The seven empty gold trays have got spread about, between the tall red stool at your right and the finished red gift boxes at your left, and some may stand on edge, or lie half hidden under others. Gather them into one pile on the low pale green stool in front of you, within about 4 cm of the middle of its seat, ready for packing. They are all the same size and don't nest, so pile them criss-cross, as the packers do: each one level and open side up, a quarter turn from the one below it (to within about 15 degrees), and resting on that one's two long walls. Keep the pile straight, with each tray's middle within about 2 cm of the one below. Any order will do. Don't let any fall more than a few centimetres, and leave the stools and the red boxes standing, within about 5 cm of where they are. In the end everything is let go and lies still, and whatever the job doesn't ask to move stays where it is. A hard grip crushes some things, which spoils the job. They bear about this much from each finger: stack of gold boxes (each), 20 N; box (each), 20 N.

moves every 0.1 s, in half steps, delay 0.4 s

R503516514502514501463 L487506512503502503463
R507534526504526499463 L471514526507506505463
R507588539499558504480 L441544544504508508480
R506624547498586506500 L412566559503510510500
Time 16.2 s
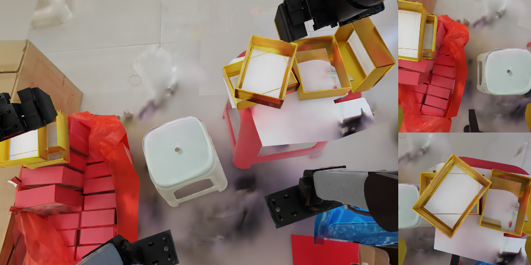C569 R537596339486588546595498532093 L406599297487589543595499532093

R505648551497600508500 L392592573500512511500
R507650556499608508500 L383602581502516511500
R508620548502582505500 L381604582503518514500
R505594532501556503500 L380604584503518516500
R506542519506532502500 L383608581503518516500
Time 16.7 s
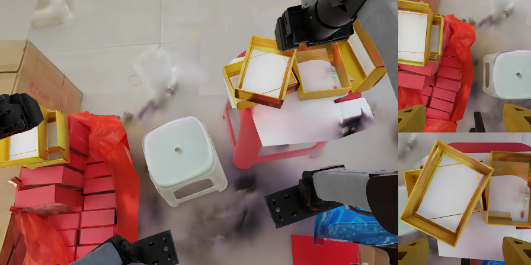C569 R536614342497592538599500510056 L397608301485590540595502532057

R503510516508518501500 L384612579503518514500
R503500514507512498500 L394612568503514514500
R504502508505508498500 L403608560504512512500
R505502504503506497500 L435578544505510510500
R506502502501506496500 L460556528504508506500
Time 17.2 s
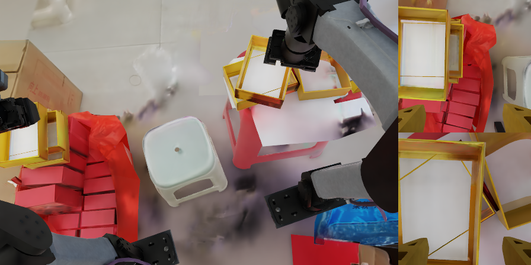C569 R536636345508595531596501473056 L375634313484593535596507526057

R504504499 L477520517506506507500
R503504499 L485506512505504504500
R503504499 L491506507
L497508503
L497508503
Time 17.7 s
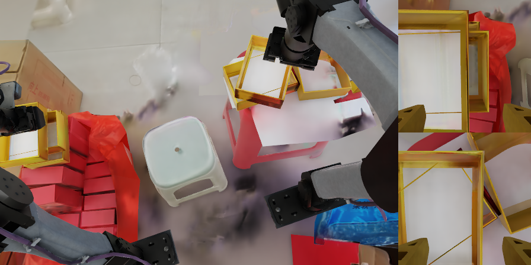C569 R536636347509594534595502469056 L363654320484593533597509521057

L497508503
L497508503
L497506501
hold
L501496504
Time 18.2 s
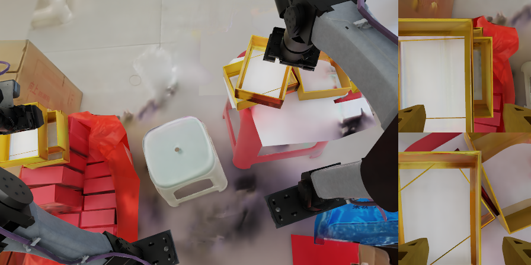C569 R537636347511594533595501468056 L362654321483592534597511521057

L502496505
L502496505
L501496504
L501496503
L501496503
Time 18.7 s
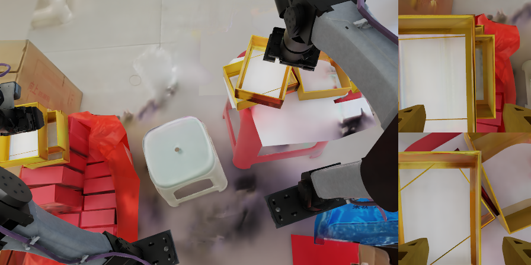C569 R537636347511594533595501468056 L362656321483593534597510520057

L499496502
L499496502
L499496502
L499496502
L499496502
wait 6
R504508501504498499500 L502518505504500501500
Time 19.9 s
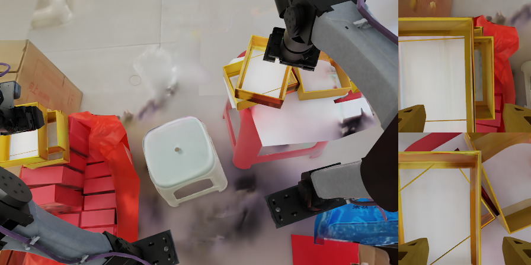C569 R537636347511594533595500468056 L362655321484593534597510520057

R509516505507498498500 L503534510505498504500
R516532504509498499500 L504558508
R519534507511496498500 L504580499501498498500
R516536510513498498500 L506586496498498495500
R509528516515498501500 L510586491494498493500
R505520515515498501500 L510562491496498494500
R507518511511498500500 L507538492
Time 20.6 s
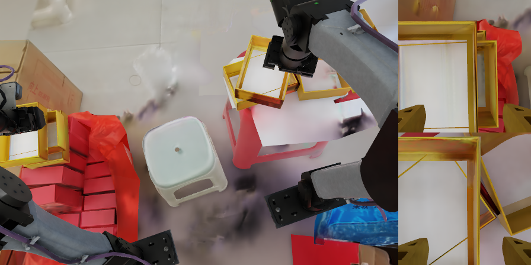C569 R538643345512594531595499469056 L361658322482591536597511520057

R505506510508498501500 L507522494
R504494512508500501500 L507520492
R503486516508500501500 L510520491
R504488512506500500500 L510522489
R504488512506500500500 L510518491
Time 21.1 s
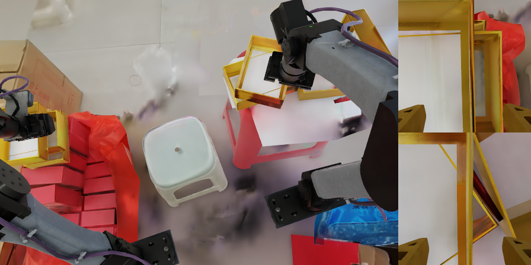C569 R539653343512594531595498469056 L361668322483592535597510520057

R505488510506500500500 L507512494
R503488510506500500500 L503506497
R502488507 L503504499
R500490506
R501490504
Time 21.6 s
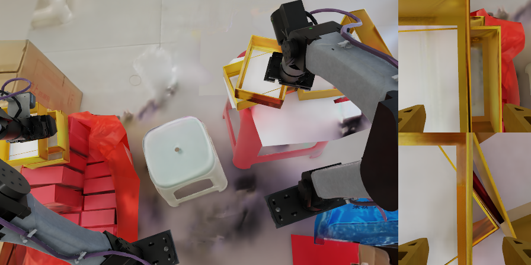C569 R539653344512594532595499469056 L362670321484592535597510520057

R501490504
R501492504
R501492503
R501494503
hold
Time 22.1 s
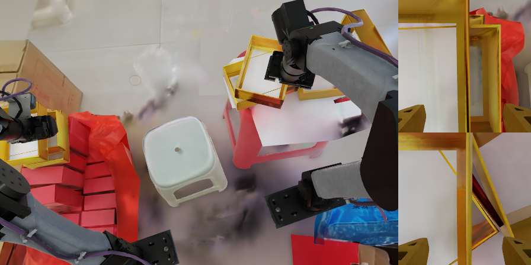C569 R540652344512594533595499469056 L362670321484593534597509521057

hold
hold
R499498502500500500460 L500502500500500500460
R499498502500500500460 L500500500500500500460
R499498502500500500468 L500500500500500500467
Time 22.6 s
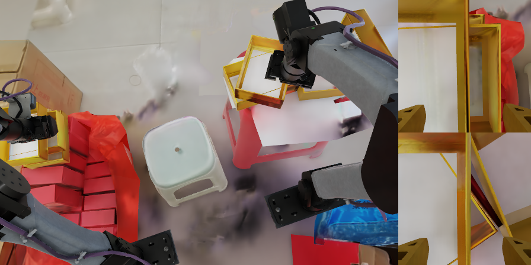C569 R540652345512593534595499469056 L362670321484593534597509521057

R499500502500500500489 L500500500500500500488
hold
hold
hold
hold
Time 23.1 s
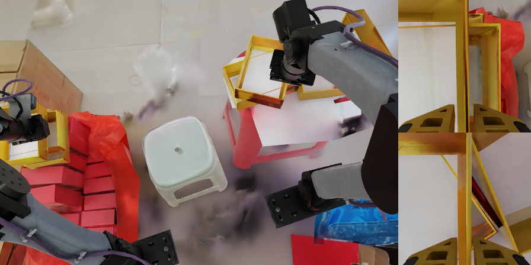C569 R540651345512593534595500469005 L362670321484593534597509521007

R501482492496500499500 L504480495496500499500
R504462484492500497500 L510460489495500496500
R502440490494500498500 L504436495496500499500
R502430494498500499500 L497410503501500503500
R502454488 L494416504
R505480481 L494426504504500506500
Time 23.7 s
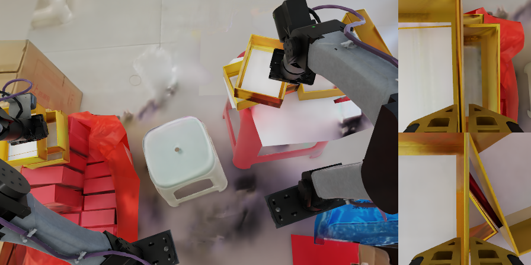C569 R540650345511593534595500469002 L362670321484593534597509521003

R505502474491500497500 L497436501504500506500
R504506478491500497500 L497440503504500506500
R504504482492500497500 L494440504506500507500
R504504484 L493438506508500507500
R502504488 L491444507508500507500
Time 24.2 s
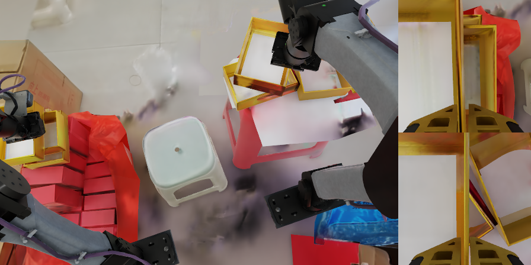C569 R539639348511592537595501469002 L363667320487594532598507521003

R501502492 L493460506504500506500
R499500496 L497486501
L501508496
L504514495
L501512496
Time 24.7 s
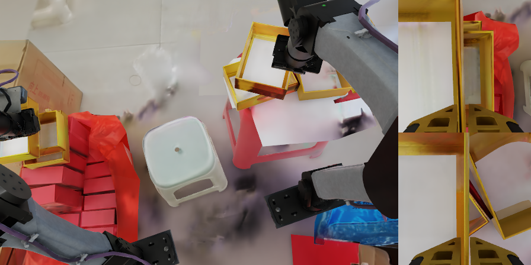C569 R540640346512593534595499469002 L362660321484593534597509521003

L501510498
L501510498
L501510498
L501510498
L501510498
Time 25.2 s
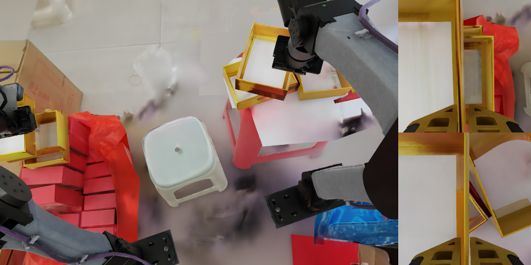C569 R540640345512593534595499469002 L362658321484592535597509521003

L501510498
L501510498
L501510498
L501508498
L501508498
L501508498
L501508498
L501508498
R489488494500496500500 L501508498
R479476488496492501500 L501506498
R424472487499474502500 L500504500
R369470490505458504500
R326498481505440504500
R313522476502432505500
R314552479499426504500
R311574486499420504500
R312594489501412504500
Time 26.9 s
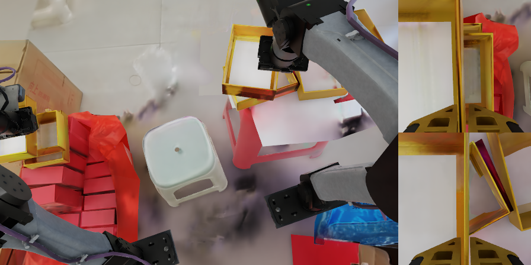C569 R526636343506593537599500486002 L362659321485593534597509521003

R313606487502406507500
R326624485501402509500
R337644481502398507500
R357664477502398507500
R368674475502398507500
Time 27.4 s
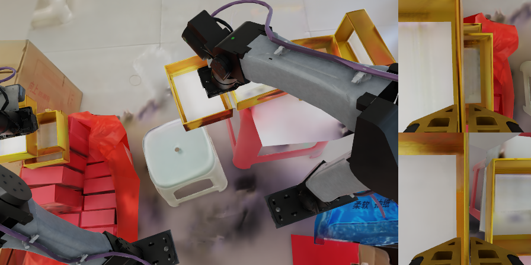C569 R492646337489593535594498535002 L362659321485593534597509521003

R391684477501404509500
R409690480500410511500
R432678483500422511500
R443662488500432513500
R458614491500454513500
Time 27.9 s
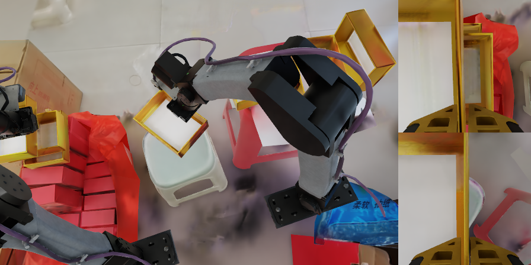C569 R467674334474594522560497580002 L362659321485593534597509521003

R470578493498472512500
R480542491497482509500
R480528491497488509500
R486524486495490509500
R491526484493492506500
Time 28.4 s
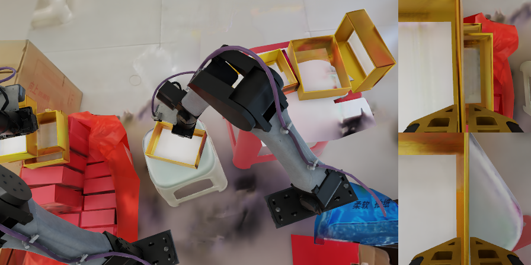C569 R461706331471595509527499596002 L362659321485593534597509521003

R494528481492492505500
R495528479490492505500
R498524482490494503500
R498514489493496502500
R495504496
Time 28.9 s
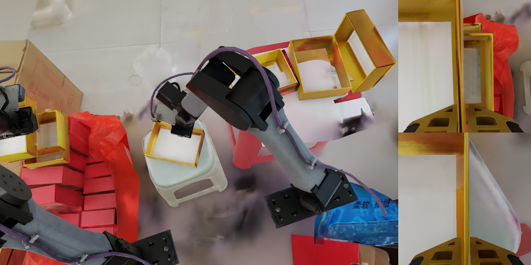C569 R459707333468594511523497597002 L362659321485593534597509521003

R494498500
hold
hold
hold
R504502499
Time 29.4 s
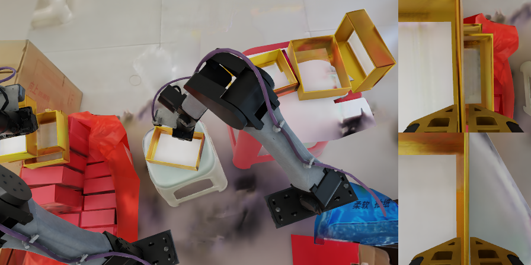C569 R459710330467594506520501598002 L362659321484593534597509521003

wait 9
R502506501502500501500
R499512502
R499518502
R499520502
R496512505
R495512507
R500500500500500500500
hold
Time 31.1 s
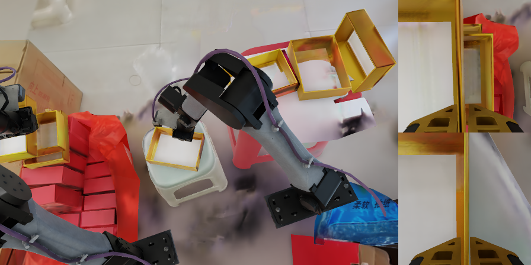C569 R459712330467594505520502598002 L362659321484593534597509521003

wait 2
R500500500500500500540 L499494502502500501500
R500500500500500500540 L496490505504500501500
R508484495497500497535 L511490506
R519468488496498494514 L525492507507500505500
R530418483494494493507 L574500502506504502500
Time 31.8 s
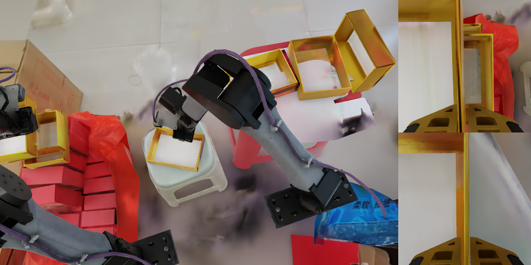C569 R459713330467594505520502598011 L362659321484593534597509521003

R537366480493488495500 L615502493506506502500
R547314494496480501500 L647488494508508503500
R557294506497474503500 L653476501513510505500
R587308513494468500500 L654482503514510503500
R610330508489462496500 L656496500513510500500
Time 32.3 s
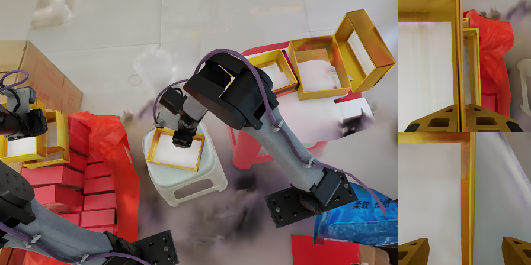C569 R461710328470595503519503598055 L370664320487594532598507518003

R624348516489458496500 L655508495511510500500
R628350523490454498500 L657512496511510498500
R634356530491452501500 L654514497511508498500
R637362533491450501500 L652514503512506496500
R644382536491450501500 L654520503512506496500
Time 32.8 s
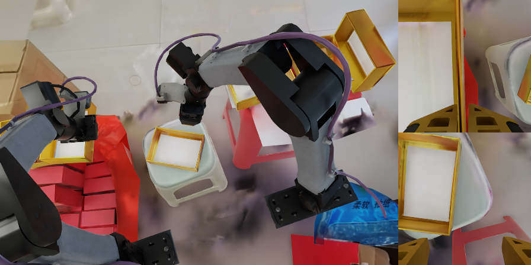C569 R472675335466594501506501600055 L406668318494594533600505504003

R650398538491452501500 L654526505512504496500
R640446536487458500500 L650544504511504493500
R629488532483464500500 L647564501507502492500
R581524504481472499500 L617586496502500494500
R541534487484480503500 L592592498504500495500
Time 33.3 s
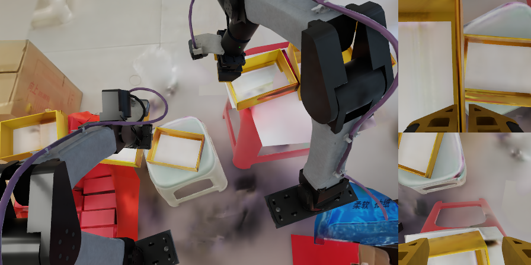C569 R497649354465594498486496599055 L442676315502594534599503487003

R510520472486486503500 L544572501503496497500
R498506470488492504500 L514550503503494499500
R496504469488496504500 L497518509504492499500
R496504469486496503500 L493504508506494500500
R496504469486498503500 L491498507504494501500
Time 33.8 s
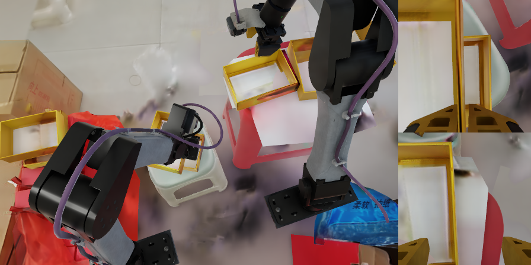C569 R518648366467594494473497596055 L470692312508595531597500475003

R496502469486498503500 L489498502504494501500
R498504471487498502500 L487500500501494503500
R498502476489498502500 L487500500
R500502483493500502500 L490500498
R499502491 L491500497
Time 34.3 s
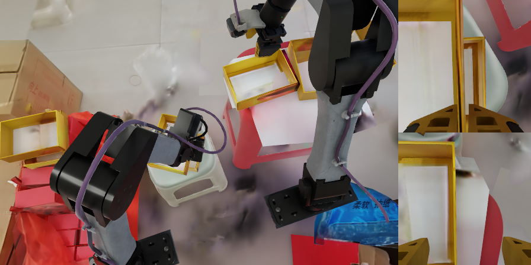C569 R518648366467594493471497596055 L472697312509594532597499476003

R499500496 L492500497
R501496503 L496500499
R501496504 L499498504
R501496504 L501498503
R499496504 L501496503
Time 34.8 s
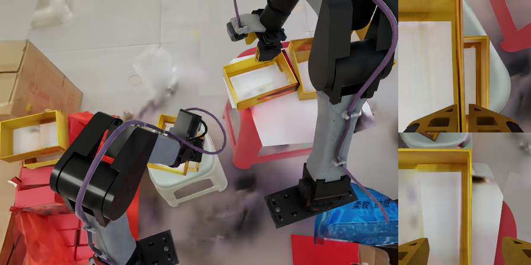C569 R517649362465593487470502595055 L471697312507594533597500478003

R501496504
R501496504
R501496504
R501496504
R499496504
R499496504
R501498504
R501498504
R501498504
R499498504
R501496504
R501498503
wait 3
R498522512504500501500 L502502507
R494542523506502502500 L504506512503502499500
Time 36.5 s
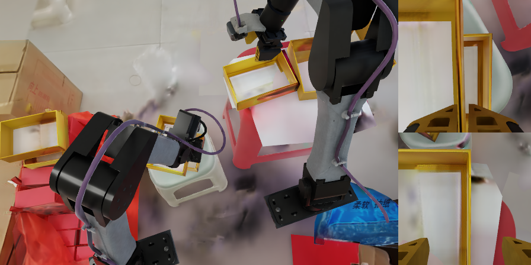C569 R517649362465593487470502595055 L470697312507594533598500478003

R494568521506502502500 L505510515
R495590513 L506516517
R498594499496502501500 L507524511
R498586495493502502500 L503532503497502501500
R499558497 L501532496
R498538499 L501526496
R497524501 L502518501
R496522499 L504518501
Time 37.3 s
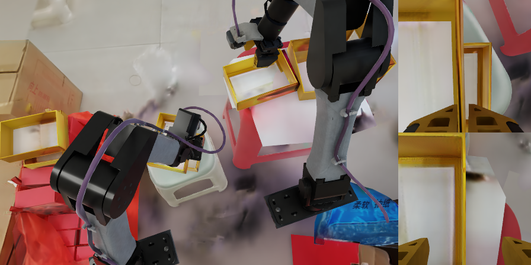C569 R517658364465593488470501595055 L471697314508594535598500479003

R497522497 L504518501
R498522495 L502516501
R498520495 L501510498
R499514496
R498506499
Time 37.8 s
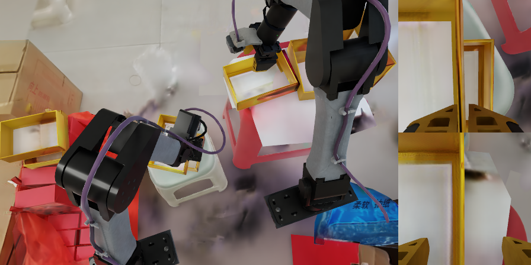C569 R517662364465593489470500595055 L470699313507594533598500479003

hold
hold
hold
hold
L502502501
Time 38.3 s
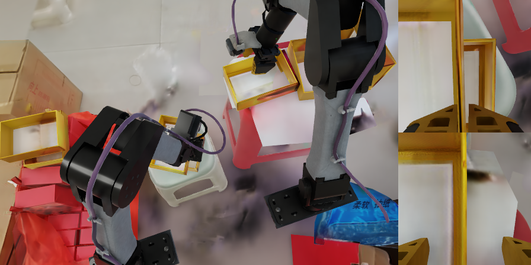C569 R517664363464593487470502595055 L470701314507594533598500479003

L501502503
L501504503
L500506500
L501508498
L499510496
L499510496
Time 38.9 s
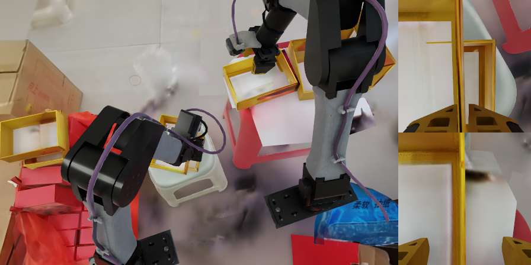C569 R517664363464592487471502596055 L471701314507594533598500478003

L500500500500500500500
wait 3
R501500498500500500460 L500500500500500500540
R503500499500498500460 L500500500500500500540
R501500498500498500469 L496484488496500501536
R501498498500498500489 L491470478492498504515
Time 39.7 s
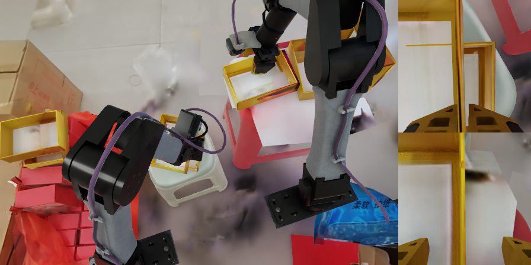C569 R517664363464592487471502596055 L471701314507594533598500478003

L485436471492496504508
L478404468495492502500
L432394471497472501500
L383410464495454502500
R502480490496498499500 L330438453490428505500
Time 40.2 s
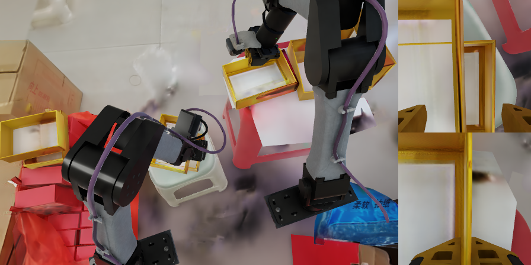C569 R517664363464592487471502596002 L471700314507594532597501478056

R502462482492498497500 L309450447486414503500
R504418482492498497500 L309452447489404502500
R503376491 L311450452493398502500
R502374505504500499500 L315452453495392502500
R502390507508500501500 L317450459497388501500
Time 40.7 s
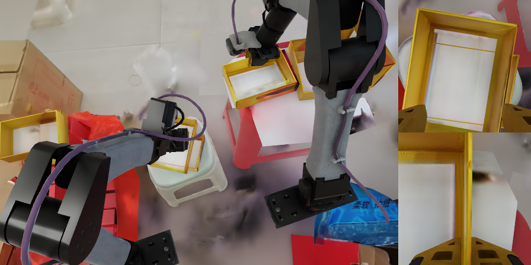C569 R517664363464592486471503596002 L454681315500592538600499501056

R504424495 L319444470501384503500
R503444492 L319444470501382504500
R501456492 L323456467499384504500
R501458496506498500500 L326472458493388502500
R501458498508498501500 L328480452489394500500
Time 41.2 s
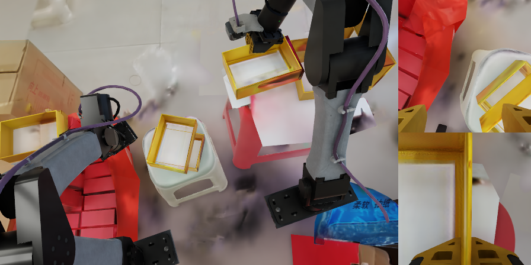C569 R516651364464592485471504596002 L416672312476592530578499563056

R502458501508498501500 L330480453489398500500
R499462502509498499500 L341492459491412501500
R499470502508498501500 L352502461492424499500
R502484501 L407524464491448497500
L450538469491466497500
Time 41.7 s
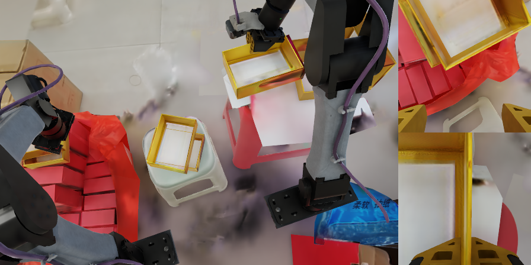C569 R517649363465592484471506595002 L377663314458590512519495598056

R500506500 L495532468489480496500
R500508500 L509518476491488497500
R500508500 L508502479492492499500
R502508501 L508498479492492499500
R500508500 L508498479492494499500
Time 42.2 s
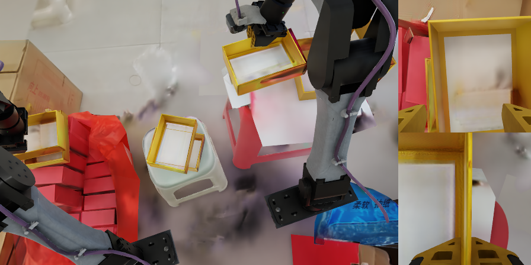C569 R517644363464592487470501595002 L350665312455589498481493598056

R500508500 L508500479492494499500
R500506500 L507500481492494499500
R502508501 L507500486494496498500
R502506501 L505498491
R500506500 L503498497
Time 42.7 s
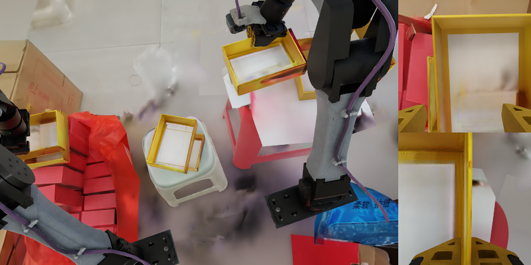C569 R517644363464592487470501595002 L351666312455589496479494598056

R500506500
R500506500
R502506501 L499496504
R499504502 L499496504
R499504502 L499496504
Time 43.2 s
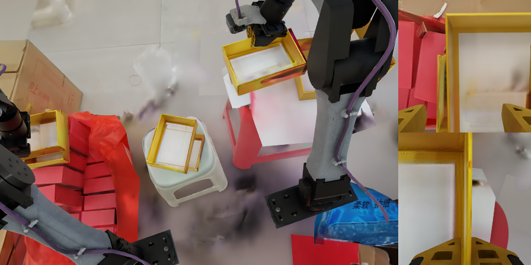C569 R517644363464592487470502595002 L351666309456590492477497597056

R499502504 L499496504
R501502504 L499496504
R501504504 L499496504
R501502504
R499502502
R499502502
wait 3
R491490501501506498500 L497508497501502503500
R480476503503512499500 L494516493502502505500
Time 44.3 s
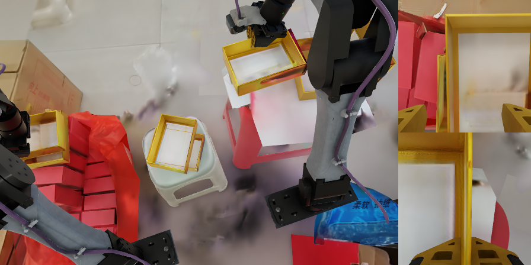C569 R517644363464592487470502595002 L351666309456590492477497597056

R436476483504520499500 L495536485
R392476463506528500500 L496554477
R354488438508534501500 L492560482
R339494433512542502500 L488560491
R343512440516552504500 L488560491501500503500
R347530452515558506500 L493568485496500499500
R352552461514560507500 L496562482493500495500
R353562470516560510500 L499550480493500495500
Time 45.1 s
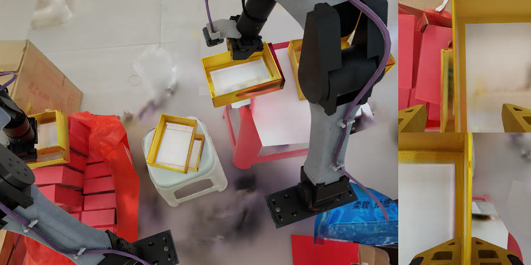C569 R500647354466593487477505597002 L353672308456590492478497597056

R365580478517558513500 L498536482
R374600484514554514500 L497530486
R406620495511546510500 L497530486
R433626503507540509500 L497530486
R464592512508528507500 L499526485
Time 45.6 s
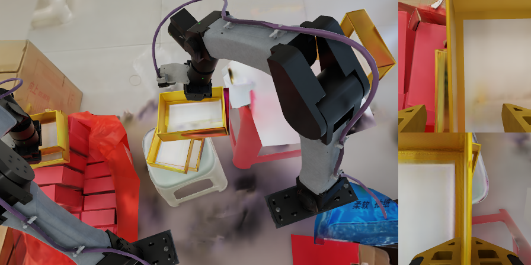C569 R472660335469595496498504600002 L352677308456589492477497597056

R477558517508520507500 L502520488
R480520520509512510500 L502510494
R480502518507508509500
R484498515506506507500
R487498512504506506500
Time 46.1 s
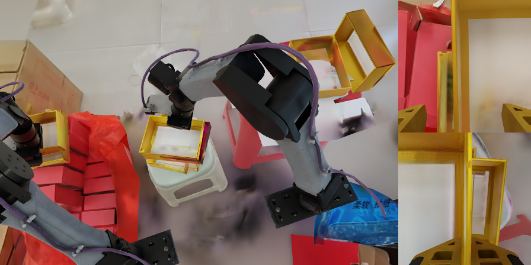C569 R461685328471596501517504599002 L352680306457590491477498597056

R487498512504506506500
R487498512504506506500
R490500509505506504500
R493500506
R497500503
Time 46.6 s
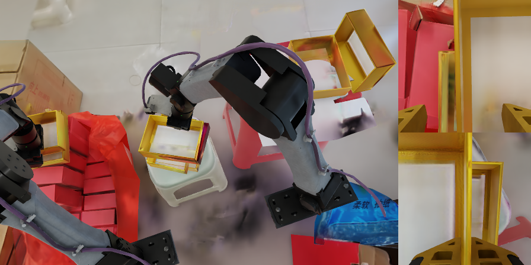C569 R460686329469595503519503598002 L352681306456590491478498597056

hold
hold
R501502496
R501502496
R503502497
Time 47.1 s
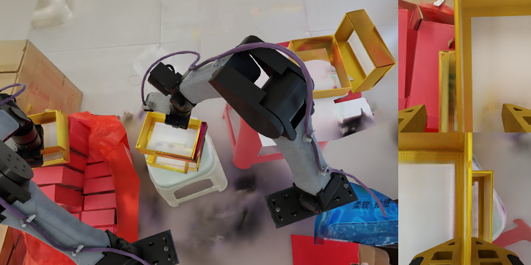C569 R459686331467594507522501598002 L352681306456590491478499597056

hold
R497508501499498502500 L500500500500500500460
R491512507503496503500 L500500500500500500460
R493520506501496503500 L502500501500500500468
R497524503 L500500500500500500489
R497514501
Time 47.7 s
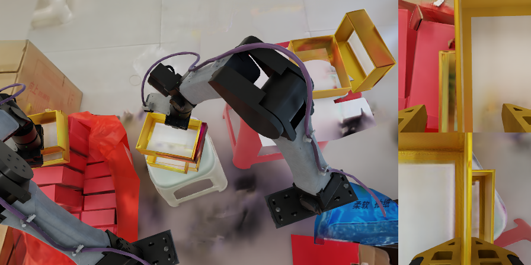C569 R459686330468594507522501598002 L352681306456590491478499597047

R497506501
hold
hold
L506478496499500497500
L510458491495500496500
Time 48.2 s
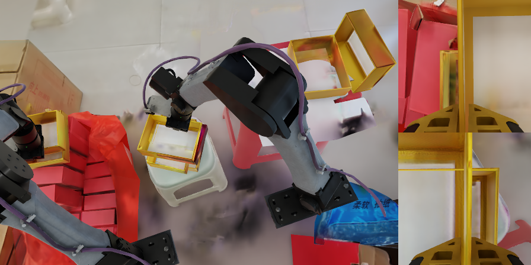C569 R459690331467594507522501598002 L352681306457590491478499597003

L503434497498500499500
L499410504502500501500
L496414505
L492420510506500507500
L491434512508500507500
L491444512506500507500
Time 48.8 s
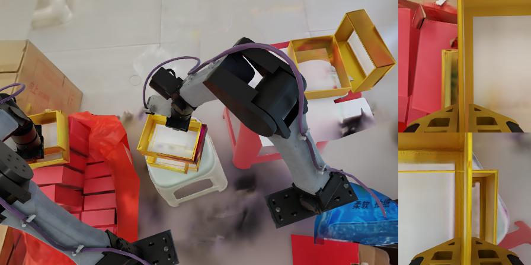C569 R458690331467594507522500598002 L352680305458590490478501597003

L490446511506500507500
L489446513508500507500
L487450512508500507500
L490464509506500507500
L496484505
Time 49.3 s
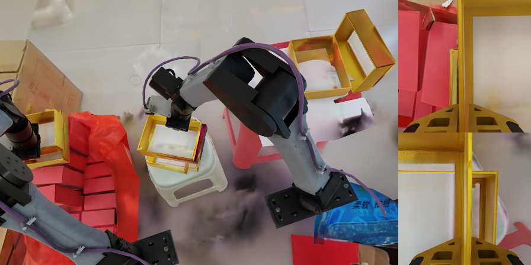C569 R458690331467594507520500598002 L353676304459590488478502597003

hold
L501508496
L501508496
L501508498
L501508498
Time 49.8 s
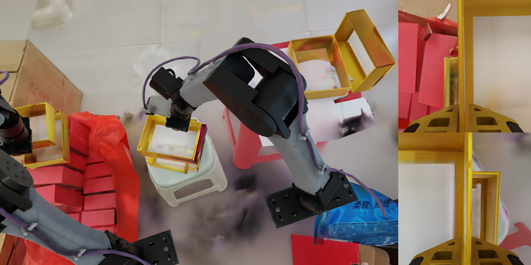C569 R458690331466594507520500598002 L351669306456589492478497597003

L501508498
L501508498
L501508498
L501508498
L501508498
L501508498
L501508498
L503508499
L503508497
L503508497
L501508496
R499502502 L501506496
L503506497
R499504502 L503506499
R497506501 L503506499
R499508502 L501506498
R499510502 L501504498
R499510502
R500512500
R500500500
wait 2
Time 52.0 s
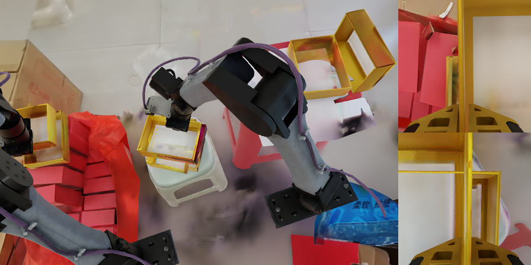C569 R458690331466594506520501598002 L351670306456589491478498597003

hold
R500500500500500500540 L515494512504510499500
R500500500500500500540 L528488523506520500500
R510486495497500497536 L576482532506548500500
R519470490496500494514 L613462552513572500500
R531428490496506494507 L646442566517598500500
R534382495499510497500 L649430580523612500500
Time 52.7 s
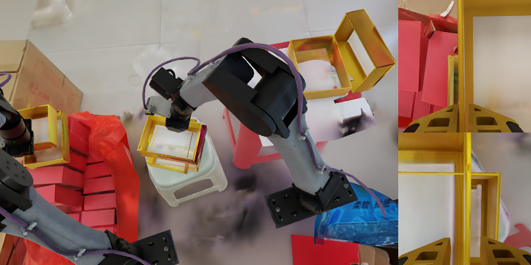C569 R458690331466594506520501598030 L353671305457590490479501598003

R565346515504528501500 L645436576522618497500
R599336532508544503500 L645450568519620494500
R642362543504560499500 L648460561514622492500
R667390544502570494500 L652466556512624490500
R677414541501576492500 L657466555512626491500
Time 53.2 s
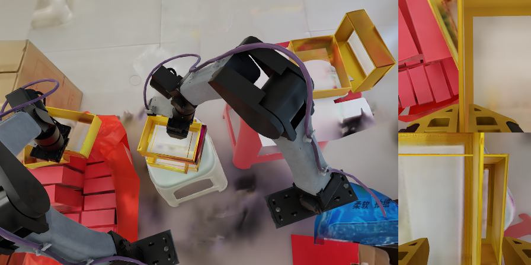C569 R462684328470595503521503598055 L379671306462592505527506596003

R680422538499580491500 L661466555512626490500
R678426542503582492500 L670470558516624491500
R678428542502582494500 L680474562516622491500
R681436541502580494500 L665490554515604493500
R679442540502578494500 L647500552518586492500
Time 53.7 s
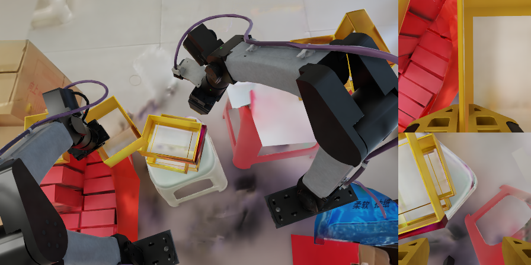C569 R486660338471594516555503583055 L407670310480595523585505552003

R677446546506572496500 L595516537514554490500
R674442555510568495500 L556528523508530490500
R661446565517558495500 L530514517509514488500
R650456568519550494500 L522498521510508489500
R601490543511534493500 L519490518509506488500
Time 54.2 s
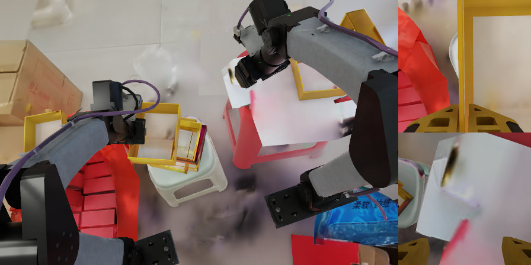C569 R521651348484595526589503545055 L436671316500596529599504488003

R561516525505520493500 L520490516509506488500
R528510517507510494500 L520490516509506488500
R518498515508506495500 L520492516509506488500
R512492513508506495500 L518492515508504490500
R513492511508506495500 L513492511505504491500
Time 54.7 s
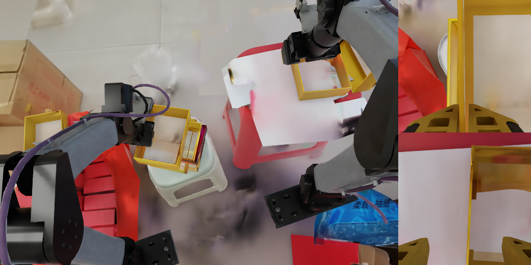C569 R548648356494595531599502512055 L439675317502596529598504481003

R513492511508506495500 L510494508504502495500
R513492511508506495500 L505496504
R512492509508504495500 L503496503
R511492506506504496500 L499496502
R507492505505502498500
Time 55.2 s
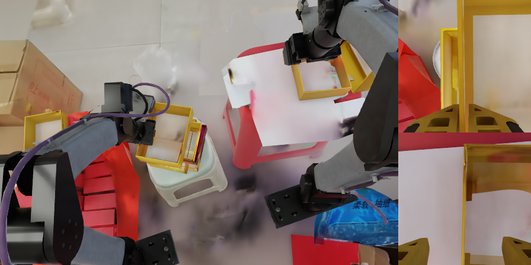C569 R549649357495595531599502511055 L441675318506595531598500479003

R505490504
R504492501
R503492499
R501492498
R500492500
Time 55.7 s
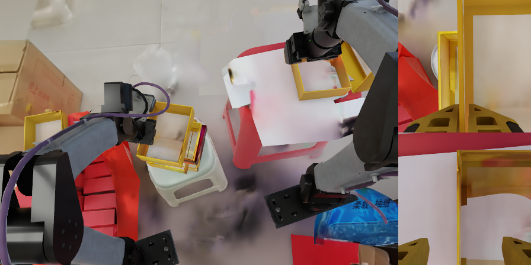C569 R550649358497594533600500510055 L441675318507595532598500479003

R498496499
hold
hold
hold
hold
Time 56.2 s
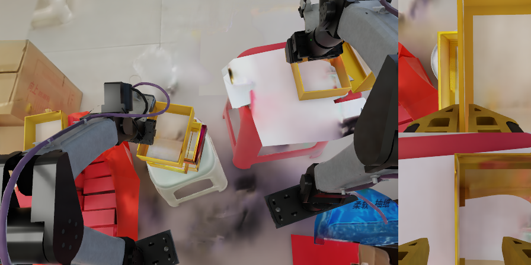C569 R551649358497594535600499509055 L441675318507595532598500479003

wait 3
R495508502503502499500 L497502508503500499500
R489516507504504499500 L499506515504498499500
R483536505504504499500 L501512515
R479548505505504498500 L503518516
R479556505 L500526506
R486556510504500499500 L499534497498500499500
R495554509503500499500 L500534494
R496554505496500499500 L500528494
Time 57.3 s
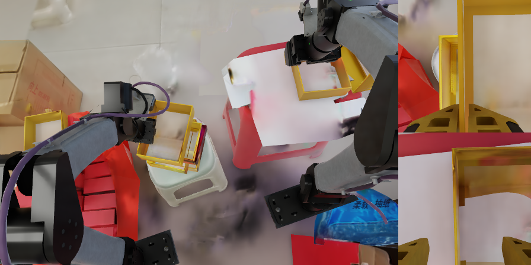C569 R550652357498594535600499507055 L441674320507594533598500479003

R495546502 L501522498
R497534503 L501520498
R497524503 L501520498
R495522502 L501520496
R496522501 L501518496
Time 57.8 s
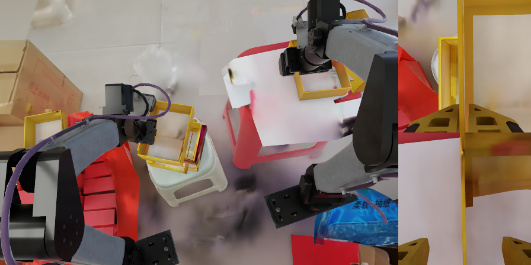C569 R549660356498593536600499507055 L441676320507594534598500479003

R496524499 L501512496
R494520498 L501508496
R496512499 L501508496
R498504499 L501508496
L501508496
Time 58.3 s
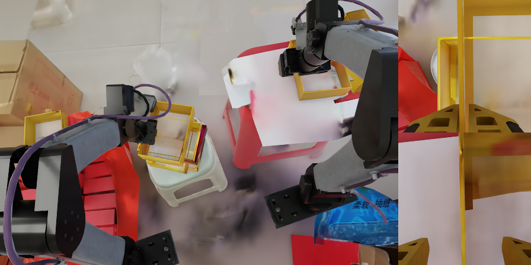C569 R549662357499593536600499507055 L441677320507594534598500479003

L501508496
R500502500500500500460 L499504497498500499540
R498502499500500500460 L497498501500498500540
R498502499500500500468 L498480489496500499536
R500500500500500500489 L499460480494500500515
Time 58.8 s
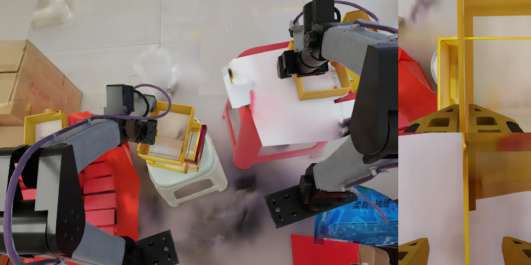C569 R548663357499594534600498507055 L441677320507594534598500479003

L494428475494502500508
L493396474
L453392489504500499500
L413406500506498500500
R496492492496500501500 L364438499504492501500
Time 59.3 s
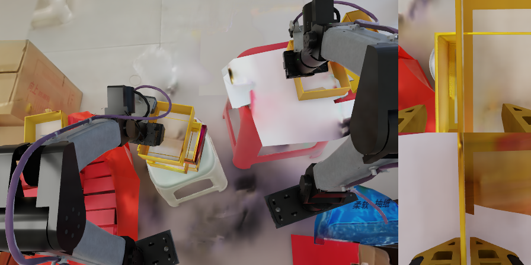C569 R548664357499594534600498507002 L441678318507595532598499479056

R494482483493502502500 L341456497503492503500
R483456481494502500500 L334466501502490505500
R473428480494502500500 L334478505502490507500
R471416492500498500500 L337490504500490506500
R479410505508498501500 L337492502499488504500
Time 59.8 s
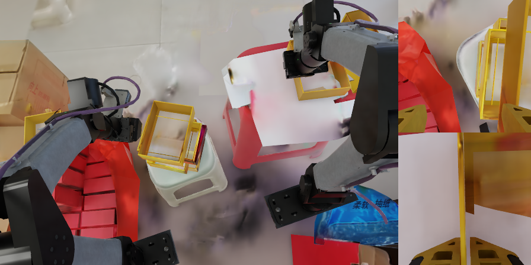C569 R548664357499594534600498507002 L425665318504594535599501487056

R492432505508500501500 L335496503499488504500
R498452499 L335498503499486504500
R499466496 L339506503499488502500
R500466500 L341512504499488502500
R499464502 L348522508501488503500
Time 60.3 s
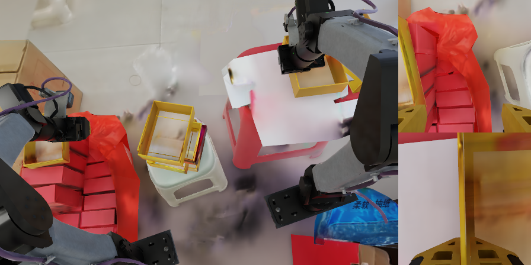C569 R543656356498594533600499508002 L387665319493593536600506504056

R499464504506500500500 L354528508501490503500
R501466504506500500500 L406532506
R501476504 L452532502499500497500
R500490500 L492516499
L498496506
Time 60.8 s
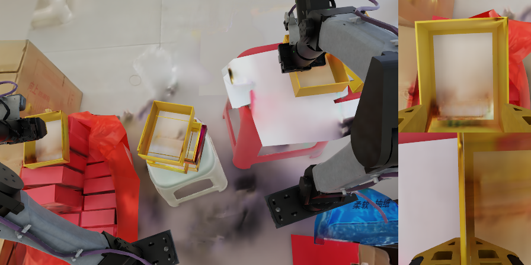C569 R543655355498595532600499508002 L351671321483592536598510519056

R501504498 L498484510
L496480511
L496480511
L499482508
L506492502
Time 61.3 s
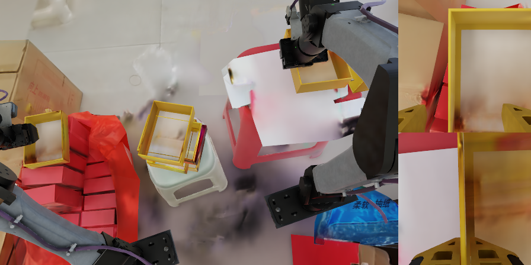C569 R543651356498594534600499508002 L342679319483593533597510522056

L510500497
L508500496
L503498499
hold
hold
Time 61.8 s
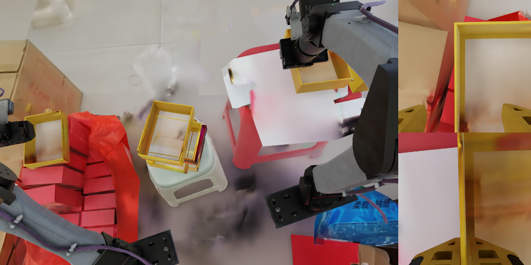C569 R543651356498594534600499508002 L341677321483592535597511521056

hold
hold
hold
R484502490500498500500 L489508502501500503500
R469502480498494499500 L478516501503500503500
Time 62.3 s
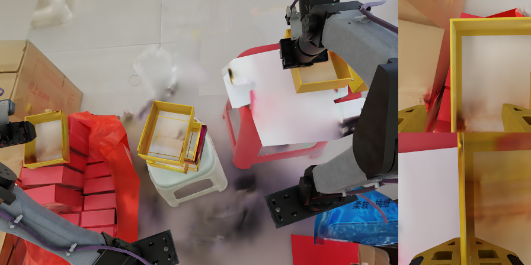C569 R543651356498594534600499508002 L341677320484592535597509520056

R425502454498480499500 L470538500
R393502427498468499500 L465560498
R364500407499452502500 L469570497
R353498401499444502500 L470568495505498504500
R351504401497436501500 L477554498504498506500
R352508399496432501500 L483548500503498503500
R354512398496430501500 L488536498
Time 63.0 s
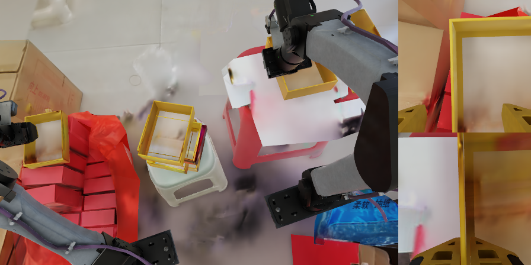C569 R529651349494594534597498522002 L340682321485593535598508519056

R352514397496426501500 L491526497
R349518400496424501500 L487514500
R342520408498424499500 L487508502504498506500
R331518415499426504500 L487508502504498506500
R324514416501430509500 L487508500504498506500
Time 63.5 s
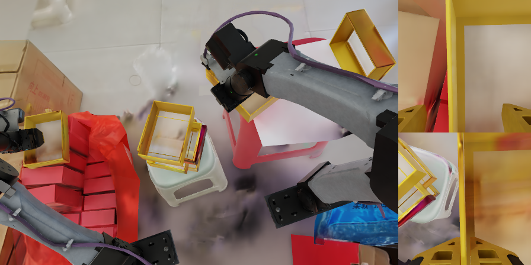C569 R497650329478593529577499564002 L339691320486593534598507519056

R340528424501440509500 L491510497
R356540433499448508500 L498512493
R410548456497466503500 L503514492
R453550476496480501500 L507514494
R482532491495488502500 L506508496
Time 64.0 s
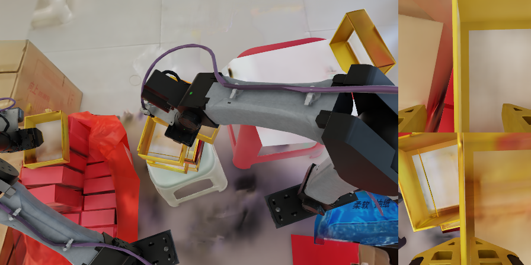C569 R466655309471594515539498592002 L337691321484592535598509520056

R487518495497490503500 L503502497
R491516495497492503500
R496518494496492501500
R498518495496492501500
R499518496494494498500
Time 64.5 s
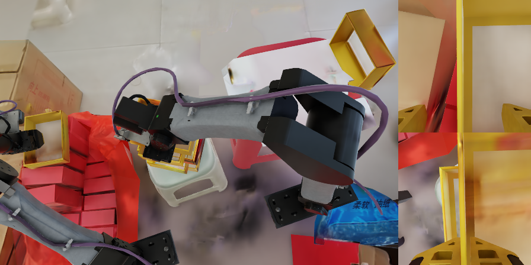C569 R453661302468594510524498597002 L337692320484592535597509520056

R500518494494494498500
R503516492496496499500
R501508496
hold
hold
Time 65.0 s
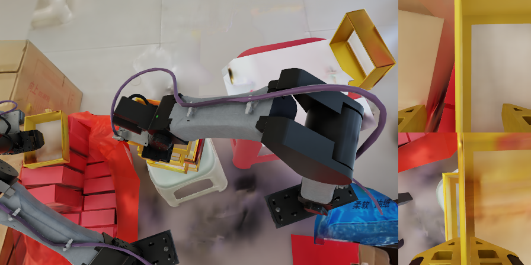C569 R452662302467594509522498597002 L337693320484592535597509520056

hold
hold
hold
R498502506 L500498500500500500460
R494504511499500502500 L500498500500500500460
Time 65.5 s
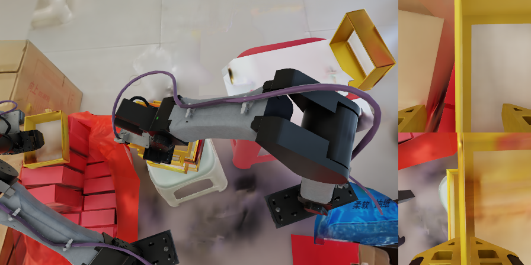C569 R452664301467594507520500598002 L337693320484592535597509520056

R493510514 L500498500500500500468
R494514517 L500498500500500500489
R497516514
R502516507500500500500
R503512503
R503512503
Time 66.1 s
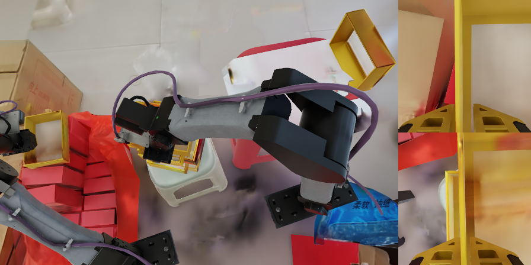C569 R452665302467594507520500598002 L337693320484592535597509520007

R501508503 L505478498497500497500
R501508503 L511458493496500494500
R503508503 L503434497499500497500
R503508503 L494408504501500503500
R501506503 L490412509504500506500
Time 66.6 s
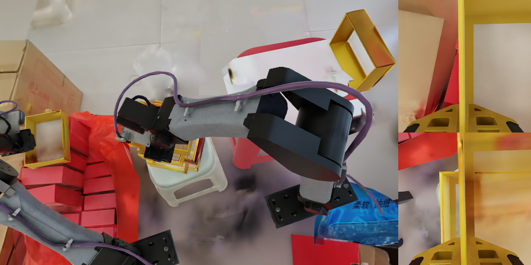C569 R452666302466594507520500598002 L337693320484592535597509520003

R501506503 L485420512505500508500
R501506503 L485436512505500508500
R501506503 L488450510504500506500
R501506503 L488454509504500506500
R501506503 L488452510506500507500
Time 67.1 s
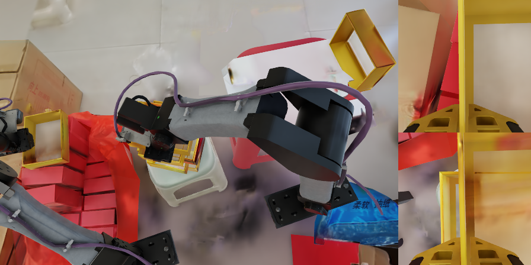C569 R452666302466594507520500598002 L339688319487593533598507520003

R501506503 L488456510506500507500
R503506503 L490464509504500506500
R503506503 L493480506
R501506503
R503506503 L503508497
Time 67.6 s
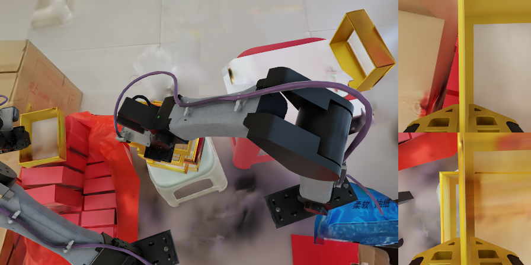C569 R452666302466594507520500598002 L338685319486593534598507520003

R503506503 L503510497
R503506503 L503510499
R503506503 L503508499
R504506501 L503508499
R504506501 L503508499
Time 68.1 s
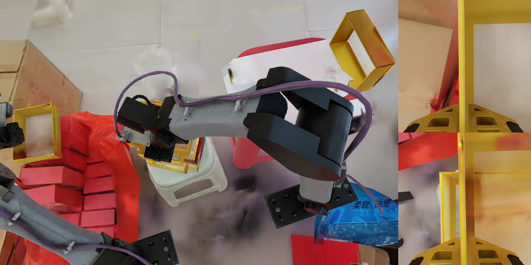C569 R451666303466594506520501598002 L337680320484592535597509520003

R503506503 L503508499
R503506503 L503508499
R504506501 L503508499
R504506501 L503508499
R503506503 L503508499
R503506503 L503508499
R504506501 L503508499
R504506501 L503508499
R504506501 L503508499
R501502503501502498540 L503508499
R499498502500500500540 L503506499
R511480498499500497535 L510492495497502497500
R520456492499500496514 L521476490496504492500
R527420497503498497507 L557436491496506492500
R533384502509498499500 L586396493498510493500
R546360544530500511500 L622364498501514496500
R557352583550502520500 L646348509504518499500
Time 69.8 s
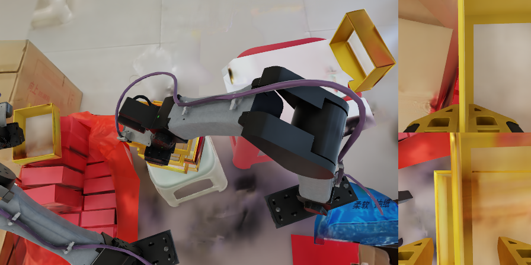C569 R452668303467594506520501598051 L337680320484592535597509520003

R593376617569508515500 L667366510503520499500
R619406633581512506500 L678394501500518494500
R633422638591516495500 L683420490497518490500
R634418641599518492500 L682432486495516490500
R638410636605522485500 L680438485495514492500
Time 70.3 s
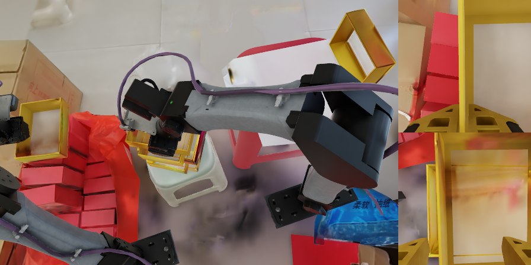C569 R459653309463591516521491597055 L355664319489593534599507512003

R643406633608528480500 L678440486496514494500
R652406620607540471500 L678448486495512496500
R660406610603550468500 L673456487497508497500
R671408590595560462500 L669472492500506500500
R680406579590570463500 L667484497502504501500
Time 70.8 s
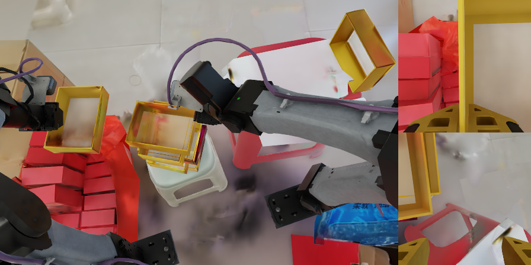C569 R488648332473575560526446580055 L392649320499594535600502495003

R684410563578580461500 L639516498502502501500
R686422549568588461500 L609540499504500501500
R688434535554596464500 L552548498504494501500
R690438523548600468500 L513538500505492504500
R678440520539596474500 L491514514509492505500
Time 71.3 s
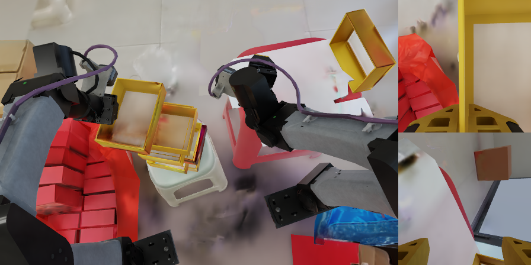C569 R521647349512540591520410537055 L431643320509594533598498478003

R664440524535590481500 L489502517511494506500
R616436526533566491500 L489496517509494505500
R578446520527544497500 L488496515508494507500
R536458507520524499500 L490498511506494507500
R515468506515514501500 L490498511506496507500
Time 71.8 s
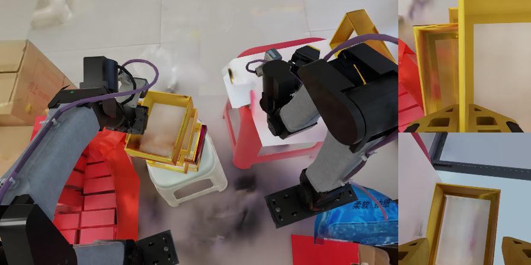C569 R559649357568514572503401516055 L443652317512595528597495476003

R503472503513510500500 L490498509505496504500
R501472504514508503500 L493498506
R501472504514508503500 L497498503
R501474504514508503500
R501476503512506502500
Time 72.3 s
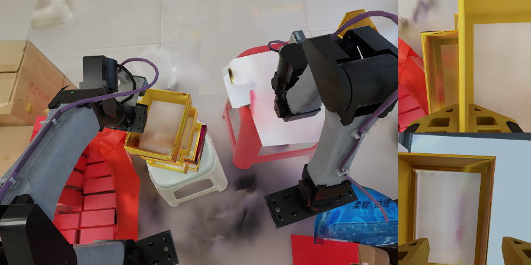C569 R572645360582506557501400509055 L443652318510595531597497477003

R500482500510504502500
R498486499508502503500
R497488501506500502500
R497490503
R497492501
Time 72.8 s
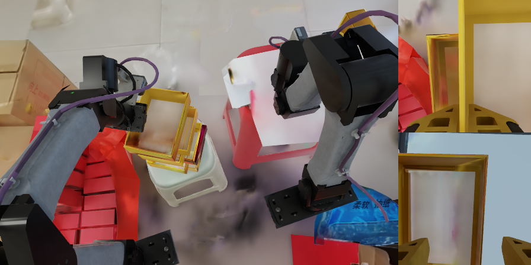C569 R572644360584505554502400506055 L442652319509594532598499478003

R497496501
hold
hold
hold
hold
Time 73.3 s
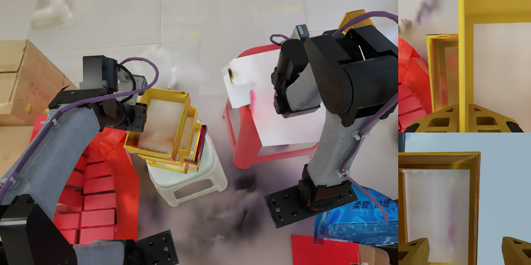C569 R573642360585503553502400503055 L442652319509594532598499478003

R511496504500496500500 L497502509504500501500
R523490508501492498500 L493506519506500502500
R537486509501490498500 L494514515
R550488510501490496500 L495524507499500502500
R546494508499490497500 L495524502
R537500509497490497500 L495518502
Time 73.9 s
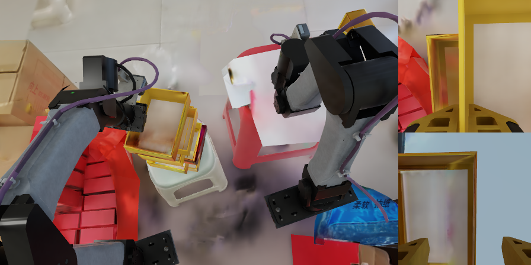C569 R573641360585503553503400501055 L442652319509594532598499478003

R530502511495488496500 L496516505
R530502511495490496500 L496516505
R531502509495492496500 L494516504
R531500507497496497500 L494516504
R518500509497494497500 L495512502
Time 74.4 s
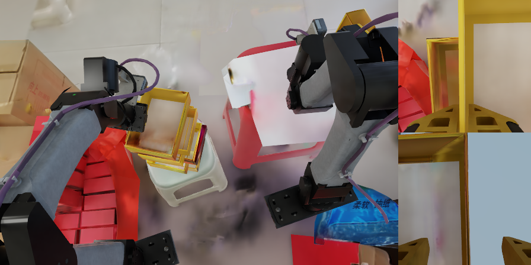C569 R582640361585503553504400499055 L442653320509594534598499478003

R509500510497494497500 L497506503
R500500511497494497500 L497504501
R500500511497494497500 L498504499
R501500509497494497500
R501502509497494497500 L497502497
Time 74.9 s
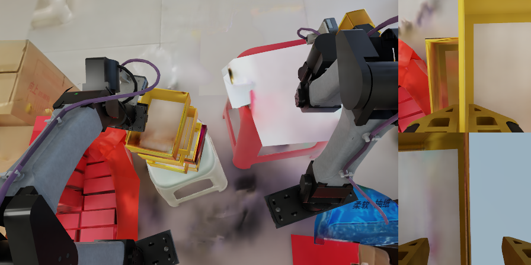C569 R588640361585503553504400500055 L442654320508594533598499478003

R500502506497496497500
R501500504
hold
hold
hold
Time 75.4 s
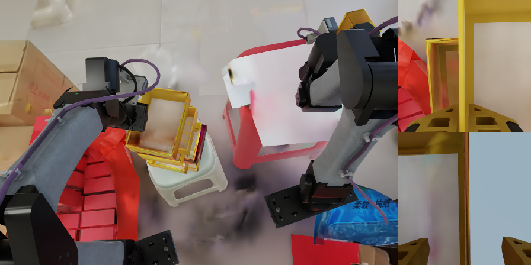C569 R588640362584503554504400501055 L442655321508594533598499478003

R500504500
R500506500
R501506498
hold
hold
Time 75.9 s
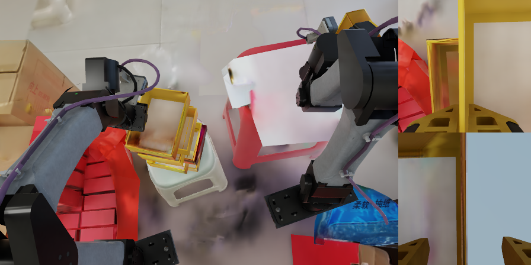C569 R588639362583503555503400501055 L441655321508594533598499478003

hold
R501502498500500500460 L501500498500500500540
R501502498500500500460 L501500498500500500540
R501502498500500500469 L503500499500500500536
R501502498500500500489 L503500497500500500515
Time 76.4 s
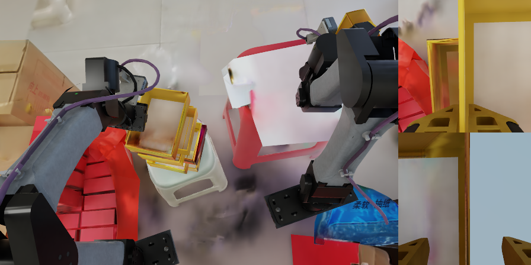C569 R588640363583503555503400501055 L441655321508594533598500478003

L503500497501500498508
R498508499 L504500499
R498508499 L504498501
R498508499 L503496503
R498508499 L503480491498500499500
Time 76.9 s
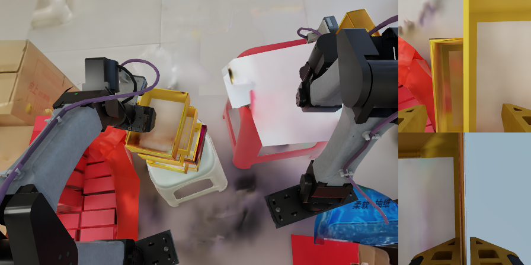C569 R589639363583501555502400499003 L441655320507594533598500478056

R498508499 L503466480494502500500
R498508499 L500432472494502498500
R498508499 L496396475
R498508499 L460384464507498498500
R498508499 L426396447510494497500
R498492499491500501500 L385428418506486496487
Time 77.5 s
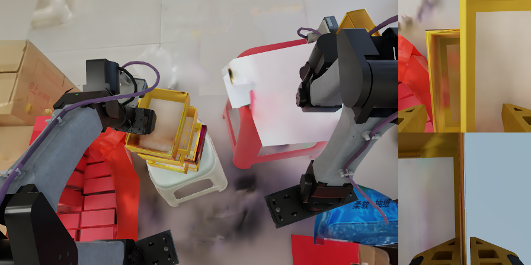C569 R589639363583501555502400499002 L441655318507595529598499479056

R499476497487500502500 L372448406504484495487
R499446497491500501500 L369466403505484493492
R501420498500502500500 L374480403507486494500
R499426502506500500500 L379492411508490496500
R501440504511500500500 L383496423510494497500
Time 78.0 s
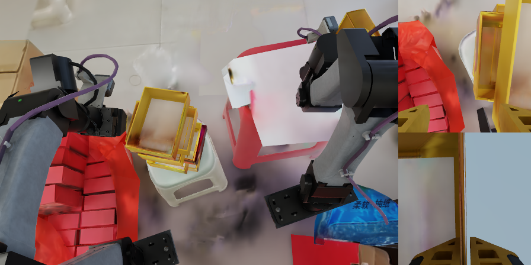C569 R589639363583502555502400500002 L425639310502594534599501490047

R501458504511502500500 L420502445510500497500
R501462504511500500500 L451512465506502496500
R501456504515500499500 L488508493506508496500
R501454504515502499500 L504502506507510494500
R501454504517500500500 L511500510507510494500
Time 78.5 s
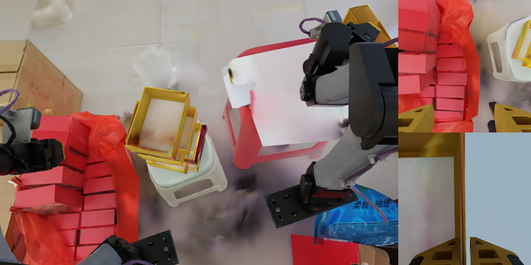C569 R589634362583506555503400507002 L393637291494593536599502513044

R499462504513500498500 L509500510507508494500
R500482500509500499500 L509498510505506493500
R500494500 L509498510507506494500
L508498507504504495500
L505496504
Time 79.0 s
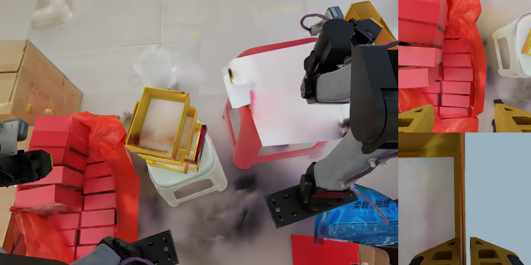C569 R589630362583504555503400504002 L388638287494593535599502512044

L503496503
hold
hold
R500504500
R500506500
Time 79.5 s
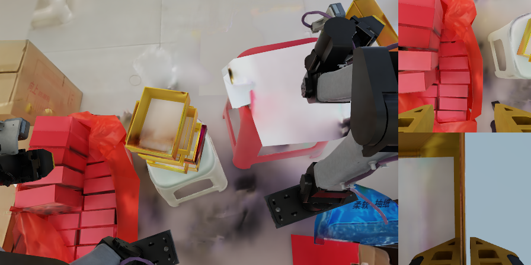C569 R589629362583503555503400501002 L389638288497593538600499510044

R500508500 L498496499
R500508500 L498496499
R500508500
R500508500
R500508500
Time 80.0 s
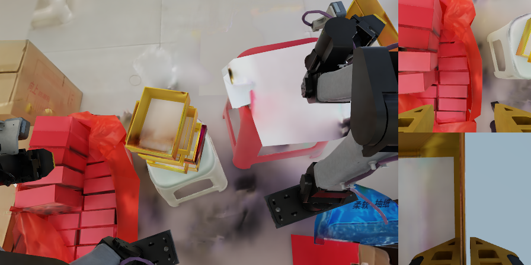C569 R589628363583502556502400499002 L390639288497593538600499509044

R500508500
R500506500
hold
hold
hold
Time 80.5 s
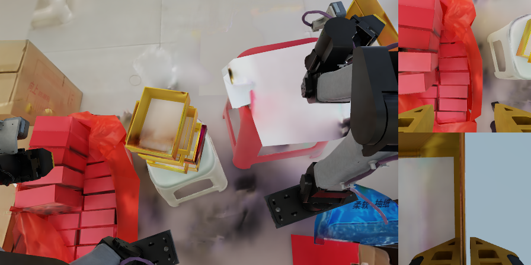C569 R589628363583502555502400500002 L389638288497592538600499509044

R494496500492496504500
R485492501487490506500
R444470490483472513500
R404444482486456520500
R357444471485436531500
R333476462474426535500
R322518456460420541500
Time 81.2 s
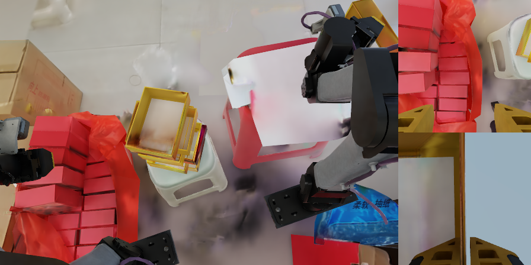C569 R588629362582505556503400505002 L389638288497593538600499509044

R317538452450420543500
R315538447444424548500
R318534440439428550500
R320536432433436550500
R328540424426442550500
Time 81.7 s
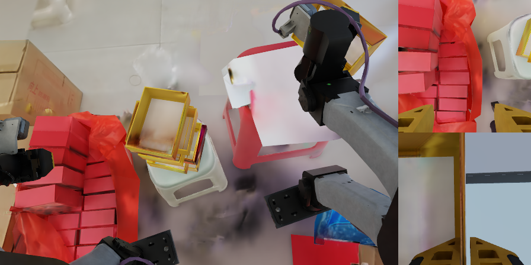C569 R559614357550518585515402512002 L389638288497593538600499509044

R328548422420452545500
R332554419413458540500
R332552417409468535500
R337548415408476530500
R342548414408484524500
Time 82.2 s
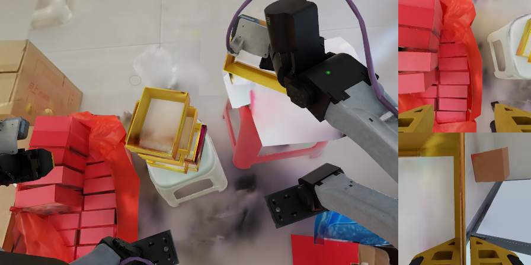C569 R522614350498552585526418551002 L389638288497593538600499509044

R346552414410488518500
R352560416416494510500
R355566419420496505500
R384574432433500503500
R413576447446504502500
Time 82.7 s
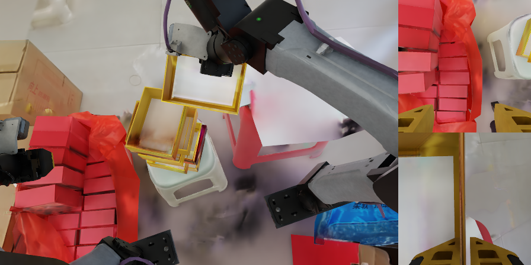C569 R485621342470583548521457588002 L389638288497593538600499509044

R465562457463506497500
R493542468474506495500
R503516474484504498500
R504508476486502497500
R506508477488502498500
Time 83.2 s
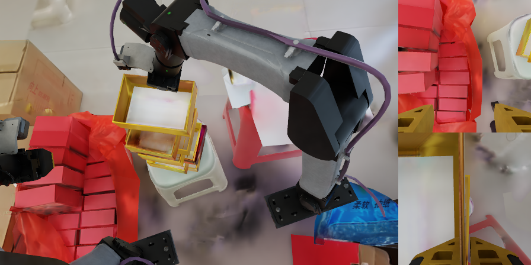C569 R459636334465593514518492598002 L389638288497593538600499509044

R506508477488502498500
R506508477488502498500
R506508477488502498500
R508508479489500496500
R509508480491500497500
R510508484493500495500
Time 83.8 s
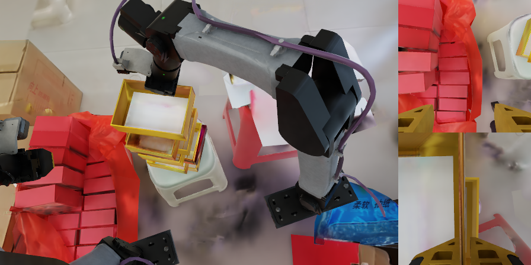C569 R457639333466593510519496598002 L389638288497593538600499509044

R509508488495500496500
R507504492
R505500498
hold
hold
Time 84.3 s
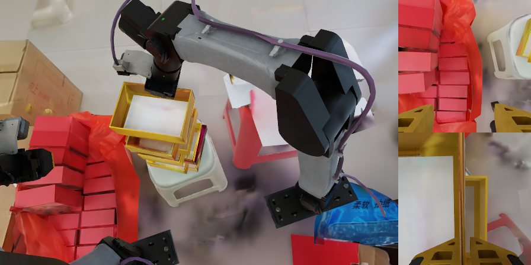C569 R458640331466594507520500598002 L389638288497593538600499509044

R499496502
R499496502
R499496502
R499496502
R499496502
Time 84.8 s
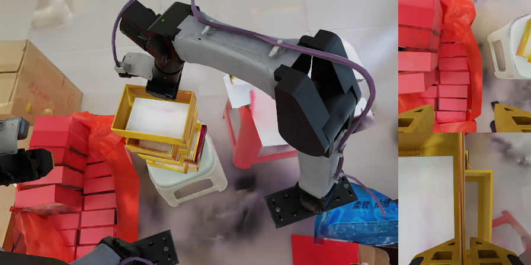C569 R458640330467594505520501598002 L389638288497593538600499509044

R499496502
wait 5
R495502507504500501500
R492508510505502504500
R495516507
R499524504502502501500
R498514506
R501512504
R501512503
R501512503
R501512503
R501512503
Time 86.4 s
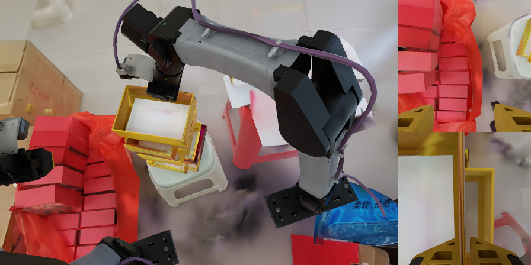C569 R458642331466594506520501598002 L389638288497593538600499509044

R501512504
R501510504
R501510504
R499504502501500498540
R499496502500500500540
R507482498499500497535
R515468493498500495514
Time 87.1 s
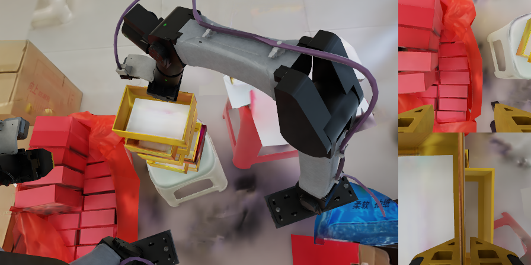C569 R458642330466594506520501598002 L389638288497593538600499509044

R520436492498502495507
R522402497499504497500
R543390505505522504500
R571398505509540505500
R625420497507566505487
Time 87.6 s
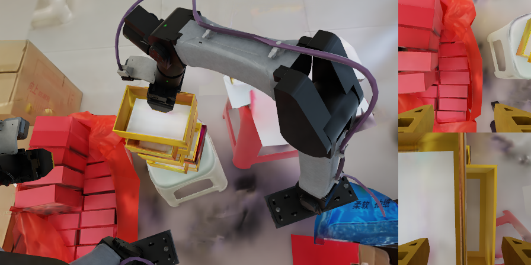C569 R459642329468595505520502598055 L389638288497593538600499509044

R661436497507586505487
R672460497506590502492
R658472498508584503500
R615490500504560501500
R581502500503540499500
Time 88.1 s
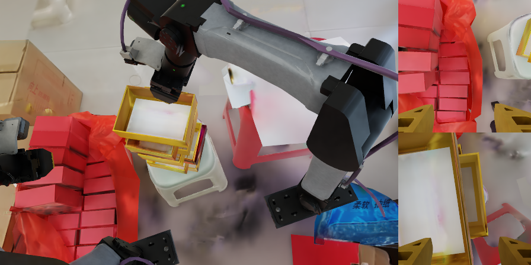C569 R469628328466593512537501593046 L389638288497593538600499509044

R543500505503522499500
R525496507503512499500
R516486510506508500500
R513484511506506500500
R511484510506506500500
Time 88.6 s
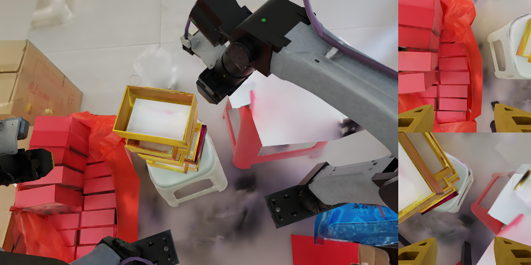C569 R493626325473593525570502571042 L389638288497593538600499509044

R511482510506506500500
R509484510506504500500
R508486507506504500500
R502488505
R501492503
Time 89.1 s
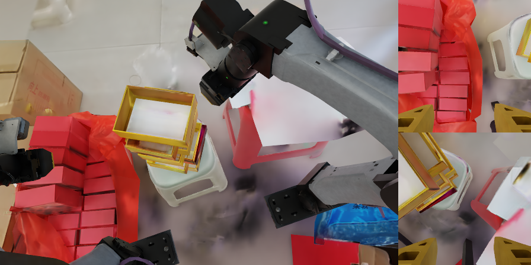C569 R495627325474593525572502569042 L389638288497593538600499509044

R499494502
R497494501
R497494501
R497496501
hold
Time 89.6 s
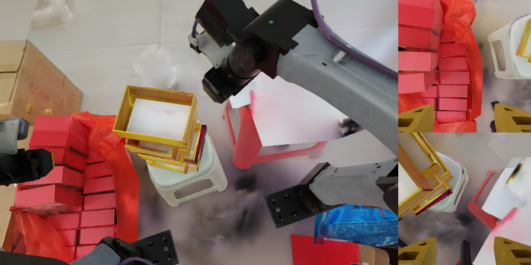C569 R496625326475593528574500568042 L389638288497593538600499509044

hold
hold
hold
hold
hold
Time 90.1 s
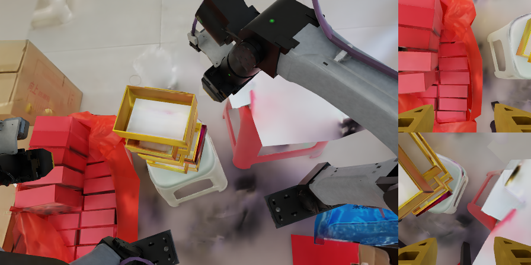C569 R496625326474592529574500568042 L389638288497593538600499509044

hold
hold
hold
hold
hold
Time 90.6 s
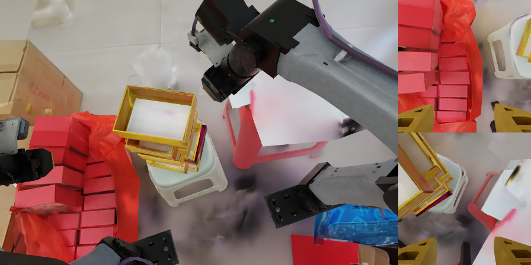C569 R496625326474592529574500568042 L389638288497593538600499509044

hold
hold
hold
hold
hold
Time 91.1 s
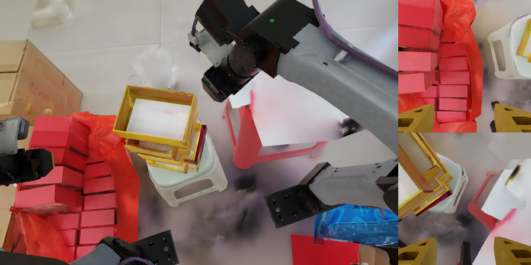C569 R496625326474592528574500568042 L389638288497593538600499509044

done
